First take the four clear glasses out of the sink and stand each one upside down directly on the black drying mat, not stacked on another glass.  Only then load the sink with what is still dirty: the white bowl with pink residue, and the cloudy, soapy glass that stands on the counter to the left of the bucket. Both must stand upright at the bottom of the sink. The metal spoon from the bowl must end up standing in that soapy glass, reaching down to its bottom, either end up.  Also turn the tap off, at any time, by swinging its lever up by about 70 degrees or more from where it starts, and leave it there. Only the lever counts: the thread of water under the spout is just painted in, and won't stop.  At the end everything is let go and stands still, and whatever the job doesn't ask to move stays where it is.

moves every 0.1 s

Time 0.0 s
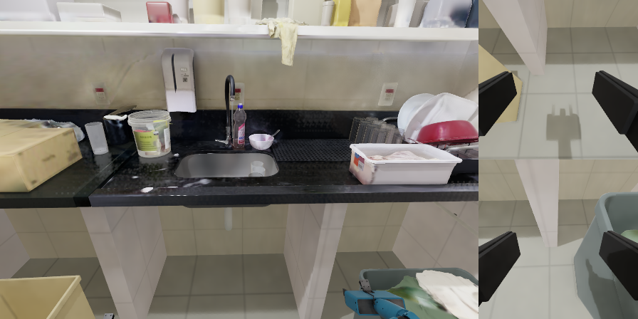C525 R606697387502568573600499499072e612658257 L395714369496570572600502503072e395661239 E500524

R489492493499499508500 L513493498498501500500 B500500501
R476483486498497516500 L526486496496502500500
R469476482497496521500e529496494 L537479495495503500500
R466473480497496523500e536494494 L544475494494504500500
R467473479497495523500 L546473495494505499500
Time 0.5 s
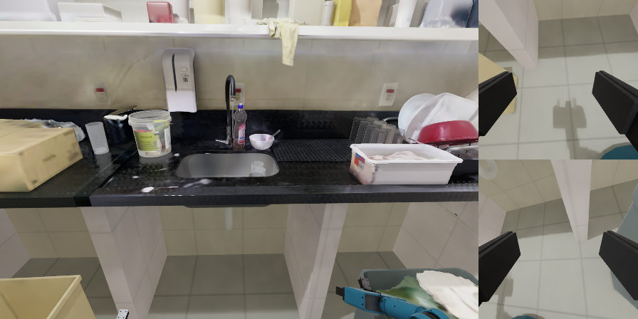C525 R592686379473567569594534503072e623656254 L412706365499576564600505496072e401662243 E500524

R465473479497495524500 L547473495493504499500
R465472479497496524500e522495491 L547472495493504500500
R465472478497496525500e525494490 L548472495494505500500e516497527
R468474478497495523500 L547472495494505499500e511495530
R467473478496496524500 L546472494494505500500
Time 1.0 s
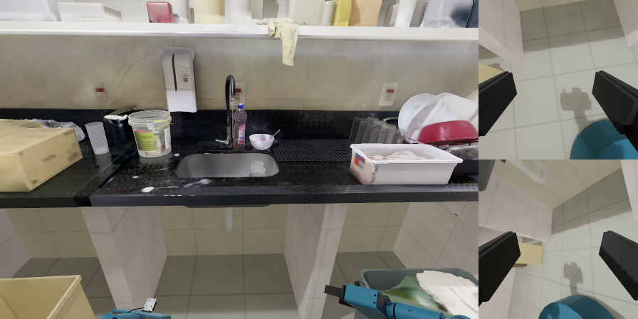C525 R573671367439551561567574506072e631655249 L436692361503585553599505487072e412660256 E500524

R466472479496496525500 L547472494494504500500
R466473479497496524500e504500487 L548472494493504500500e519488537
R466473478497496524500e502501486 L547472494493505500500e513486541
R466474477496496524500 L545471496494505500500
R468474480496497524500 L543474496495504500500
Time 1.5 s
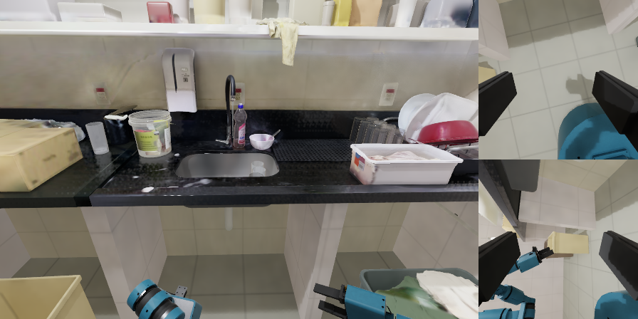C525 R555655355417520552525597503072e629656243 L461677358506591542598503478072e425653273 E500524

R469475481497497523500 L539476496495504500500e515482532
R475481484498497518500 L531481496495503500500e504484531
R480485488498498514500 L522484498497502500500
R489492494499499507500 L512491499
R497499499 L504497500e497498506
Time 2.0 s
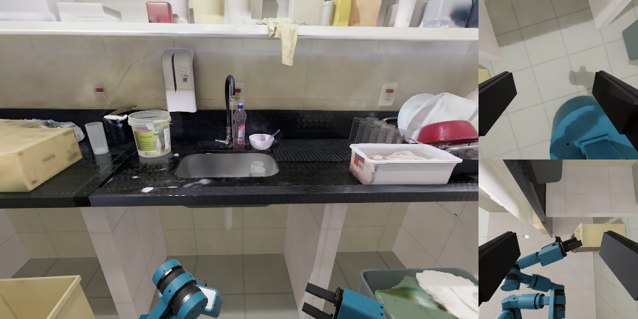C525 R545647349412500548500600500072e621658238 L473670356509593536597501474072e431647283 E500524

Le495499505
hold
hold
hold
R499493500e499493499 L500493500e500493501
R499486500e499486499 L500486500e500486501
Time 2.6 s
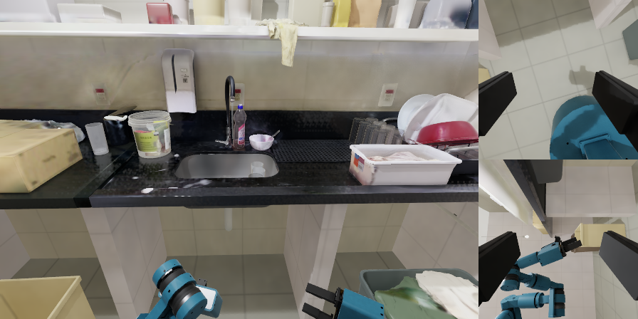C525 R544645349412500548500600500072e621656238 L472667355508593536597501474072e429644283 E500524

R499482500e499482499 L500482500e500482501
R500482500e500482499 L500482500e500482501
R500482500e500482499 L500482500e500482500
R500483500e500483499 L500482500e500482500
R500483500e500483499 L500482500e500482500
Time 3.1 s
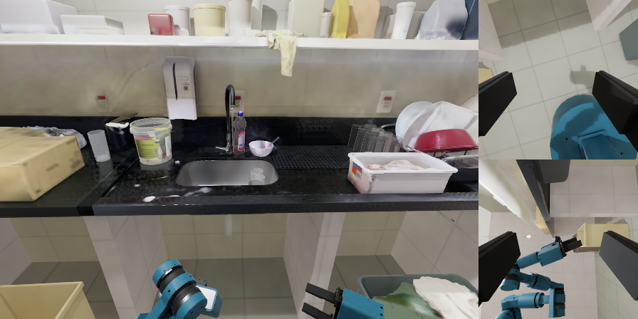C525 R543645348413500548500600500072e619656237 L471667355509593536596501474072e428644283 E500524

R500482500e500483499 L500483500e500482500
R500482500e500482499 L500483500e500482500
R500482500e500482499 L500482500e500482500
R500482500e500483499 L500482500e500482500
R500482500e500483499 L500482500e500483500
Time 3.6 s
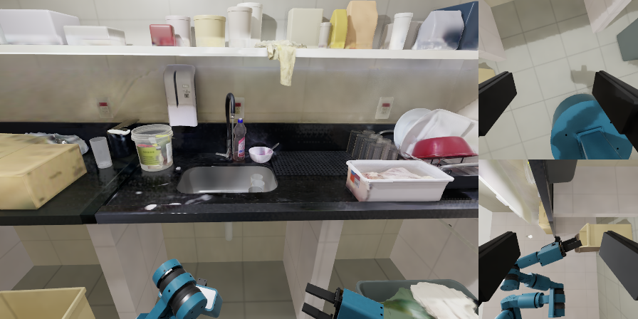C526 R540647347412500548500600500072e616658236 L468669354508593536597501474072e425646282 E500524

R500482500e500483499 L500482500e500483500
R500482500e500482499 L500483500e500482500
R500483500e500482499 L500483500e500482500
R500483500e500482499 L500482499e500482500
R500482500e500483499 L500482499e500482500
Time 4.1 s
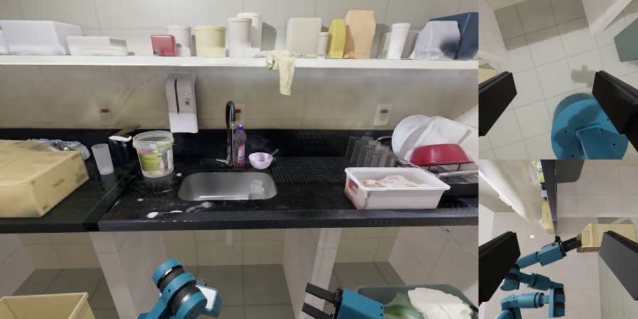C526 R543649348413500549500600500072e618661237 L471672355509593536596501474072e427649284 E500524

R500482500e500483499 L500483500e500482500
R500482500e500482499 L500483500e500482500
R500482500e500482499 L500482500e500482500
R500483500e500483499 L500482500e500482501
R500482500e500483499 L500482500e500483500
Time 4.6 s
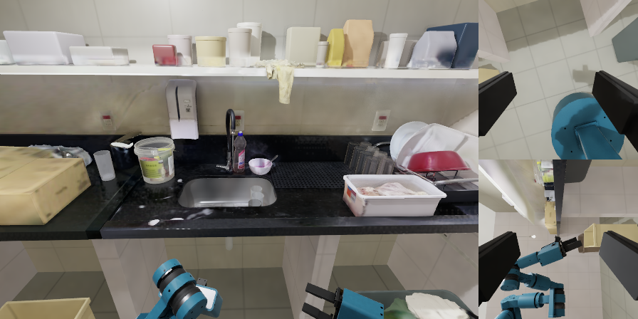C525 R545648350412500548500600500072e621659239 L473671356508593536597501474072e430648285 E500524

R500482500e500482499 L500482500e501482500
R500482500e500482499 L500482500e500482500
R500483500e500482499 L500483500e500482500
R500483500e500483500 L500483500e500483500
R500482500e500483500 L500482500e500483501
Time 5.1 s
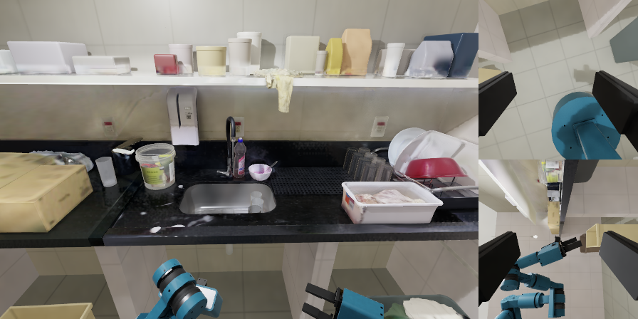C524 R543644350413500549500600500072e618655239 L471666357509593536597501474072e427643286 E500524

R500482500e500482500 L500482500e500482500
R500482500e500482499 L500482500e500482500
R500482500e500482500 L500483500e500482500
R500482500e501482499 L500483500e500483500
R500483500e500482499 L500482500e500482500
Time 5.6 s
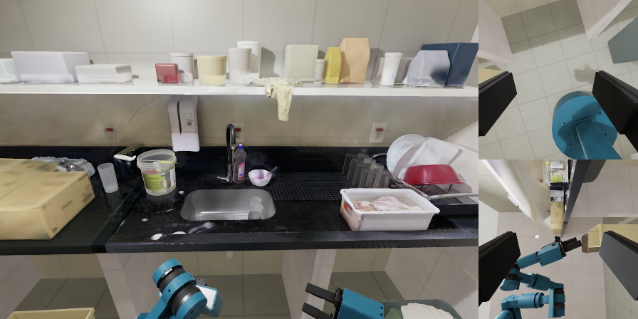C526 R544649347412500547500600500072e621660237 L472671353508593536597501475072e429648281 E500524

R500483500e500483499 L500482500e500482500
R500482500e500483500 L500482500e500483500
R500482500e500483499 L500483499e500483500
R500483500e500482500 L500483500e500482500
R500483500e500482499 L500482500e500482500
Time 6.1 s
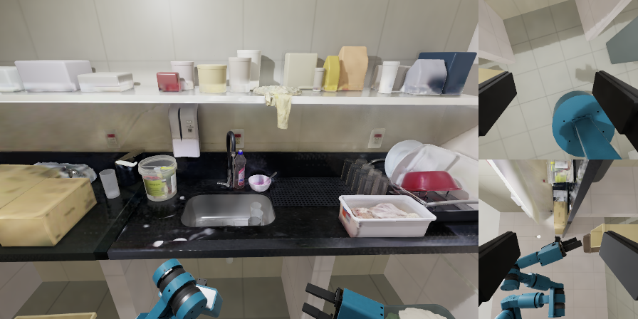C525 R544641347412500548500600500072e620652237 L472663354508593536597501474072e429640283 E500524

R500482500e500482500 L500482500e500482500
R500482500e501482500 L500482500e500482500
R500482500e500482500 L500483500e500483500
R500483500e500483499 L500483500e500483500
R500483500e500482500 L500482500e500482500
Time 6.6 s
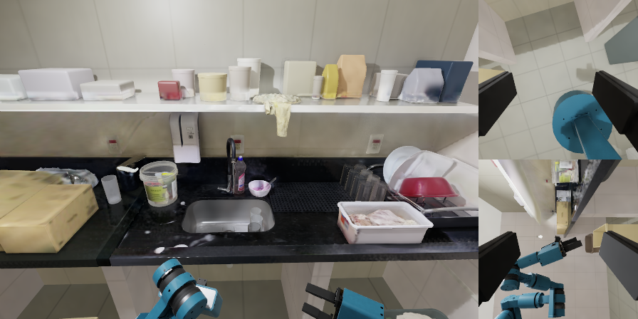C525 R544646349413500548500600500072e619658238 L472669356508593536597501474072e428646284 E500524

R500482500e500482500 L501482500e500482500
R500482500e500482500 L500482500e500482500
R500482500e500483500 L500483500e500483500
R500482500e500483500 L500483499e500483500
R500483500e500482500 L500482499e500482500
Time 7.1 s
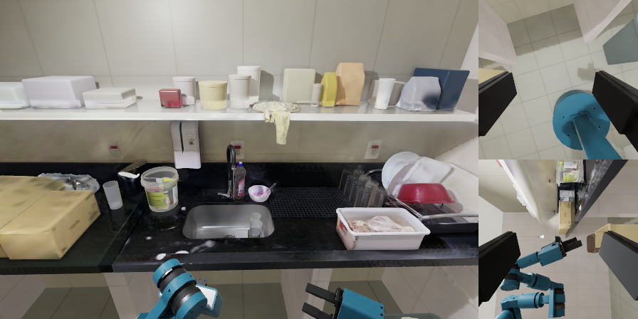C525 R544648349412500548500600500072e620659238 L472670356508593536597501474072e428648284 E500524

R500484500e500484500 L500483500e500483500
R500491500e500491500 L500491500e500491500
R500497500e500497500 L500497500e500497500
Re500499500 Le500499500
Re500499500 Le500500500
Re500499500 Le500500500
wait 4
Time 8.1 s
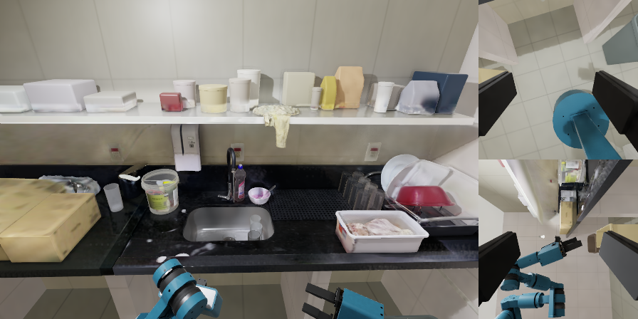C524 R546649348412500548500600500072e621660237 L474672354508593536597501474072e430649283 E501527

E550628
E550628
E518582
E501521
hold
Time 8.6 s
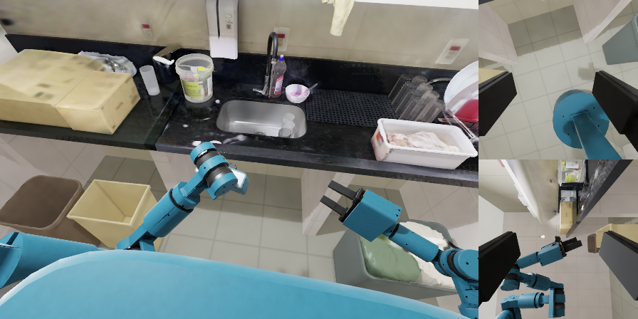C550 R568639337422500562500600500072e624651216 L498662356514593534591501459072e443639293 E510550

hold
B505499501
B510498501
B515498501
B518497501
B519497501
B519496501
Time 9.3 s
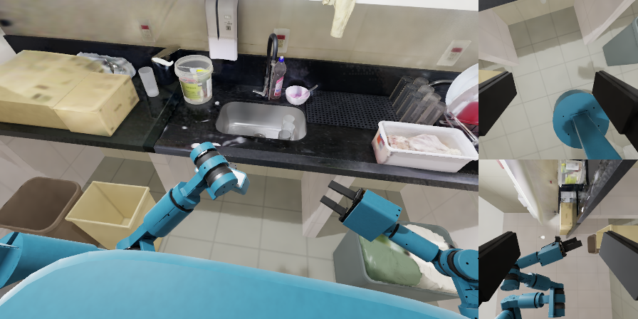C551 R562641337423500564500600500072e615653214 L493664358515593534590501456072e436641296 E510550

B519496501
B519496501
B519496501
B519497501
B519497501
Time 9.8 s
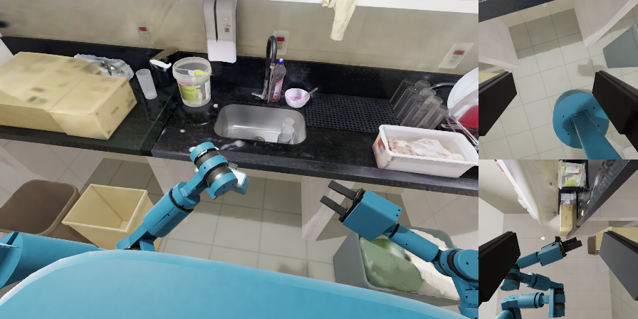C550 R566644337422500562500600500072e623656215 L496667356514593534591501459072e442644292 E510550

B519497500
B519496500
B519496501
B518496501
B518496501
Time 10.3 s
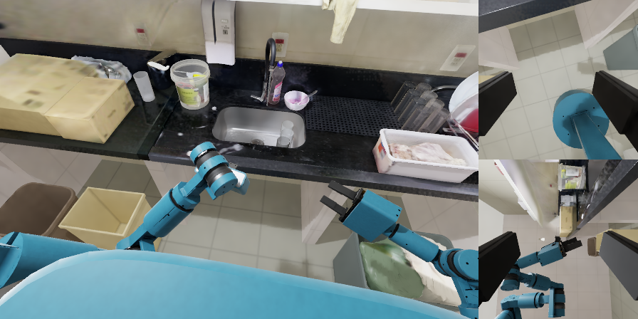C551 R563640337422500563500600500072e619651215 L493663357514593534591501458072e438640293 E510550

B518497501
B519497501
B519497501
B519496501
B519496501
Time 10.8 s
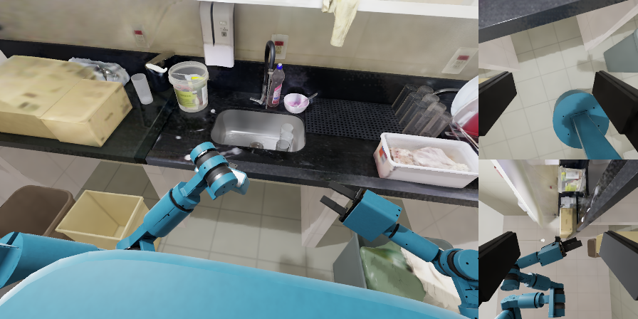C551 R562642336422500563500600500072e617653214 L492664355514593534591501458072e437641292 E510550

B519496501
B519496501
B519497501
B519497501
B519497500
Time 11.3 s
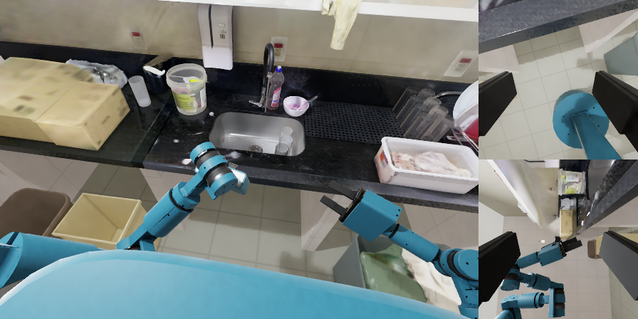C550 R563641338422500563500600500072e618652216 L493663358514593534591501458072e438640295 E510550

B519496500
B519496501
B519496501
B519496501
B518496501
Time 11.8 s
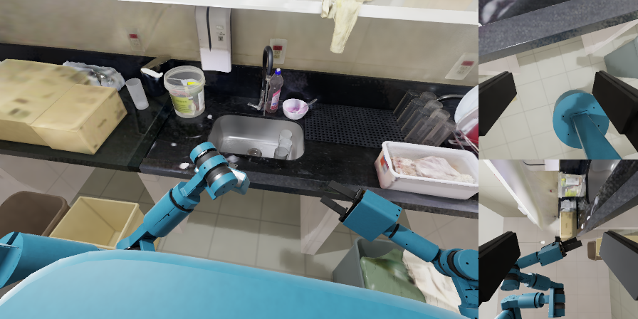C550 R563641336422500563500600500072e618652214 L493663355514593534591501458072e438640292 E510550

B518497501
B518497501
B519497501
B519496501
B519496501
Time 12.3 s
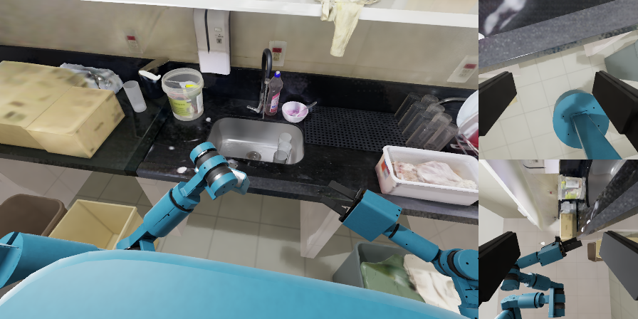C549 R562640341423500564500600500072e616651218 L492663361515593534590501457072e436640299 E510550

B519496501
B519496501
B519497501
B519497501
B519497501
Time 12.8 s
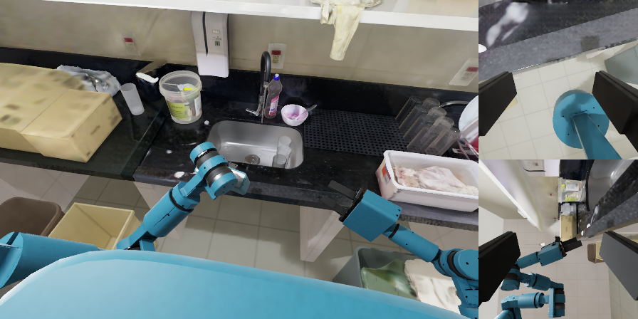C551 R564642334422500563500600500072e619653212 L494665354515593534590501457072e439642291 E510550

B519496501
B519496501
B519496501
B519496501
B518496501
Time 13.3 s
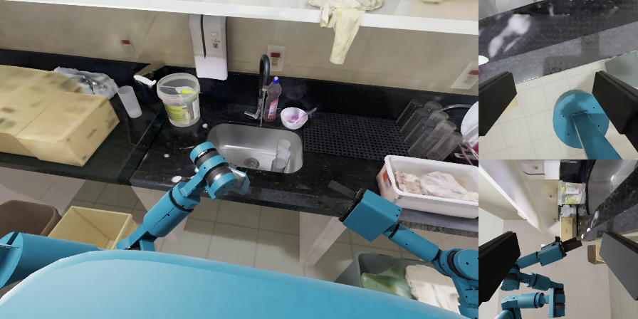C550 R562638340422500562500600500072e618650218 L492661359514593534591501459072e437638295 E510550

B518497500
B518497500
B519497501
B519496501
B519496501
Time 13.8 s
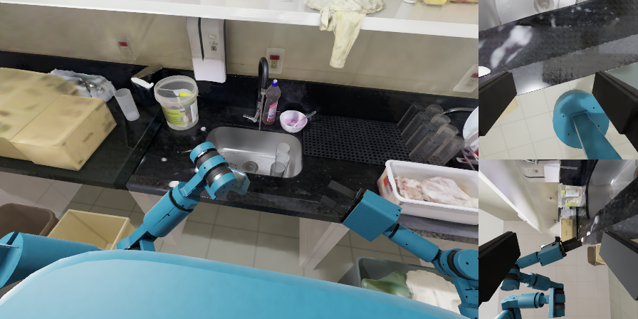C550 R562640337422500563500600500072e617651215 L492663356514593534591501458072e437640294 E510550

B519496501
B519496501
B519497501
B519497501
B519497501
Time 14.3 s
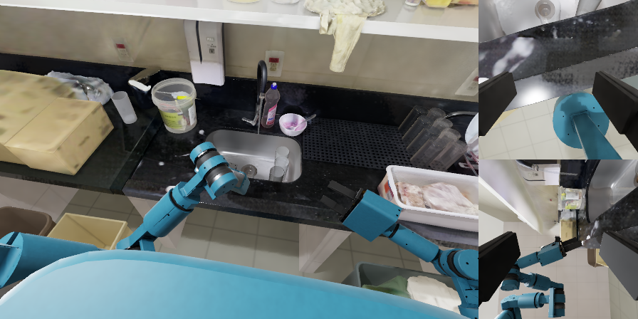C550 R562641337423500563500600500072e617652215 L493663357515593534590501457072e437640295 E510550

B519496501
B519496500
B518496501
B518496501
B518497501
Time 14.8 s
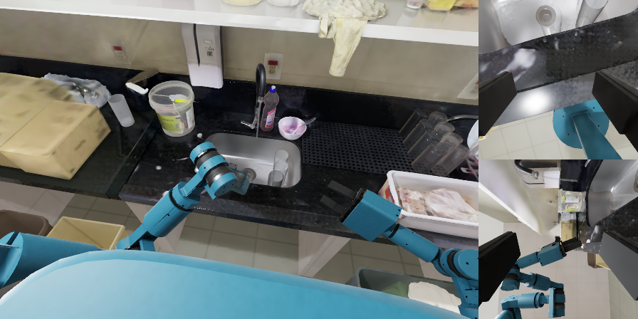C550 R562643337422500562500600500072e618654215 L493666356514593534591501458072e437643293 E510550

B519497501
B519497500
B519496501
B519496501
B519496501
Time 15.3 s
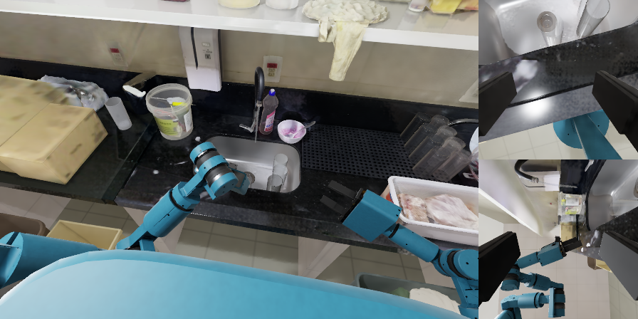C550 R563638336423500563500600500072e618649213 L493661356515593534590501457072e438637293 E510550

B519496501
B519496501
B519496501
B519497501
B519497501
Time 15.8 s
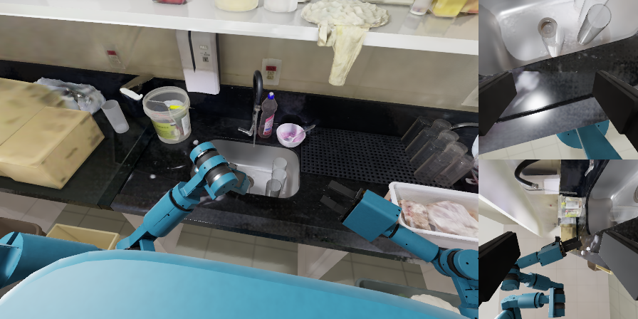C550 R563641336422500563500600500072e619652214 L493664356514593534591501458072e438641293 E510550

B519497501
B518496501
B518496501
B518496500
B519496500
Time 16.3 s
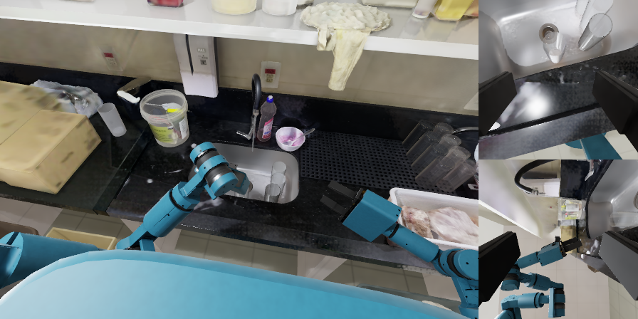C550 R559643336422500563500600500072e614654214 L489666356515593534591501458072e434643293 E510550

B519497501
B519497501
B519497501
B519496501
B519496501
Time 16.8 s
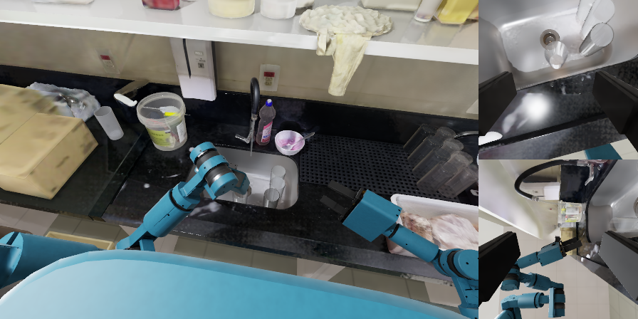C550 R562639337422500563500600500072e617651214 L493662356515593534591501458072e437639293 E510550

B519496501
B519496501
B519496501
B519497501
B519497501
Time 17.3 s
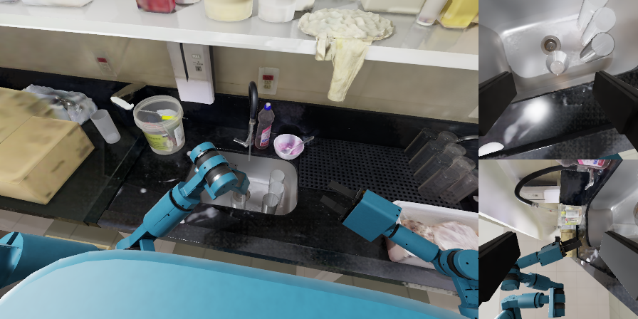C550 R566639341422500563500600500072e621650218 L496661360514593534591501458072e441638297 E510550

B518497501
B518496501
B518496501
B519496500
B519496501
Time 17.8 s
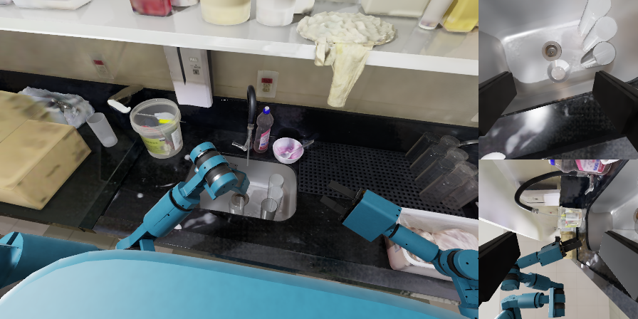C550 R567639337423500563500600500072e621650214 L497662357515593534590501457072e441638294 E510550

B519496501
B519497501
B519497501
B519497501
B514497500
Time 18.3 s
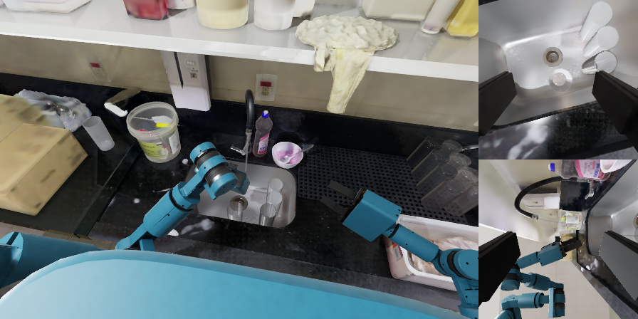C550 R563640337422500563500600500072e618652214 L493663356514593534591501458072e437640293 E510550

B509498500
hold
hold
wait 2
L502512498497502502500
L505524495494504504500
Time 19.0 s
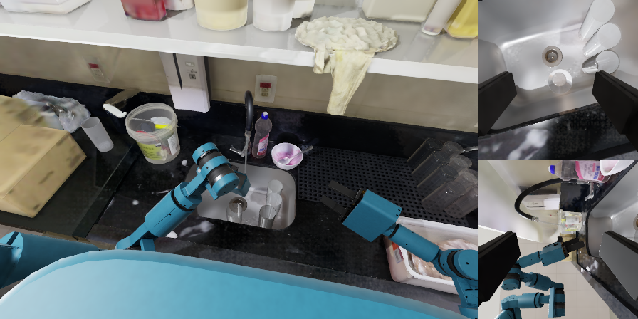C550 R562638337422500563500600500072e617650215 L493665356513594531590502456072e437638294 E510550

L506536493492506505500e487497514
L506544492490507505500e483496519
L501542496494504504500
L501536499497501502500
L500528498e488500506
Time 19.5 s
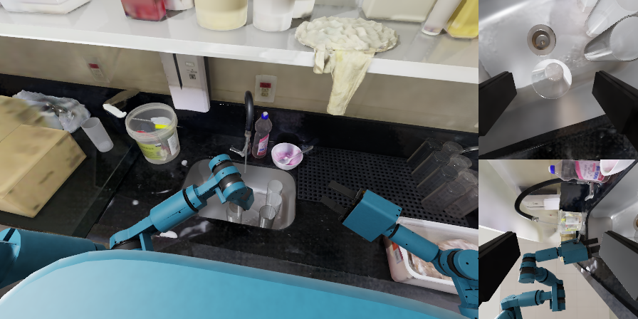C550 R562638337422500563500600500072e617650215 L496686353510598518586501449072e432638298 E510550

L499519499e487499508
L497509502
L499502500
hold
hold
L499509500
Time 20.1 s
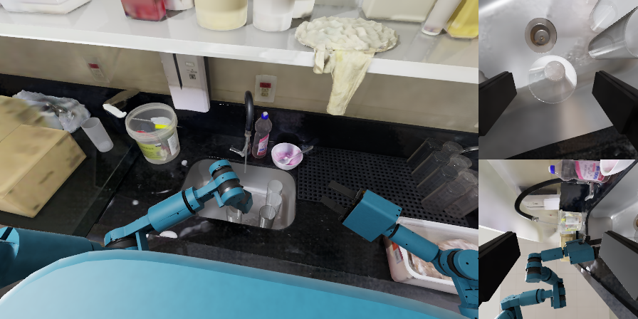C550 R562638337422500563500600500072e617650215 L495690353509598518586501449072e428638300 E510550

L497518501
L497521500
L498522500
L499519499e494500502
L500515499e495499503
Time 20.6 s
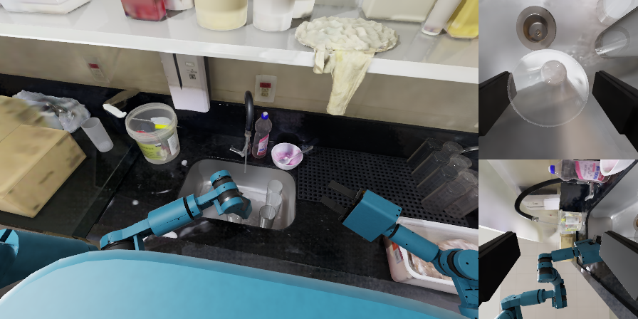C550 R562638337422500563500600500072e617650215 L495701353510598518586501449072e426640298 E510550

L499507500500501501460
L499501500500500501460
L500500500500500500460
L501499499500500500460
L500499500500500500460
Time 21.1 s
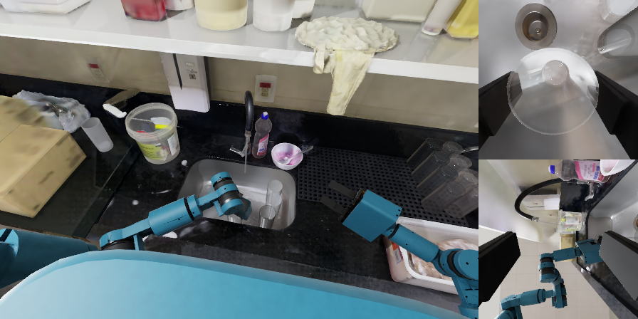C550 R562638337422500563500600500072e617650215 L495702353509598518586502448062e426639299 E510550

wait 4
R498500502 L500485500
R495501503 L500470500
R493501503 L500455501
R492501503 L501444501
R491501503 L502440502500500498490
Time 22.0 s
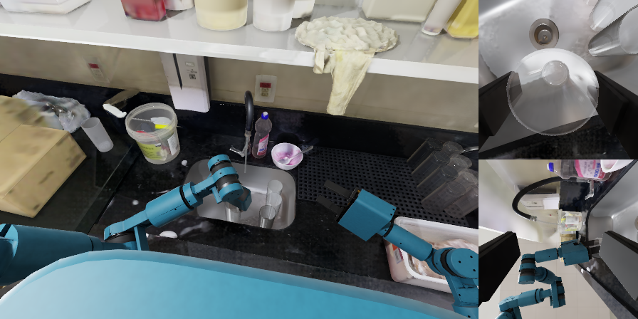C550 R559639339422500563500600500072e615650216 L494682353508598517585502448062e427636303 E510550

R491502504 L503440501499499496490
R489502505 L504451501496497488490
R488502505499501500500e486502504 L505461502494496480490e481497510
R487502506e486502504 L502476502492496478490e471504505
R486502506 L500488502492496478490
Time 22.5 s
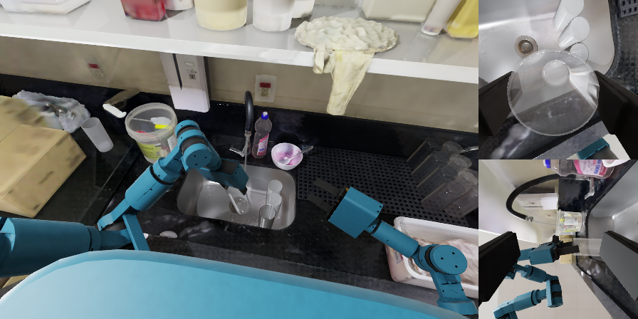C550 R553641341423500564500600499072e610651218 L497660353537593508584471455062e423634307 E510550

R486503505 L501492501492495478490
R486502505 L501492501492496478490
R487502505 L501492501491495478490e475512485
R489502505 L501491500491495478490e475511484
R489502505 L500492501491496479490
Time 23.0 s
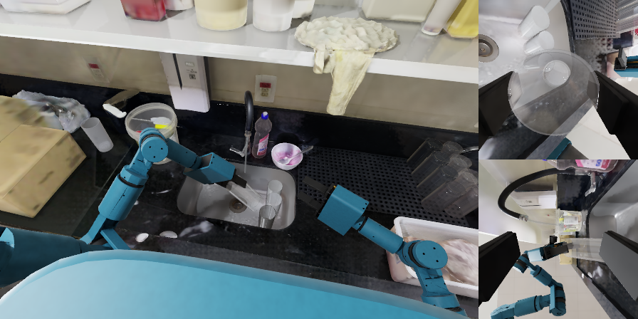C550 R546643344423500564499600499072e606652221 L499655353572569499565431469062e412642297 E510550

R490501505 L500492501491495478490
R491501504 L500491501491495478490
R491501504 L501492500491496478490
R492501503e503499503 L501492501491495478490
R493501503e505499502 L501492501491495478490e494506481
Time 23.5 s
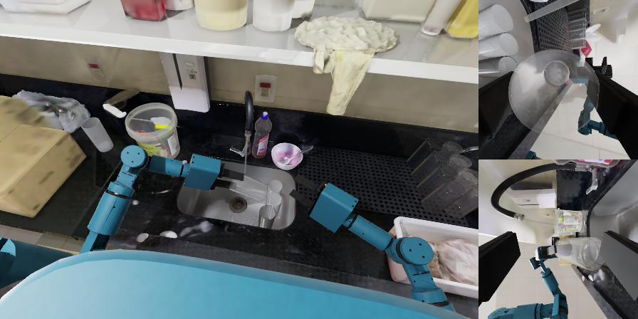C550 R541644347423500564500600499072e604652223 L501650354595531498531406486062e410647285 E510550

R494502502 L501492501492496480490e494505484
R495501502 L500494501492497482490
R495500502 L501494501493497485490
R496500502 L501496500495497488490
R498500501e505499500 L500497500497499494490
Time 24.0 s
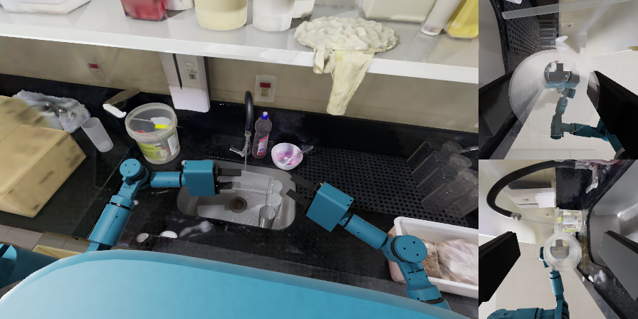C550 R539645348423500564499600499072e603651224 L501647354600503501503400499062e410649279 E510550

Re506499499 Le494500501
Le494500501
hold
hold
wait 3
R485501502
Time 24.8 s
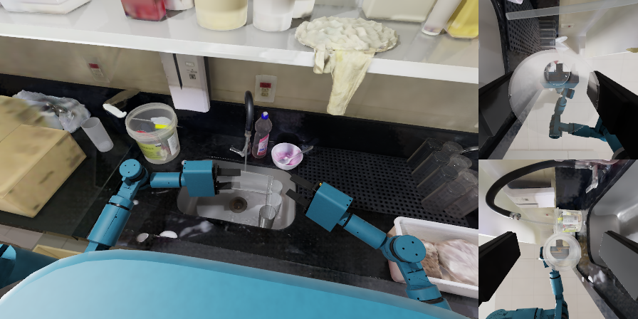C550 R538645348423500564500600499072e603651225 L501647354600503502503400500062e409649279 E510550

R469503504
R462501505
R461500505
R468499504e497498509
R474498504e506498511
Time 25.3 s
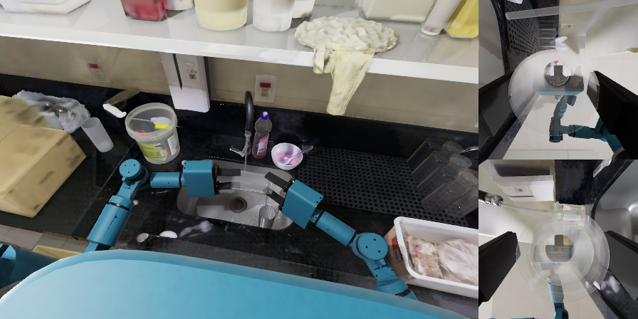C550 R520646350423500564500600499072e596651229 L501647354600503502503400500062e409649279 E510550

R486500502500500500460
R497500500500500500460
R500500500500500500460
R500499500500500500460
R500499500500500500460
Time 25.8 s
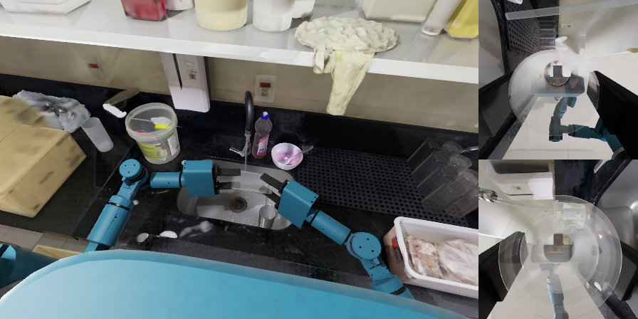C550 R517646351423500564500600499058e596651230 L501647354600503502503400500062e409649279 E510550

R500500500500500500460
hold
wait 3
L500499500500500500514
L500499500500500500510
L500500500500500500507
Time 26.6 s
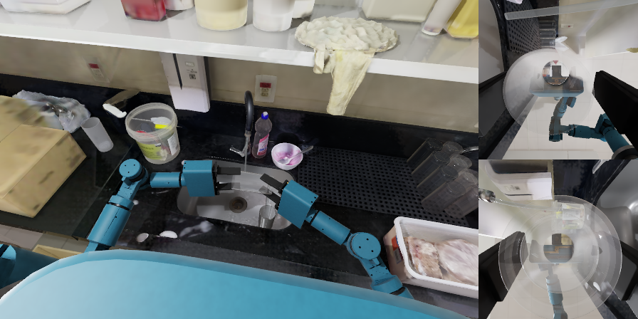C550 R518647351423501564500600499058e597651230 L501647354600503502503400500072e409649279 E510550

hold
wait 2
R515499500500500498490 L488501502501500502500
R530499499499500497490 L475502505502500504500
R546500504498501491490 L492510503505500513500
R557500508498501485490e546493510 L513517499508500522500
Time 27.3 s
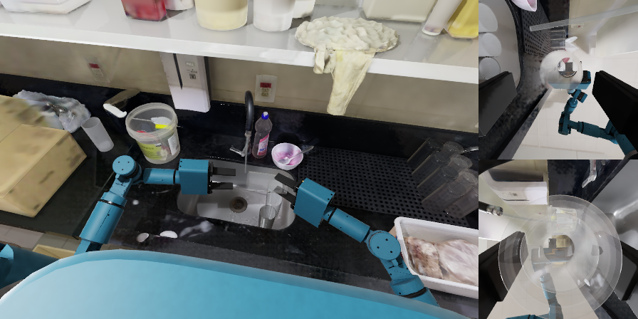C550 R532647351424510564510599496058e607650231 L497651355598518502518402494072e405648281 E510550

R561500515497500480490e548489521 L521515496509501523500
R561499520496500476490 L522516497509501523500
R561496522497500475490 L522515496509501524500
R561496523497500475490 L522515496509501524500
R561496523496501475490 L523515497509501523500e517491520
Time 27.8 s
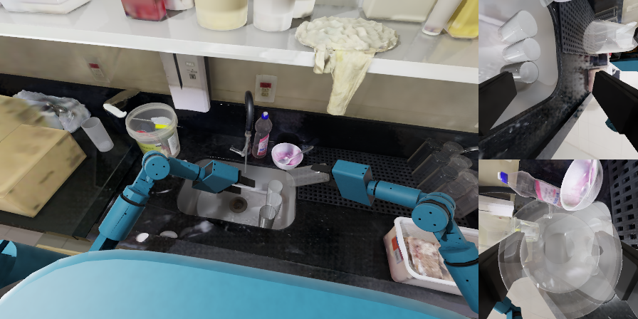C550 R565647362437548561552584488058e629640248 L508661354580560508560423479072e414646287 E510550

R561495523497500475490 L523515497509501524500e518489524
R560496523497500475490 L521516497510502525500
R561495524496500475490 L523515497509502524500
R560494523496500475490 L523515497509501524500
R561495523496501475490e513468532 L522514497509501523500e532477525
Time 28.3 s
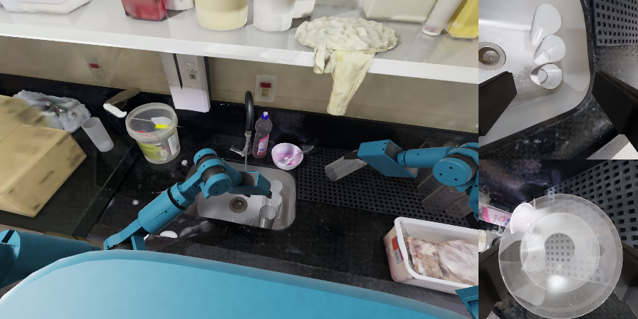C550 R598646373467577555585549482058e644622267 L519670353544587520587463468072e431638297 E510550

R560496522496500475490e508469530 L522516497509501524500e535473524
R559495522496500476490 L520517499510501525500
R559498524496500476490 L519523498507502519500
R558502524496500476490 L515531499505501514500
R543513523497501484490 L507529499503500508500
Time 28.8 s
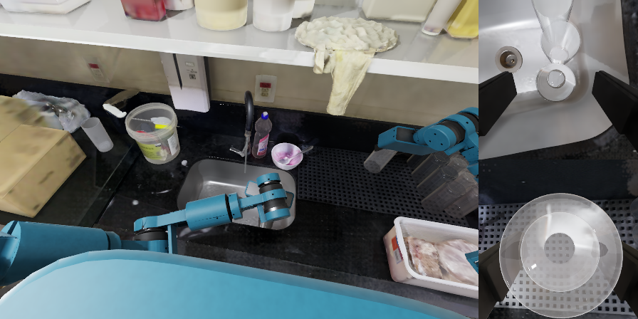C550 R629647386504587549598506480058e646608280 L527684352511594532593501464072e448628302 E510550

R528523523499500492490e488497511 L501523499
R516522517499500496490e488502507 L499512499e502505491
R507519511 L499502499e503503492
R503510505
R501502500
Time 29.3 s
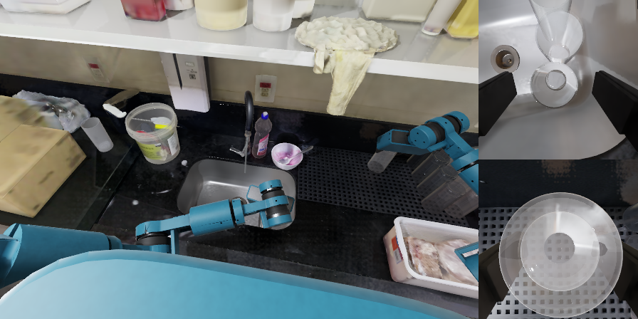C550 R636656392510587547598500480058e642608283 L527689352510594532593502464072e450629300 E510550

hold
hold
R500505500 L500510500
R500509500 L499520499
R500510500 L498524498
R500511500 L498525499
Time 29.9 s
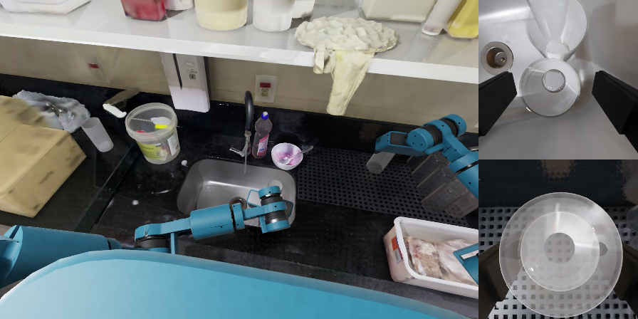C550 R636659393509587548598501480058e642609283 L527696352511594532593502464072e449630298 E510550

R500506500500500500514 L499520499
R500501500500500500514 L499516499
R500500500500500500510 L500508500500500500460
L500502500500500500460
L500500500500500500460
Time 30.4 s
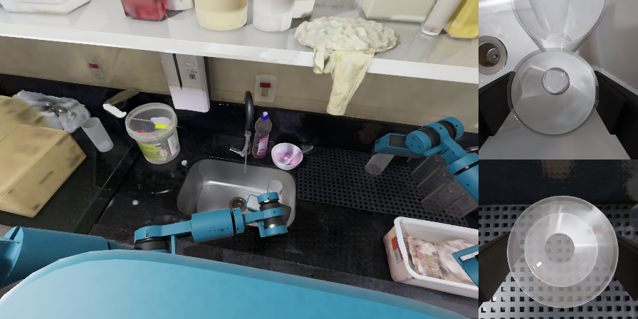C550 R636660392509587548598501480071e642609283 L527702352511594532593502464062e449630298 E510550

L500499500500500500460
L500499500500500500460
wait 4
R500485498 L500483500
R499470497 L500467500
R493456494501500503500 L501451500
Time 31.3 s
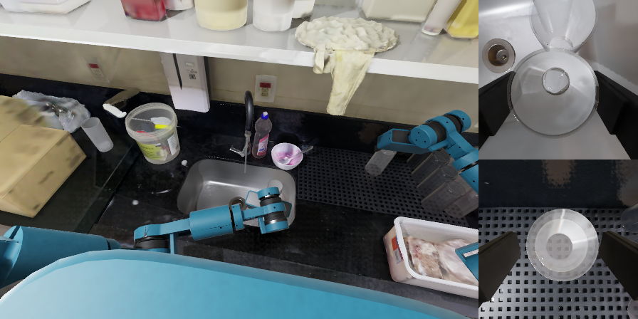C550 R635652391509587548598501481071e643608283 L526693351509594532593503464062e448630299 E510550

R486448489502500506500 L501439500
R467467482503500514500 L500435501499500495490
R450488476504500521500 L498434502498499492490
R446497472504500523500e493535475 L492453502496498484490
R445499472505499523500e488538472 L488471503494498476490
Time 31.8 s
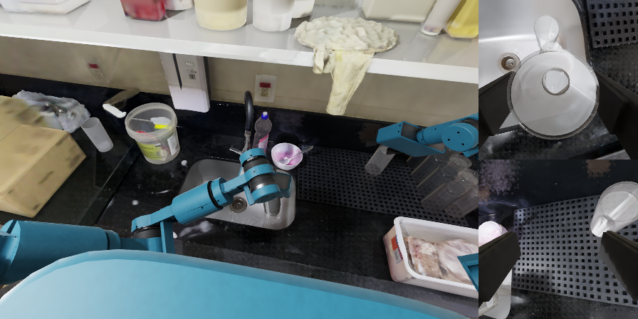C550 R613639380481582554592534482071e644615275 L525662352528592528592482466062e444629303 E510550

R444501472504499524500 L482484503493498475490
R445501471504500524500 L482490502493497475490e445524496
R444501471504500523500 L482493502492497476490e442521495
R444501470503500523500 L480492503493498476490
R445500471504500523500 L480492503493497475490
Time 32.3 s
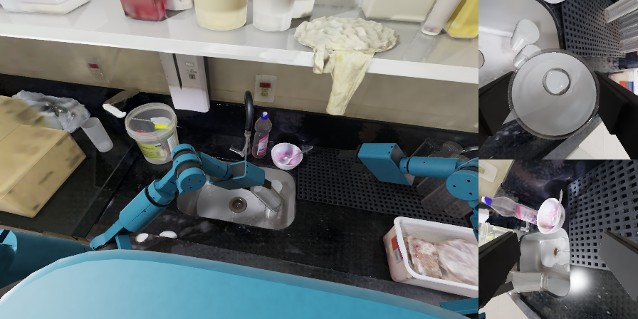C550 R583639365448560560568572487071e634634257 L517656353568571518573436475062e418642296 E510550

R445501471504499523500 L482492501492497475490
R444502472503499524500 L481492502493497476490e459513475
R444503473504500525500e453528452 L481492503493497476490e460510476
R449507477504500525500e453523453 L480493502492497477490
R452510482503500525500 L481492503492497476490
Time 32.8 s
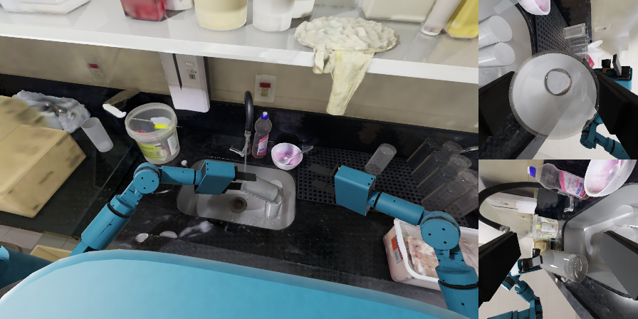C550 R553640352427524564528596496071e613649234 L508650353593533514535407489062e399648282 E510550

R460512487502500522500 L482493503493498477490
R466511490502500519500 L483493502493498478490
R476509494502500514500 L486495502494498483490
R483507495501500510500 L489496502495498487490
R491503498500500506500e499500496 L495498501498499493490
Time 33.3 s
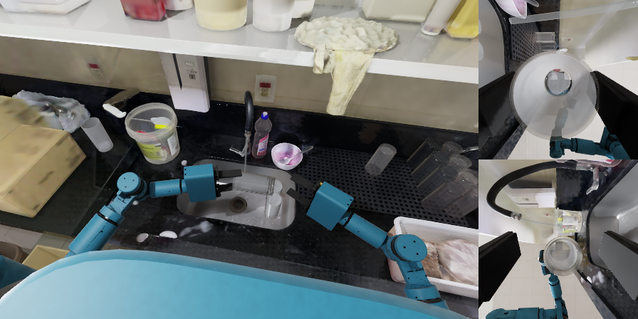C550 R539644348423500564500600500071e601652224 L501647354599503515503400499062e393650275 E510550

R498500500e505499500
hold
hold
hold
R485502500
R469504501
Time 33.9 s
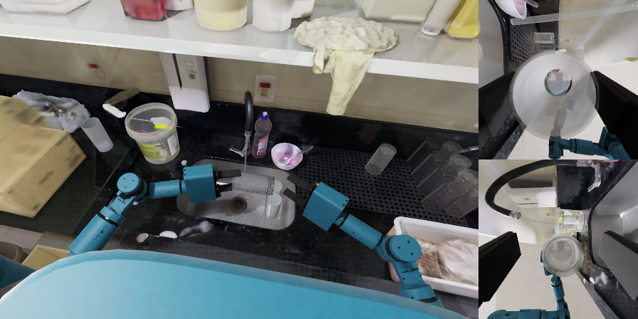C550 R535645348423499564499600500071e600652225 L501647354599502515502400499062e393650274 E510550

R462501502
R461500503e492498508
R467500504e502498510
R474501503
R487499502500500499460
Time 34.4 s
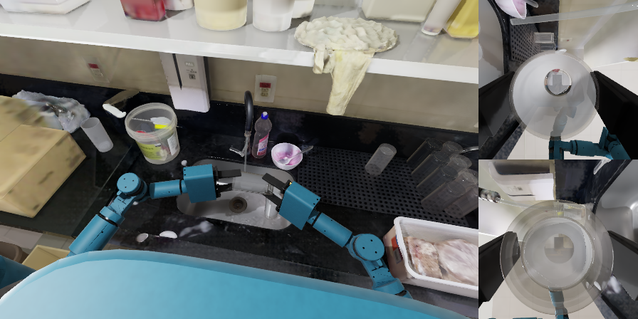C550 R518646350423500564499600500065e594651228 L501647354599502515502400499062e393650274 E510550

R496499500500500500460e503499502
R499500500500500500460e506499502
R500500500500500500460
R500499500500500500460
hold
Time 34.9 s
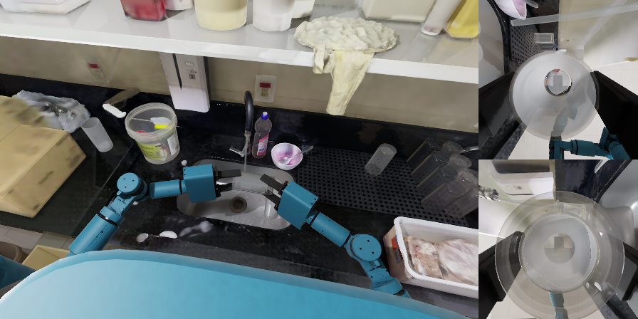C550 R517646350423500564499600500058e595651228 L501647354599502516503400499062e393650274 E510550

hold
hold
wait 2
L500499500500500500514
L500499500500500500510
L500499500500500500507
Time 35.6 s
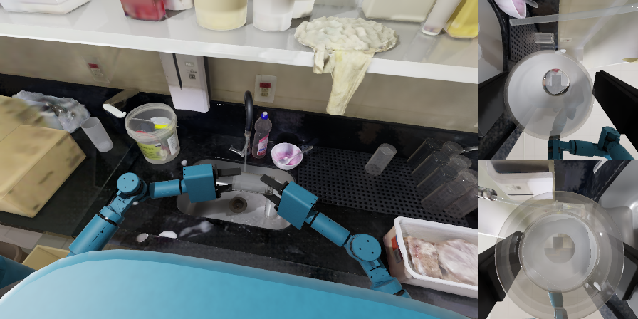C550 R517646350423500564500600500058e596651229 L501647354599502516502400500073e393650274 E510550

hold
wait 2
R515500499499500499490 L488501503501500501500
R529500499499500497490 L476502506502500503500
R545500506498500490490e541496507 L492509507506502511500
R555500511497500484490e547493514 L513515505510504518500
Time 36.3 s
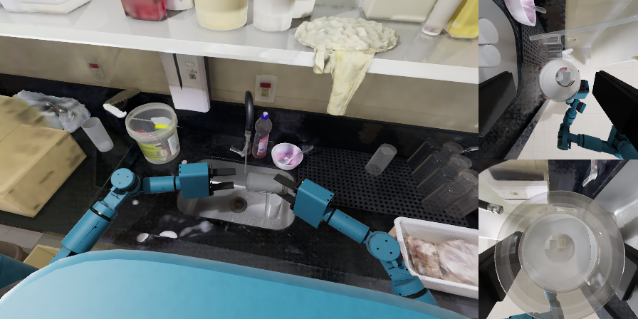C550 R532647351423510563510599496058e606650231 L497650356598513514514401493072e389648278 E510550

R553499517498500479490 L521514504512505520500
R548499523497500476490 L523513504512505520500
R546496525496500475490 L523514506512505520500
R546495526497501475490 L524514505512505520500
R546495526497500476490 L524514505512505520500
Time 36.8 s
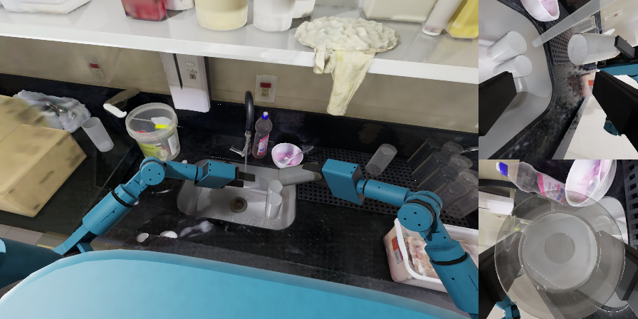C550 R558647363437548561553584489058e623641250 L509659360587547512549419469072e397644293 E510550

R545495525496500476490 L524514504512505520500
R545495526497500476490 L523513505512504520500
R545495526497500476490 L524513505512505520500
R546495526496500475490 L525513505512505520500
R545495525496500475490 L524513505511505520500
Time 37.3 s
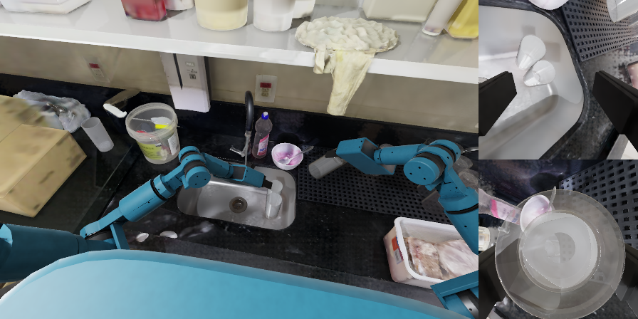C550 R582646375466576555585550483058e633625273 L521668363564575519571452448072e415637305 E510550

R546495526496500476490 L524513504511505520500
R545495525496500476490 L524513505512505520500
R546498527496500476490e493473529 L525514505512505520500
R546501528496500476490e487476526 L524515505512505519500
R534513526497501484490 L519523503509504515500
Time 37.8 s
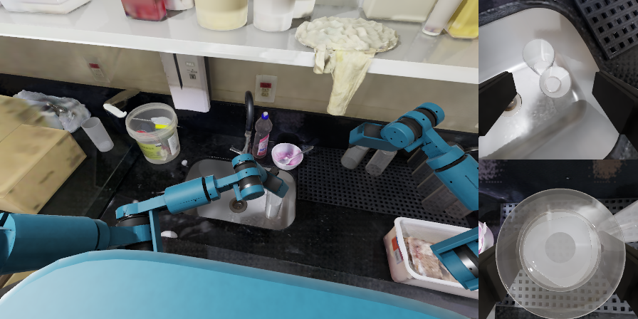C550 R607647390504587549598507481058e632610288 L532678366535588533576494436072e436628311 E510550

R523524524499500492490 L513530502506502511500e530495487
R514523517499500496490 L506527500503501505500e518503484
R508519511 L503521498
R503509506 L500512500
Re496504499 L499503499
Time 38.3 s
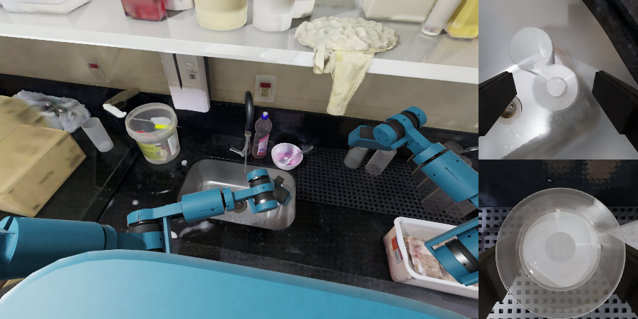C550 R613656397509588547598501481058e629608291 L534689366529589536575502434072e444627307 E510550

Re497504498
hold
hold
hold
R501505499 L500509500
R501510499 L500519500
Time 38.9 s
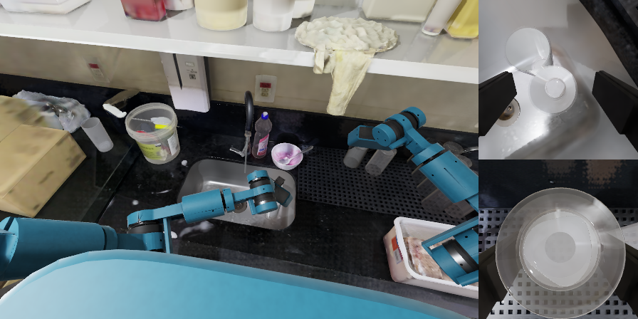C550 R613657397508587548598501481058e628609291 L535691366530588536575502434072e444628306 E510550

R500512499 L499523500
R500511499 L500524500
R501506499500500500514 L500520500e506503490
R500501499500500500514 L499515500e505503491
R500500500500500500510e496504499 L500508498499500500460
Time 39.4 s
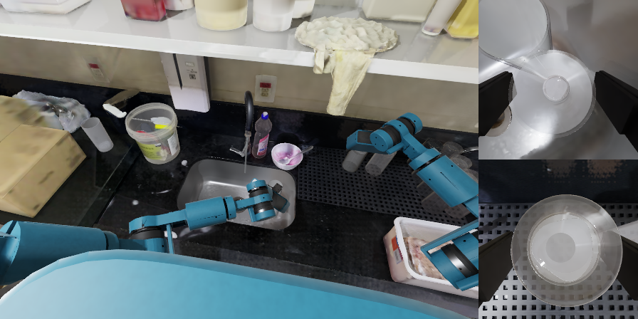C550 R613660397509587548598501481071e628611289 L535702366529589536575502434067e445629303 E510550

Re496504499 L500501499499500500460
L500499500500500500460
L500500500500500500460
L500500500500499500460
hold
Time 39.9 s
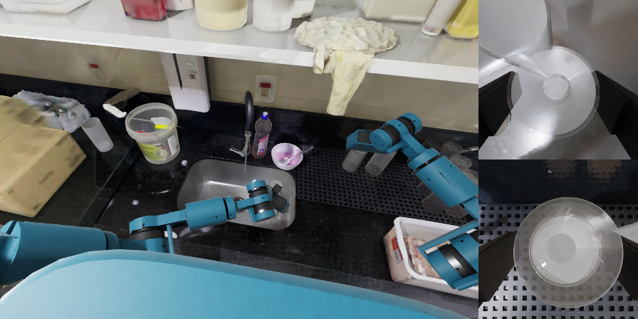C550 R613660397509587548598501481071e627611289 L534702366529589536576502435062e445629303 E510550

hold
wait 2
R500488499 L500484500
R499475498 L500469500
R497461495501500502500 L501454501
R495452493501500503500 L501443501
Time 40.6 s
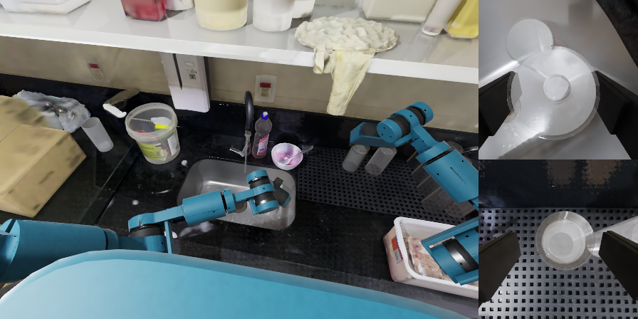C550 R612648394508588548598502481071e628610290 L534688366528589535576502435062e444628305 E510550

R482464484503500511500 L500439501499500497490
R468480476504500519500e501524482 L499439500499499495490
R465492472504500521500e496532476 L491451498495496488490
R462498472504500522500 L485464496491495481490
R464501470504500522500 L481479495490494479490e458519499
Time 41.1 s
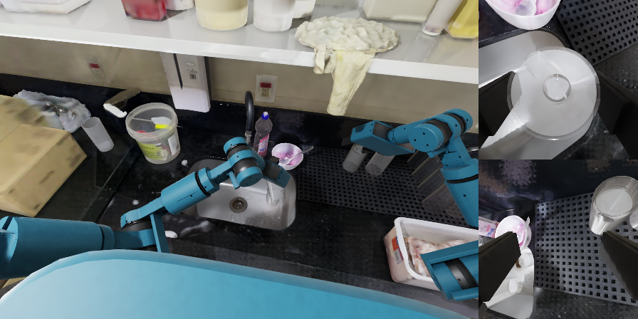C550 R594640381477581554591538483071e629621280 L531661364546584529577478440062e437630306 E510550

R464500470504500522500 L480490495490493479490e453521495
R464500470503500521500 L478494495490493480490
R465501470503500521500 L479493494489494479490
R463501469504500522500 L480493493489494479490e460520478
R464500470504501522500 L479493495490493479490e462518476
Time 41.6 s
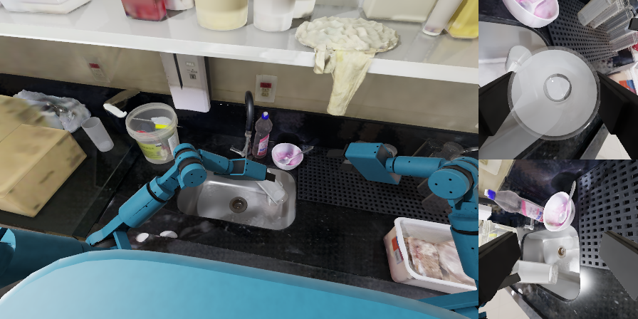C550 R575639365447560560568573488071e623638259 L521656361574563521566438458062e415641298 E510550

R464501470503500522500 L478494494490493479490
R463501470503500522500 L479495494489494480490
R463503474503500522500 L480494494489494479490
R463505477503500522500 L479493495489493479490
R464508482503500522500 L479494494489493480490
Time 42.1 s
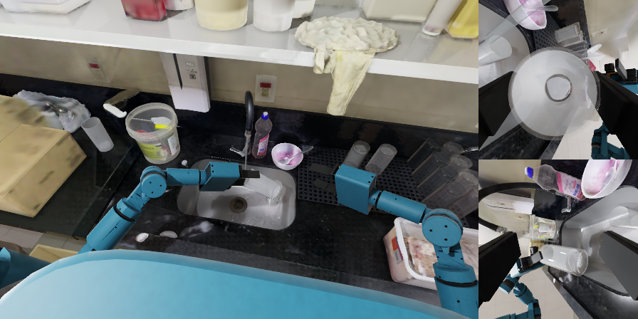C550 R554639352428527563531595495071e608650236 L511650357592532522537409480062e401649281 E510550

R463511486503500522500 L479493494489494479490
R468510490502500518500e475504474 L481494495490494480490
R474509493502500515500 L482495495490494482490
R481507495502500512500 L485496495492496486490
R485506496500500509500 L489497496494497489490
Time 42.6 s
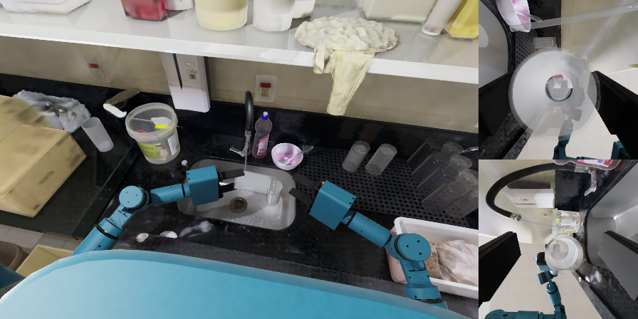C550 R540644348423502564502600500071e597652225 L502647355596504528505400498063e393652267 E510550

R492502498500500504500e505500496 L494499499496498494490
Re511499499 L498501500
hold
hold
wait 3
R485500501
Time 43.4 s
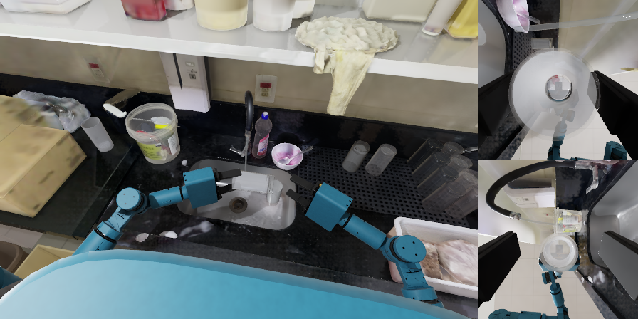C550 R538644348423500564500600500071e597652224 L501647354596502529502400500063e393652265 E510550

R470500503
R463499504
R461500505e497498508
R467499504e507498509
R475501502
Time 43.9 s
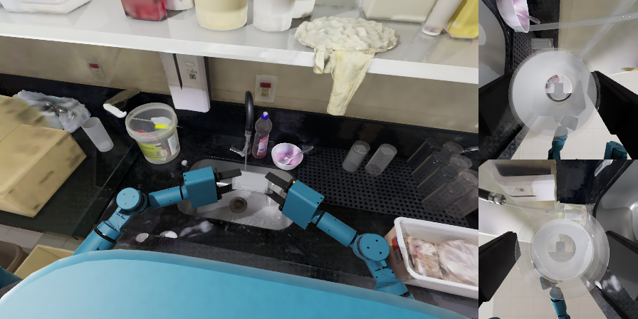C550 R520645350423500564499600499071e592651227 L501647354596502529502400500063e393652265 E510550

R487500502500500500460
R496499500500500501460e504499502
R500500500500500500460e506500501
R500500500500500500460
R500499500500500501460
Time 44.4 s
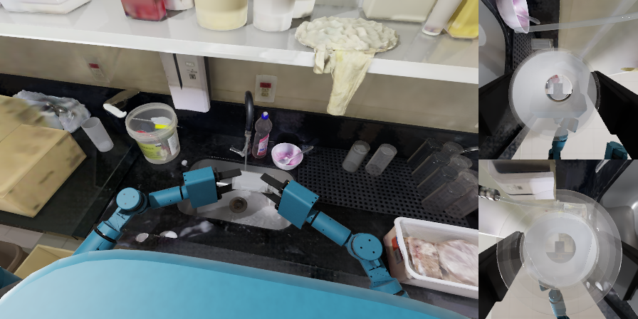C550 R517645350423500564499600500059e592651228 L501647354596502529502400500063e393652265 E510550

hold
hold
hold
hold
L500500500500500500514
L500500500500500500509
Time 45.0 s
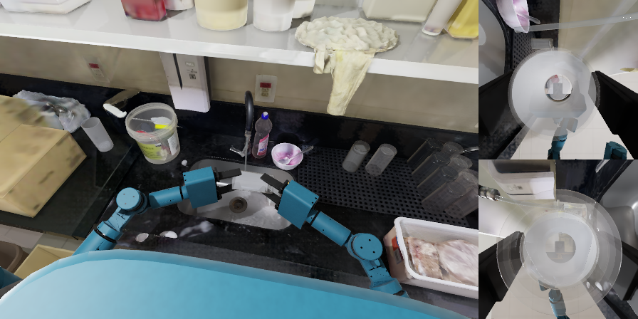C550 R517645350423500564499600500059e592651228 L501647354596502529502400501069e393652265 E510550

L500499500501500500507
hold
hold
hold
R515500500499500498490 L488501504501500502500
R529500500499500496490 L476503508502501504500
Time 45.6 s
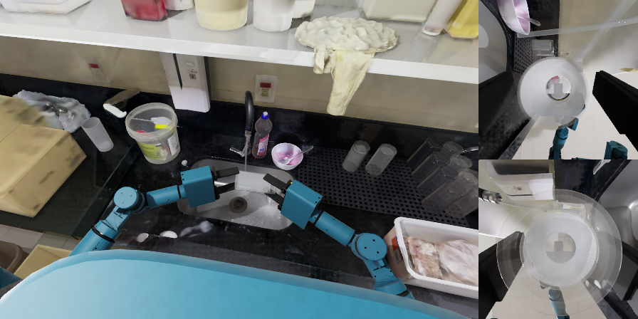C550 R522645350423502564501600499059e596651228 L498647355596503529504400499073e392651267 E510550

R545500501499500490490e543498503 L495510512506502513500
R557500502497500485490e550495506 L518516515510502522500
R561500506497500479490 L527515513511503523500
R559500508497501476490 L527516515511503523500
R557498509497501476490 L528514515511504523500
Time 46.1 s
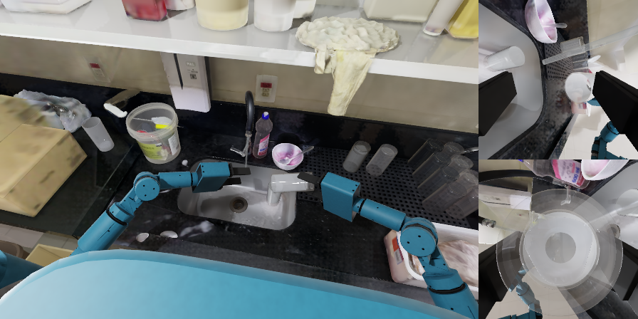C550 R551646352429532563535593492059e618647235 L506656364589536528542411481073e398649280 E510550

R557497509496500475490 L528514515511503523500
R557497509496500475490 L528514515511503523500
R557496510497500476490 L528514514511504523500
R557497509496500476490 L528514515511503523500
R557497509496500475490 L529514515511503523500
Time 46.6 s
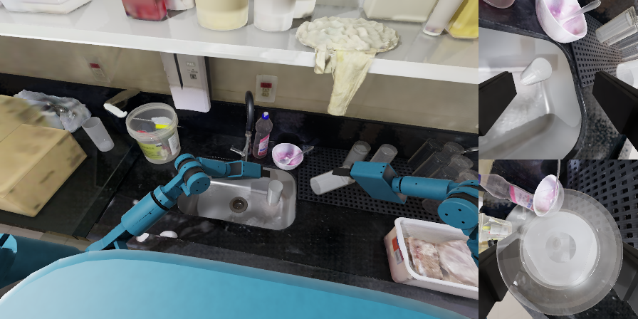C550 R582646356453567558574566485059e638635251 L520666372566567534575445462073e419642295 E510550

R557496510496500475490 L529514514511504523500e533475533
R557496509496500475490 L528514514511504523500e532471534
R557496509496500476490e516475523 L527515515511504524500
R557497509496500476490e513477521 L527515515511503523500
R556499511496500476490 L523523512509503518500
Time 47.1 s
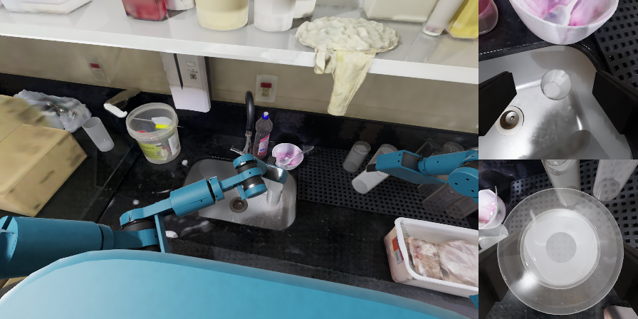C550 R613645360489585551595523481059e648622263 L534677380536581546586490450073e440628308 E510550

R557502512496500476490 L518531509506502515500
R544514515498500483490 L509528504503501508500
R530525519499501491490 L504521500
R517524514499501496490 L500513500
R508519510 L500503499
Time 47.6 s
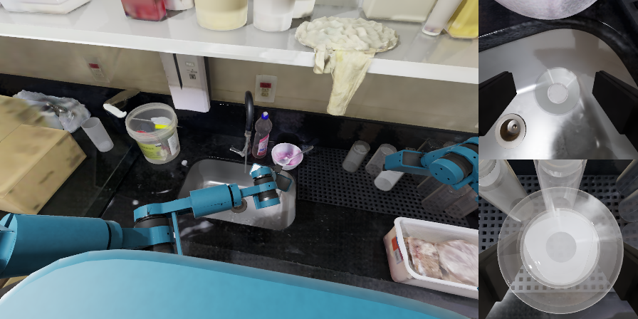C550 R632654369509587549598501480059e651617267 L536689382527583549586502449073e449623308 E510550

R503510505
R501502501
hold
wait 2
R499505500 L501510500
R499510500 L502519500
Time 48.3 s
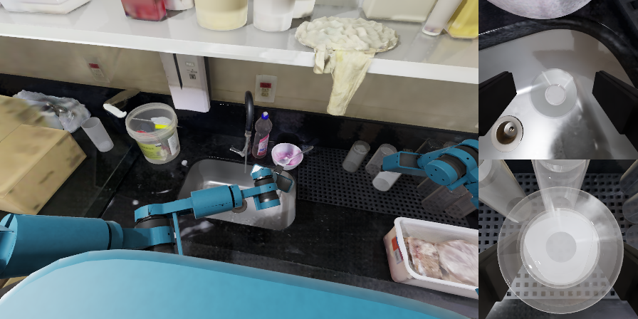C550 R632656370509587549598501480059e650617267 L537691382528582550586502449073e449623308 E510550

R499512499 L501523499
R499511499 L501524499
R500506500499500500514 L500520500
R500501500499500500513 L499515501
R500500500500500500509 L500507501500500500460
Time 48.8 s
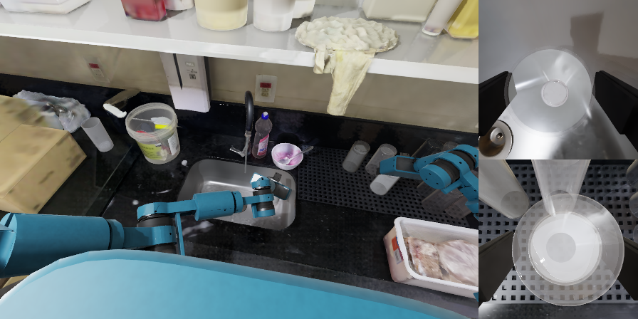C550 R632660370509587548598501480072e650619266 L537702382528583549586501449068e451622308 E510550

L500501500500500500460
L500499500500500500460
L500500500500500500460
L500500500500500500460
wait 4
R500487498 L500484500
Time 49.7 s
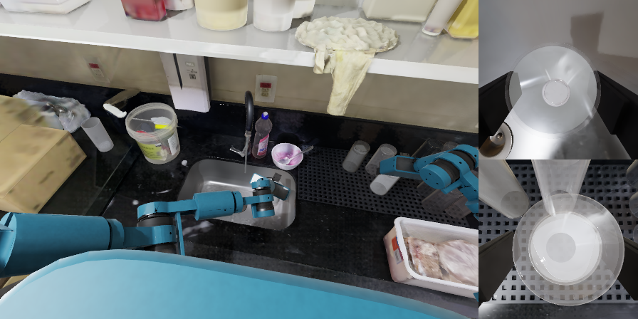C550 R632660369509587548598500480072e650618266 L537701382527583549586502449063e451621308 E510550

R499475497 L500470500
R496461497501500502500 L500456501
R494452496501500503500 L501444501e497501500
R476465494503500511500 L500440500501500498490e497501500
R457480491504499519500 L499441497499500496490
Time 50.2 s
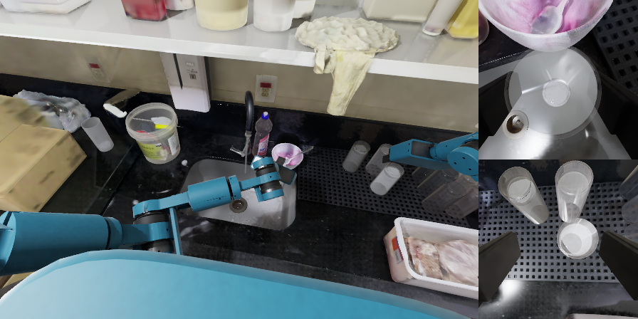C550 R624641366499586550597513481072e651616269 L537674381528583549586500449063e447623309 E510550

R452492488504499521500 L491451493496499488490
R451497489504500521500 L484461489493496480490
R450500488503500521500e480528483 L479479487492496479490
R451500489504500522500e477530480 L479490487492496478490
R449500488504500523500 L477494485491495478490e453527483
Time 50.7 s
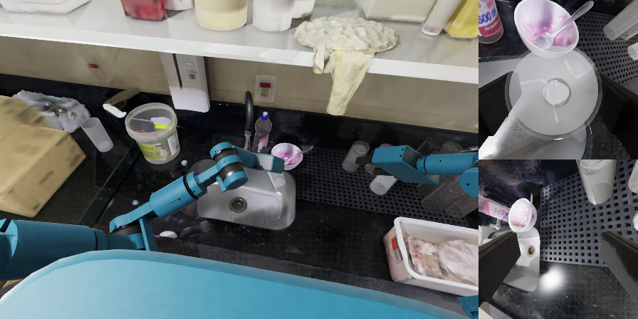C550 R597639361464574557583553484072e642628260 L529659375555573541582462457063e429634305 E510550

R450500488503500522500 L478494485491495478490e452524482
R450500488504499521500 L477494486492496479490
R450500488504499522500 L476494486491496478490
R451501487503500522500 L477494486491496478490
R451501487503500522500 L477494486492495479490
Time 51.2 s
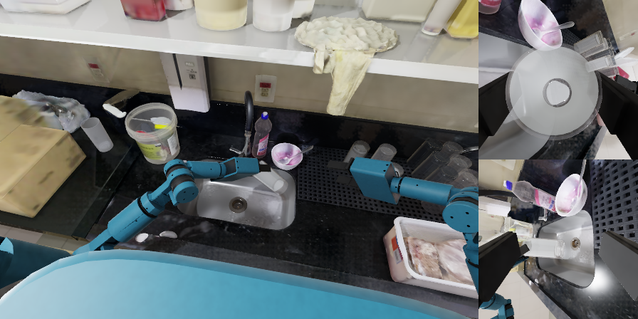C550 R570639355437548562554583490072e627642245 L518653367579549536559424473063e407646290 E510550

R452503488503500522500 L477494485491495479490
R455504489503500522500 L477494485491496478490
R458507489503499522500 L477494486491496478490
R461510490503500521500e463511470 L477495485491496479490
R468511492503500518500e469507476 L479495486492496480490
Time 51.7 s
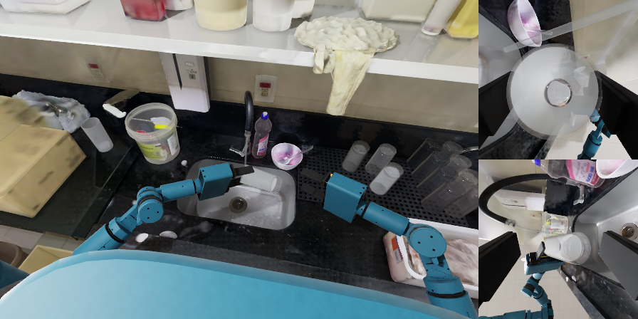C550 R546641349424514563516599498072e609650229 L507648359591517538523403490063e389650274 E510550

R472509493502500516500 L481495488492496482490
R480507495501500512500 L484497490494497486490
R485505496501500509500 L487498492495498489490e460487512
R493502498500501504500e499500497 L494500495497500494490e474490513
Re506499499 L499502497
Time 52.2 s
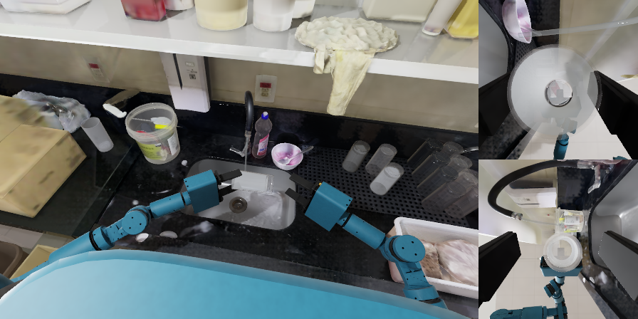C550 R538644348423499564499600500071e601652224 L501647354592502540503400500063e374647273 E510550

hold
hold
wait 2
R485501502
R470502503
R462501503
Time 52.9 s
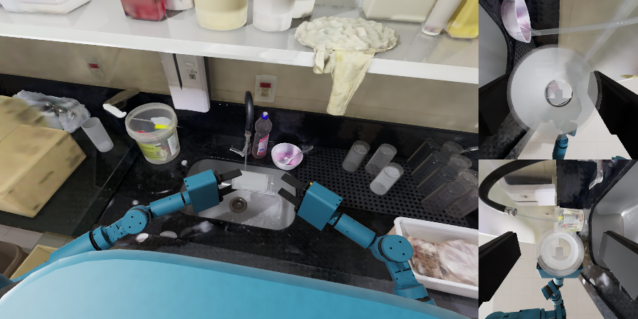C550 R530645348423500564500600500071e598652225 L501647354592502540502400500063e374647273 E510550

R461501505e492498511
R467499505e502498512
R474500503
R486500502500499500460
R496499500500499501460e504499503
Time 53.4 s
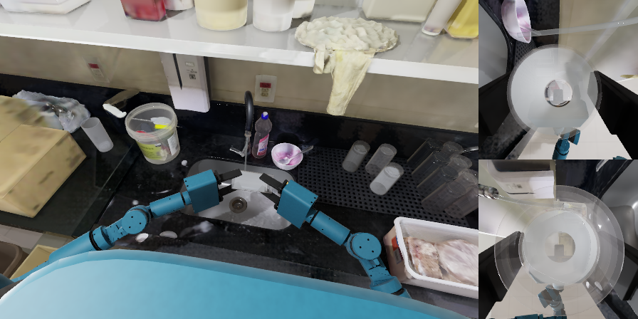C550 R517645350423500563500600500059e594651229 L501647355592502540503400499063e374647273 E510550

R501500500500500500460
R501501500500500500460
R500499500500500500460
hold
hold
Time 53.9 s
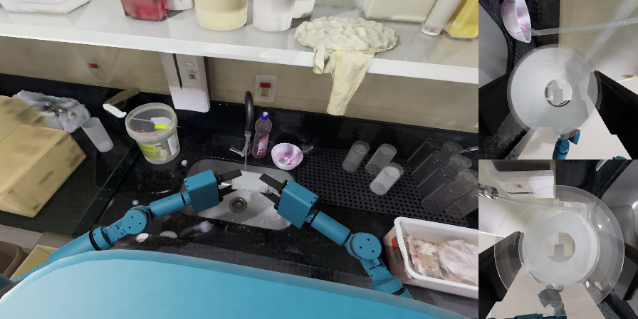C550 R517645350422500563500600500059e595651229 L501647354592502540502400500063e374647273 E510550

hold
hold
L499500501500500500514
L500500500500500500509
L500499500500500500506e503502496
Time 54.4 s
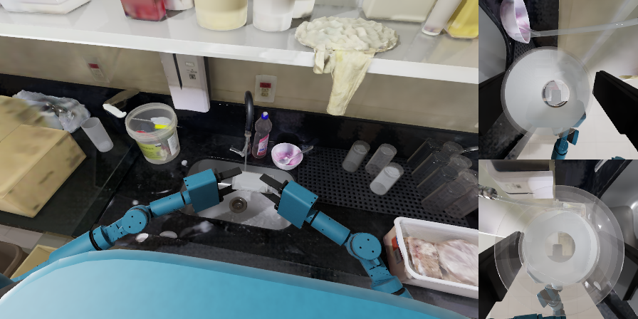C550 R517646350423500563500600500059e596651229 L501646355591502540502400500073e373646274 E510550

hold
hold
hold
R514500500499500499490 L485501503500500502500
R528500499499500497490 L470501506
R544500502499500490490 L464505508499504512500e471485509
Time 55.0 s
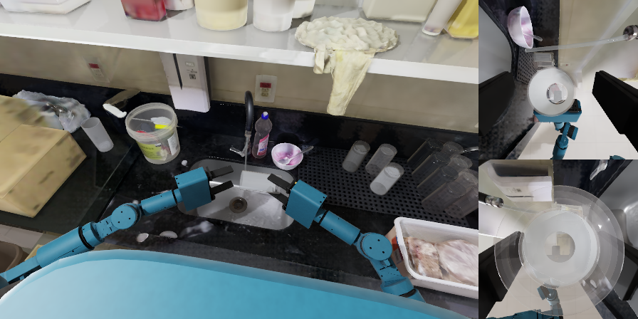C550 R526646350422505563505600498059e602651230 L493647356592507539507400501072e366642277 E510550

R555500504497500484490e546494508 L463511510498507524500
R552499508497501479490e541492516 L463509513498506524500
R545500510497500476490 L465509511498507524500e473471538
R542497511497500476490 L464508512498507525500
R543496512496500475490 L464508512498508525500
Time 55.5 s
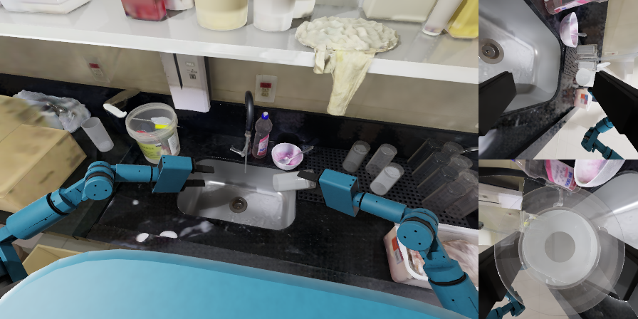C550 R552647354432541561545589490059e620645240 L473654361583551524552414502072e355630292 E510550

R542496512496500475490 L465507512498508524500
R542495513497500476490 L464507512498507525500
R542495512497500476490 L463506513498507525500
R542495512497500476490 L461504514499508524500
R542495512496500476490 L453500514500507524500
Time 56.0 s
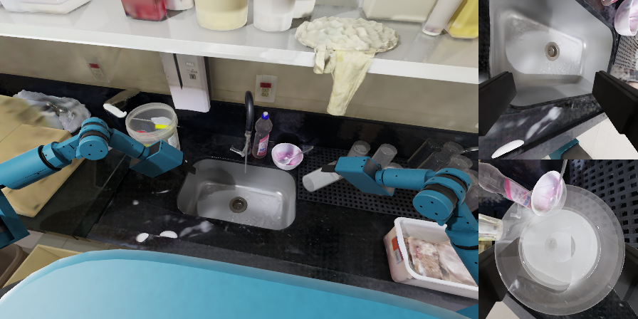C550 R575646359459572556580557484059e633633260 L451659367552584511585448495072e350609314 E510550

R542496512496500476490 L446497515500506524500
R542496512497500476490e507475531 L442492515502506520500
R542496511496500476490e504476528 L439487514503505516500
R541498513496500476490 L438485513504503513500
R542501515496500476490 L439483513505502511500
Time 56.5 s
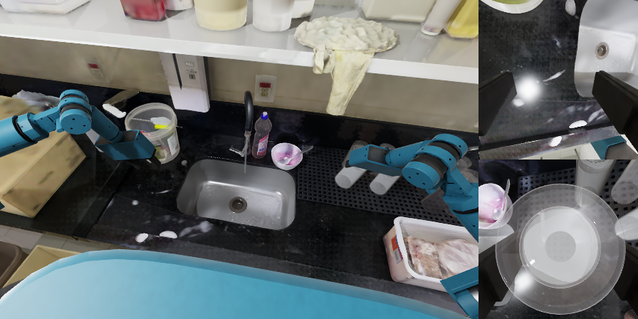C550 R598645366497587549597514482059e637620275 L417654374522597512597480486072e341591319 E510550

R534514517497500484490 L438484511504502511500
R525524521499500491490 L439483511505502510500
R516524515499500496490 L440483516506501509500
R508519510 L440484520506501509500
R503510505 L448488532509501506493
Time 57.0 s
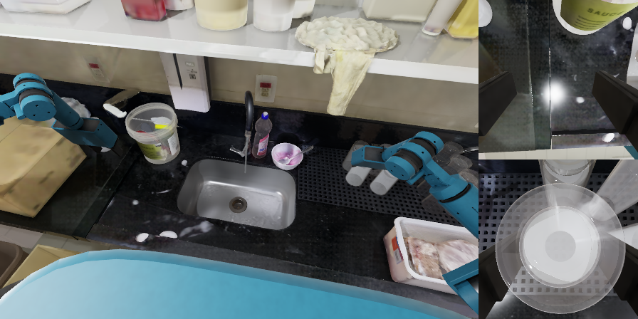C550 R608655374508588548598501481059e638617278 L385645384506597524598499481070e329578312 E510550

R501502500 L455490543511500502493
L462493548511500499490
L467495553512500498491
L471496549511499498490
L475497544510499498493
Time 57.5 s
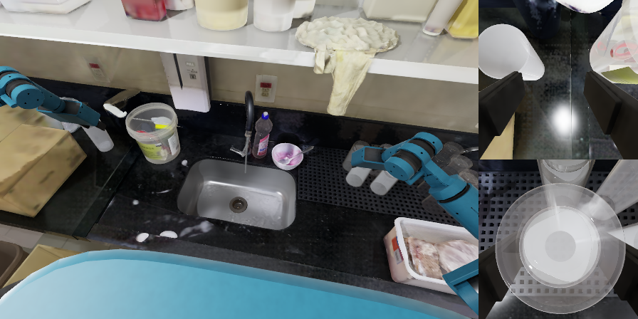C550 R608655374508588548598501481059e638618278 L365641412507589545598502481055e327576309 E510550

L482498533508500499494
L488498524506500499500
L494499512
hold
hold
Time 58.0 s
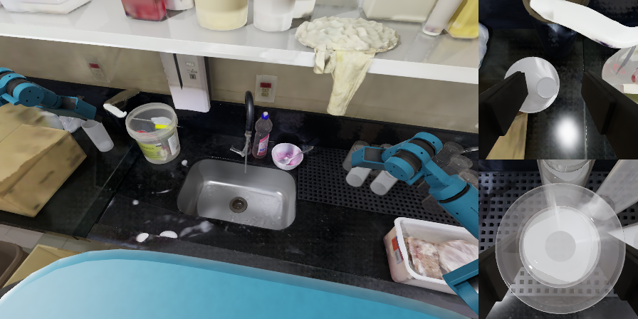C550 R608655374508588548598501481059e638618277 L360641421507585552598503482051e329579310 E510550

hold
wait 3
R500505500 L502509503500500500490
R500510500 L503517507500500500490
R500512500 L502521505499500500492
R500512500 L502523502499500500495
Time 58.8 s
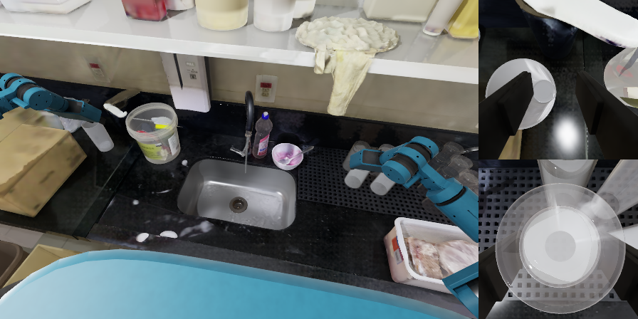C550 R608659374508587548598501481059e637619276 L361647423508585552598502482039e331582311 E510550

R500507500500500500514 L501519500
R500502500500500500513 L500516499
R500500500500500500509 L500509500500500500461
L500502500500500500461
L500500500500500500474
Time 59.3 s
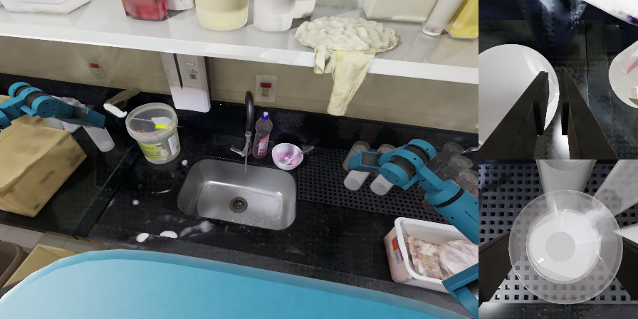C550 R608661374508588548598501481072e637619276 L362653423508585552598502482009e332585311 E510550

L500500500500500500490
L500500500500500500492
L500500500500500500492
L500500500500500500492
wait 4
R500484498 L502487495499500500492
R500468496 L505475490498500500492
R483462498502506501489 L517484470493500501492
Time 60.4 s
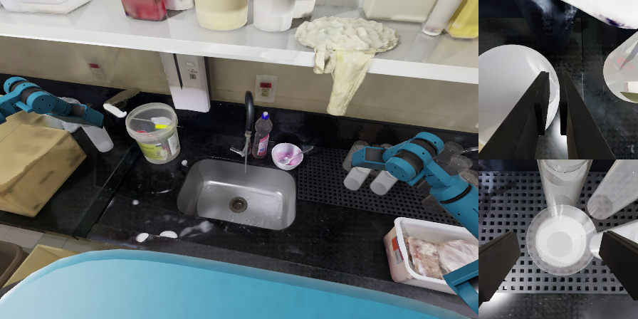C550 R607652373509587548598501479068e635618278 L364649418507588548598502482008e331582311 E510550

R467462499503512502489 L527497451488500502492
R447480503505517504477 L530501446486501503492
R437498506507521506480 L531501445486501503492
R434510508506521506481 L538500450488501502492
R435515510506522506487e426507509 L544500456489501502492
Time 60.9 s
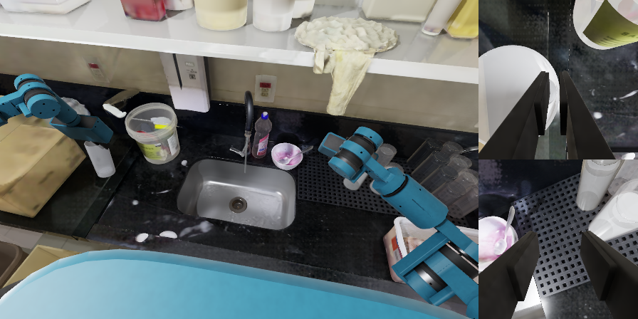C550 R579647376521583551582514444035e609618288 L381649389502597524598502482008e332580313 E510550

R438520513506522505495e427502506 L553500467492501502492e525518521
R440526514505521505500 L560500477495501501492e533523525
R449525514504518505500 L564501485497501499492
R457524514504515504500 L565500490498500499492
R477520512502509502500 L566500491
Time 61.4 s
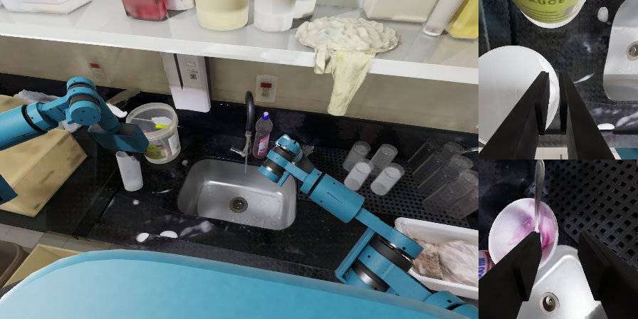C550 R553662384532581549556526421032e578615290 L414650378501599515598501482008e351591326 E510550

R494516510e494488507 L566501491e556527522
R501509506e506491508 L566502491502501500492e559532516
R503500502 L567503490503501499492
L566504489506501498492
L565505489509501498492e559536496
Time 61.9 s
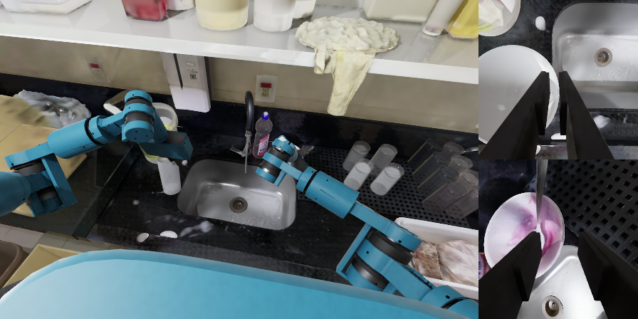C550 R553665386532581549555526421032e577612292 L448652374502597524598503482008e380605333 E510550

L565509488510502498492e563543486
Re507494506 L566513487510501497492
Re508493507 L557527488510501497492
L549540489511501497492e537543464
L530553492509500499492e524548454
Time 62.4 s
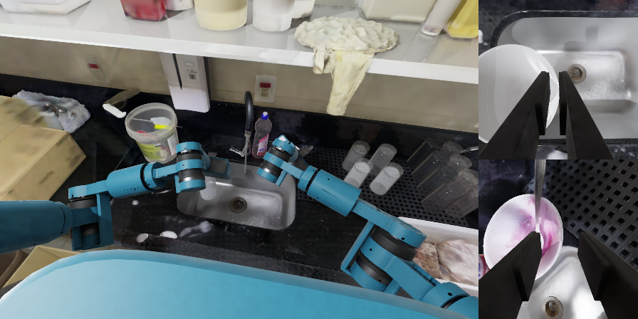C550 R553664386532581549554526420032e578611294 L478666370507589544598502481008e404625321 E510550

L518562491505500499492
L507558495504500499492
Re507493506 L502553497504500500492e501530458
Re507492507 L500539498503500500492e507528458
R502499501 L501530495501500499493
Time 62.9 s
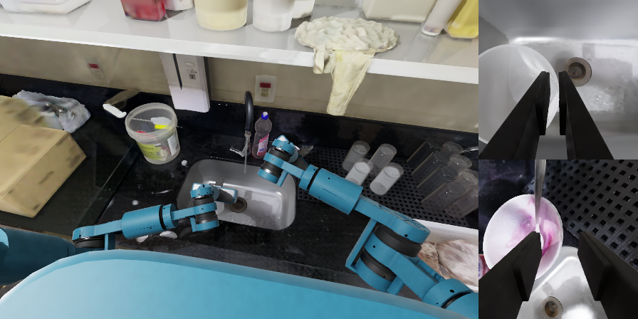C550 R553664386533581549555526420032e580609295 L482693368508586551598502481008e406640302 E510550

L501514499
L500503499e504504493
Le504503494
hold
hold
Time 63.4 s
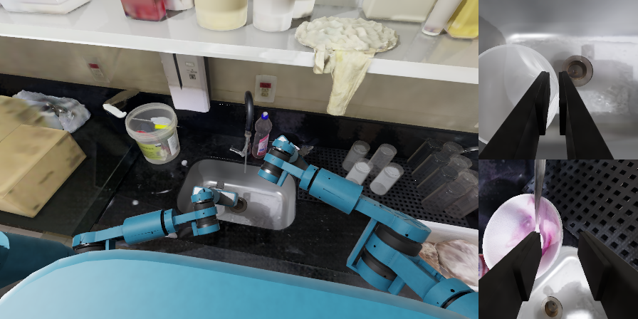C550 R553664386533581549555526420032e580609295 L482695368509585551598502481008e407642299 E510550

hold
hold
hold
R501512503 L500505500
R503524506 L499509500
R506523508 L499510500e510509480
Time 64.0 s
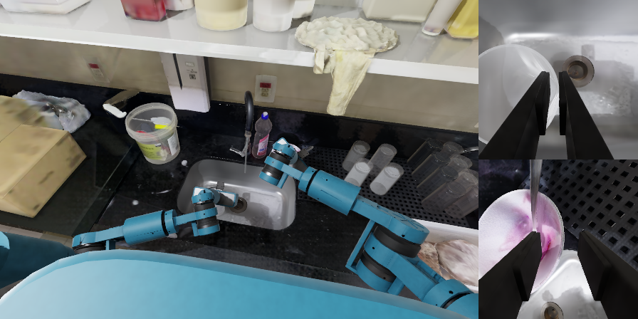C550 R554670388532581549555526421032e579610295 L482697369508585552598502480008e407642298 E510550

R507519510 L500511500e514512474
R504510505500501500467 L501508497499499499527
R501501500500501499467 L500502498500499500527
R500499500500500500480 L500500500500500500518
R500500500500499500495e504499502
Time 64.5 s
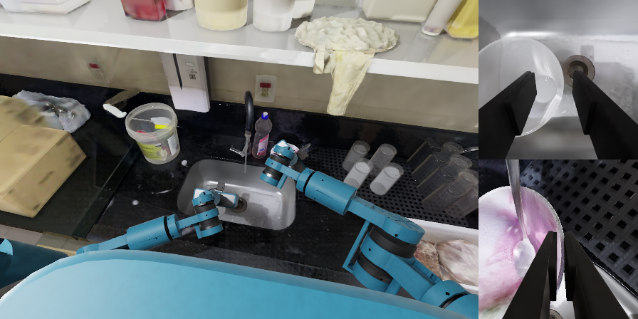C550 R555674390533581549554527420005e577609295 L482699369509585552598501481034e410645292 E510550

R500500500500500500495
R500499500500500500495
hold
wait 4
R498488495500498500495 L500486500
R496476490500497500495 L499473500
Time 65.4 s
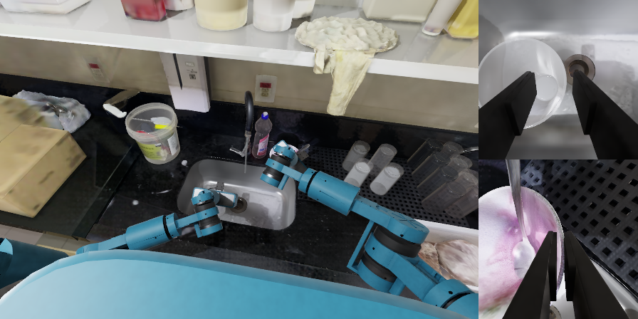C550 R554671388532581549556526421005e581611294 L481696368508585551598502481034e411645293 E510550

R484483474501488500495 L494460502e510500496
R474493461501479500495 L489450503e512500497
R472499454499477500495 L491446501498499499500
R471500453499476500495 L492445500497500500500
R471500453500475501495 L512449494493501501500
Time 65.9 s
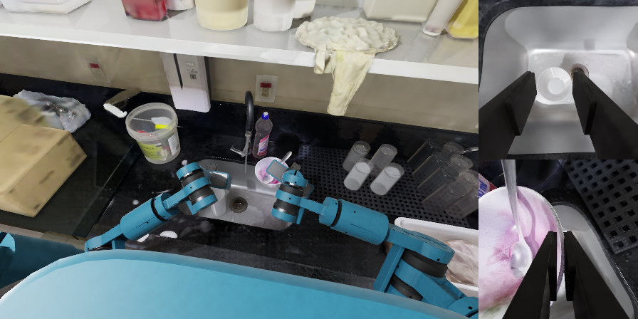C550 R540667366510581558583526450005e596621288 L477669368507588547598502481034e418641298 E510550

R472500454500475501495 L530455487488501502500
R472499454500476500495 L542460485486502502500
R472499454500476500495 L546466483485502503500
R474499458500477500495 L547467482484502503500e550454526
R476499461500479500495 L548467481484502503500e538447533
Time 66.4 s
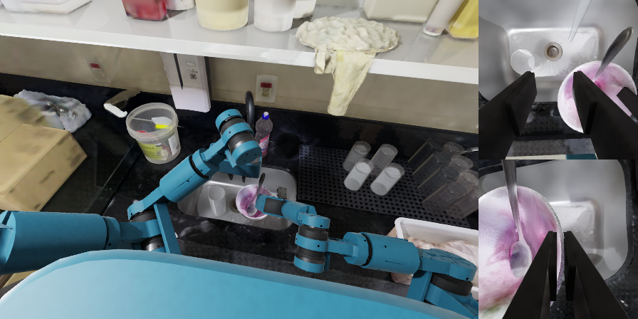C550 R524666342483581556596525493005e607626281 L500651357503598519597502477034e445621311 E510550

R482499470500484500495e507507490 L539472486487501503500
R488499478500488500495e505507491 L533479488489501502500
R493499488499494501495 L519495494494501501500
R499500497 L506509501e493489512
L502509500e492494509
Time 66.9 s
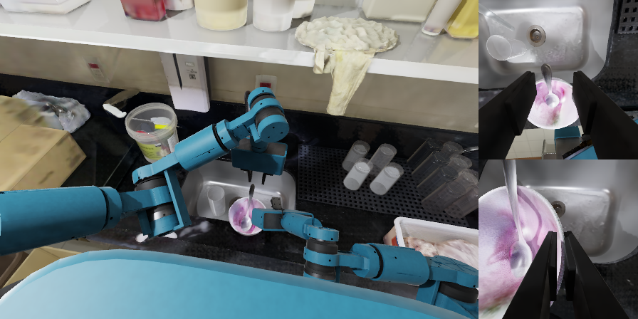C550 R520666334474581552596526507005e609628278 L512647353501600505597500476034e450605323 E510550

L498502502
hold
hold
L497508501499497501500
L493517501499494501500
L494521501500495500500
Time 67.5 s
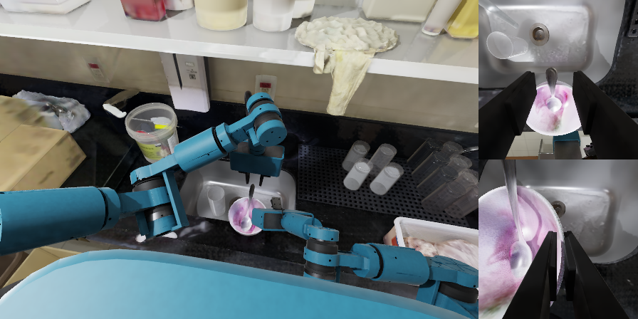C550 R520666334474581552596526507005e609628278 L510652353500600505598501480034e449607323 E510550

L497523501e488507503
L498520501e490503504
L498515502
L500508500500499500466
L500502499499500500466
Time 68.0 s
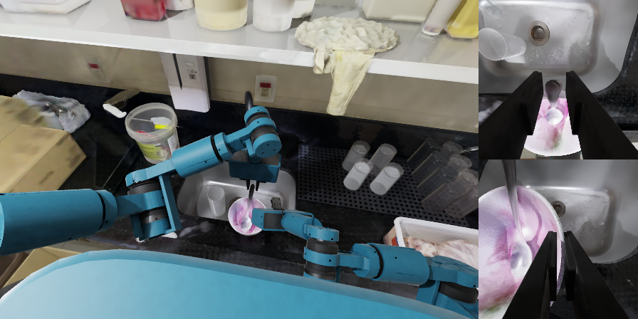C550 R520666334474581552596526507005e609628278 L510659354500600505598501482018e445609323 E510550

L500500499499500500479
L500499500500500500486
L500500500500500500486
L500500500500500500486
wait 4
L499486497
L498472495
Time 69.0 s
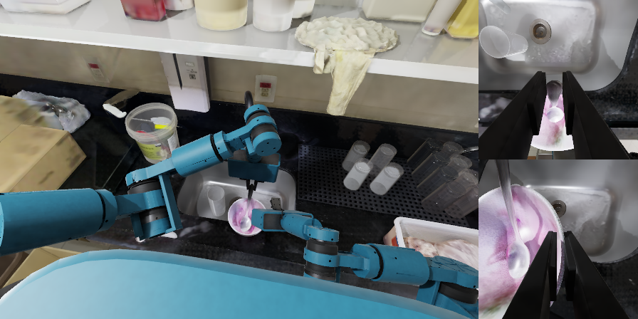C550 R520666334474581552596526508005e609628278 L509656353499600504598502482015e445609324 E510550

L493457496505500499490
L487447498509500498490
R501504512500503500495 L477453506516501496490
R503509525500505500495 L468462514523501495490
R505514538500507500495 L467475515524500496490
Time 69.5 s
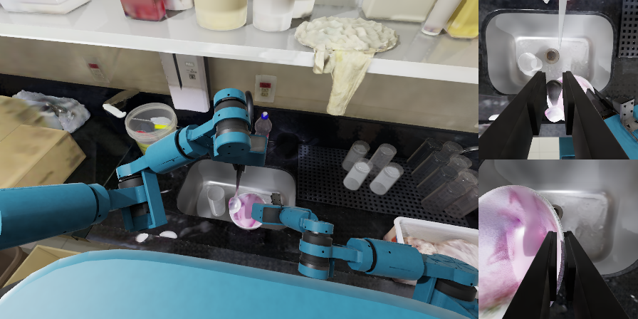C550 R521670341477581553597526502005e608627279 L498632356505594532598500482015e437610326 E510550

R506519547500509500495e484499503 L468485516524500496490
R506523549500510500495e480499503 L470502517524501496490
R505525548500510500495 L472515518524501496490e476567448
R504531544500508499495 L475532515523500496490e472578425
R505535543500507499495 L475546514522499496490
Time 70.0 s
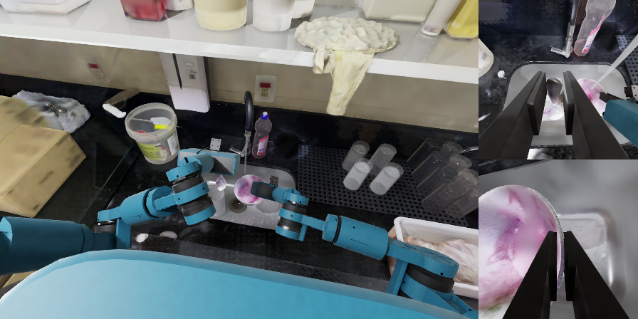C550 R524684368486581557595526485005e597626282 L484637368513567573598500482014e419634308 E510550

R504543529500505500495 L477544512519500498490
R501550517 L479540510516500499490e451529450
R501547506 L487532505509500499490e473520458
R501540500 L492527501
R500531499 L497513501
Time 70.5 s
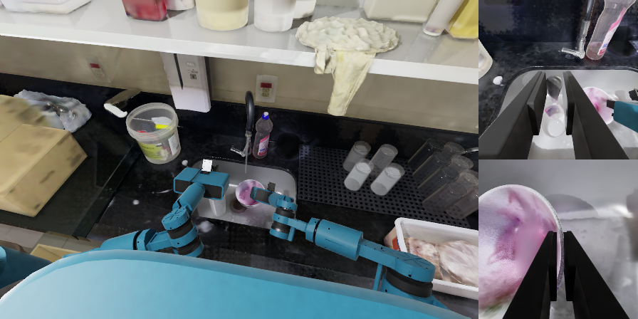C550 R525707375488581558595526482005e587627281 L477653371516551584598501481014e401648287 E510550

R500522499 L499503500e510508478
R499511499 Le511508479
R500502499 L499501498
hold
hold
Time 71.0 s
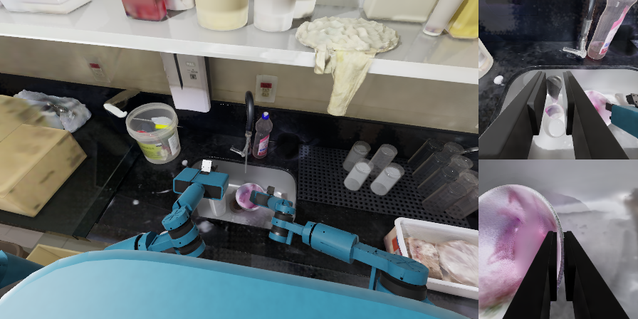C550 R525711375488581557595526482005e584628279 L477654372515551584598501482014e402649282 E510550

hold
hold
R500504500 L500515500
R500509500 L500530500
R500510500 L499538499e501509465
R500510500 L498542498e505510459
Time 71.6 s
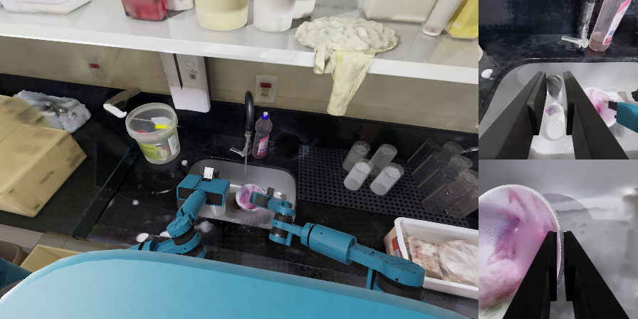C550 R525715375488581558595526482005e582628279 L478666372516550585598501481014e402651275 E510550

R500506500500501500525 L499545496
R499501499500501500525 L498543498
R499500499500500500516e503496506 L499534499e503503482
Re504495507 L499528499e506502482
R501499501 L498523499
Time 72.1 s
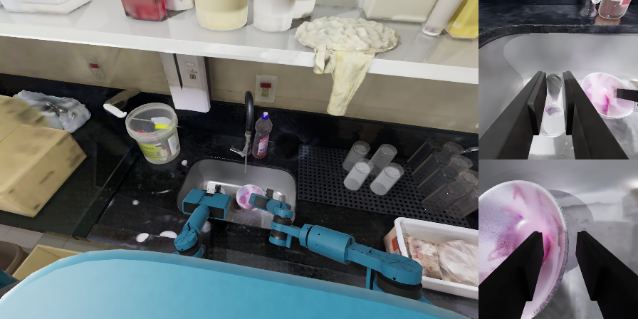C550 R524716375488581558595527482029e581627280 L478685371516551585598501481014e402653265 E510550

L499519500
L500510500501500500516
L499502500501500500516
L499500500500499500510
hold
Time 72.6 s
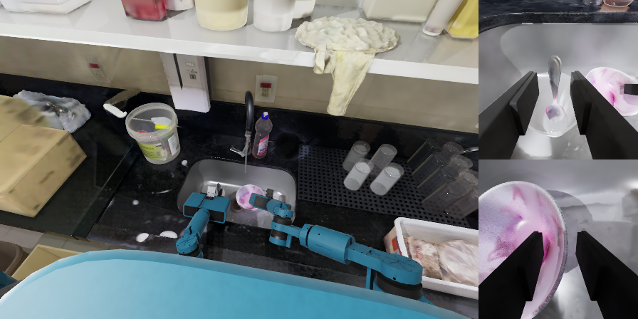C550 R524716375489581558595526482029e582627280 L477689371515550585598502481029e402653264 E510550

hold
hold
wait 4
R501487496 L499486494500501500500
R502473492 L498473487
R505460486501498499511 L508480514503511499491
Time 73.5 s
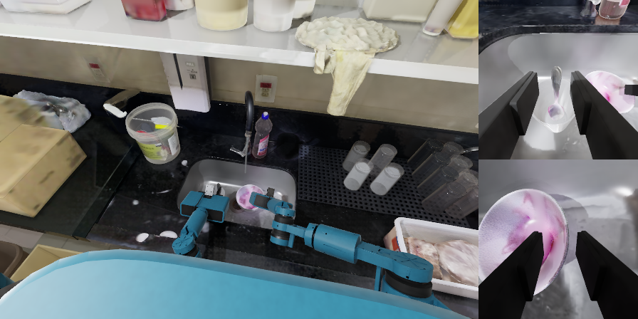C550 R524708371488581557595526482033e589627280 L478682370519550585597501478027e400653265 E510550

R507450480503496498511 L517490544505521497491e469490544
R510448476505494497529 L514494558506523498487e468483556
R514450473507492495526 L516497560506523498489
R517453472507491495519 L513497557506521499490
R518453470506491496506 L512497554506519499494
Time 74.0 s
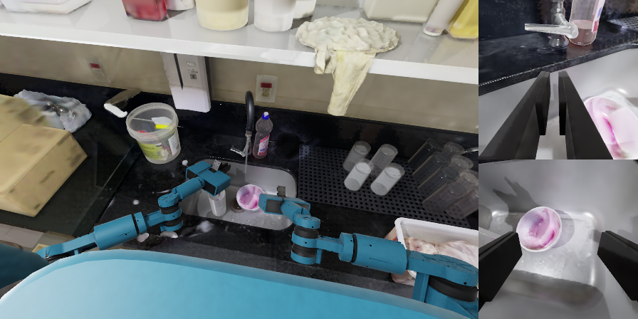C550 R531681357487576564598519498070e610628279 L489681397557540572578501438006e387643293 E510550

R520460475505494496500e530504486 L511497542504513499492
R519467479505495497500e523505486 L509498532502508499494
R513476482503496498500 L512498524501505499500
R510483488502497498500 L513499520501502500500
R505491495 L513497514
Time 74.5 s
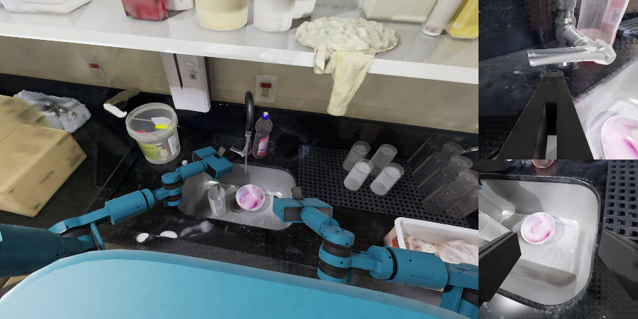C550 R539666348485572568599515507071e621628274 L495681412566537566570501429000e394637306 E510550

R501498499 L511494511
L505489506
L501484501
Re499504495 L501483499
Re499504495 L503485498
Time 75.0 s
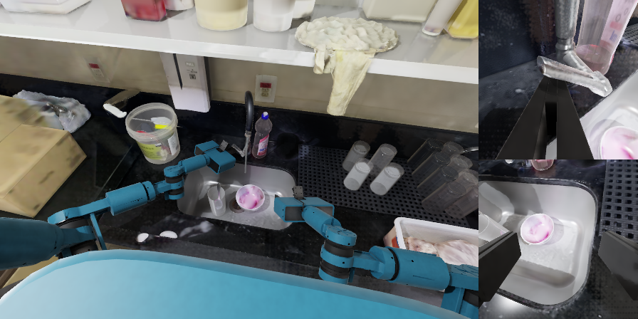C550 R540666348485571568599514507071e621628274 L497675414566537566570501429000e393633311 E510550

L504486498
L506485498
L508487497
L510488496
L511490496
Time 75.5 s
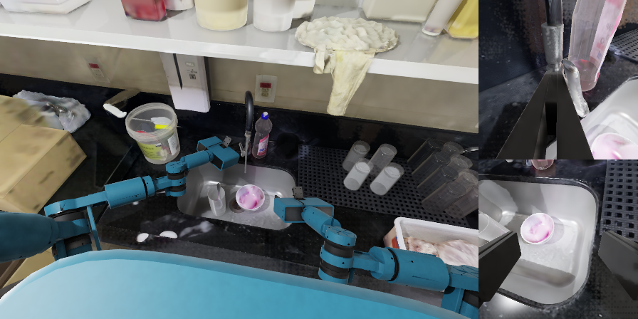C550 R539666348485571568599514507071e621629274 L501668412565537566570502429000e391630315 E510550

L510493496
L510494496e507503497
L510495497e508504496
L506497498
hold
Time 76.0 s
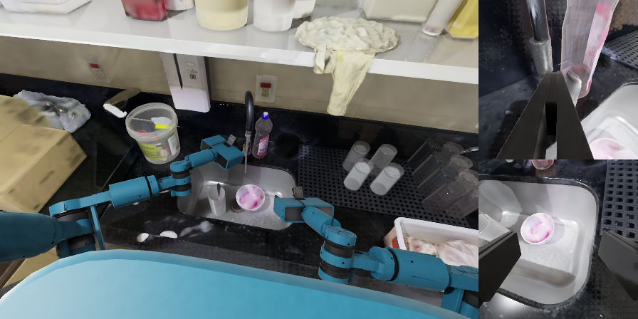C550 R539666348485571568599514507071e621629273 L504666412565537566571502429000e392630315 E510550

L488499493
L476499487
Re499504495 L462497482500500500521
Re499504495 L451493479500500500521
L447492478500500501536
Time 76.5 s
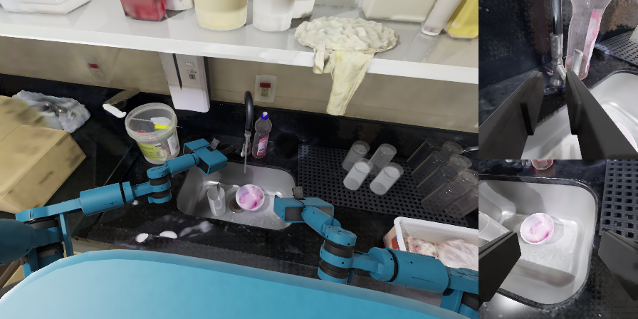C550 R539666348485571568599514507071e620630273 L487662403566536566570502429026e374629309 E510550

L447490478500500501524
L451491479500500500530e454493475
L456493482500500500518e461494474
L466495487499500500517
L475496490500500501510
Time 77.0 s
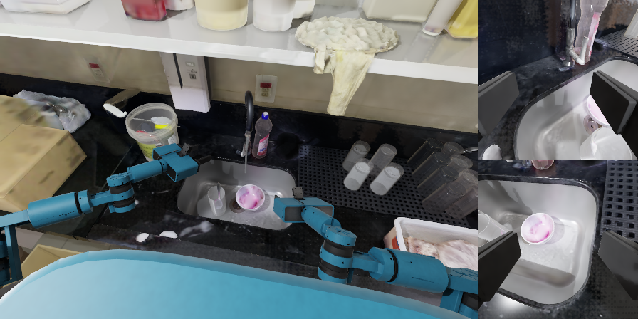C550 R539666348485571568599514507071e620630273 L465658393566537566570502429070e353625299 E510550

L488498495
L497501499
hold
hold
hold
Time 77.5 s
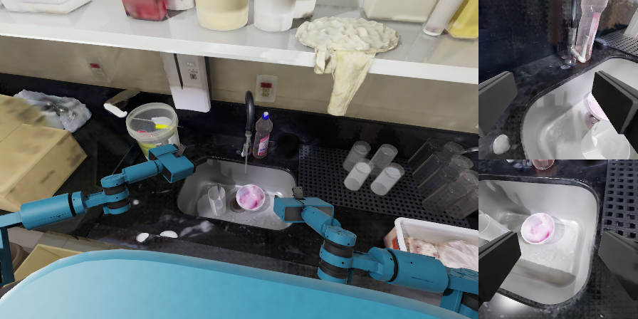C550 R539666348485571568599514507071e620630273 L463658392566537566570502429071e350624298 E510550

hold
hold
hold
hold
hold
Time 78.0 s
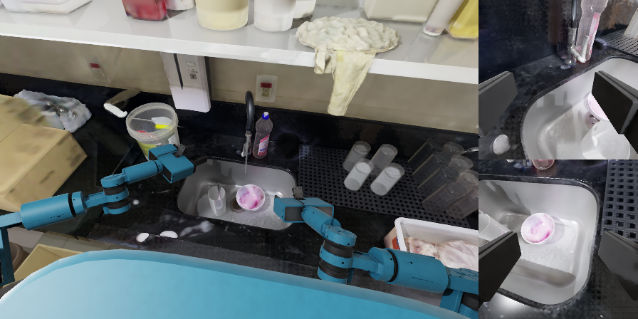C550 R539666348485571568599514507071e620630273 L463658392566537566570502429071e350624298 E510550

hold
hold
hold
hold
hold
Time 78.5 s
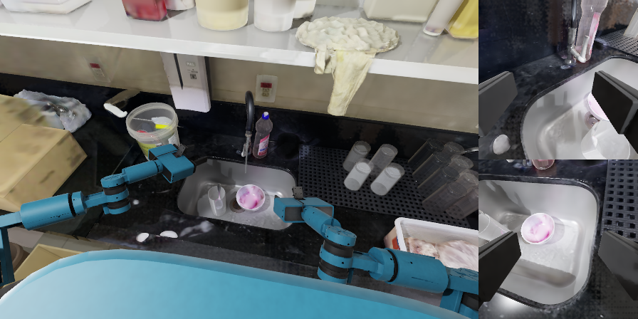C550 R539666348485571568599514507071e620630273 L463658392566537566570502429071e350624298 E510550

done
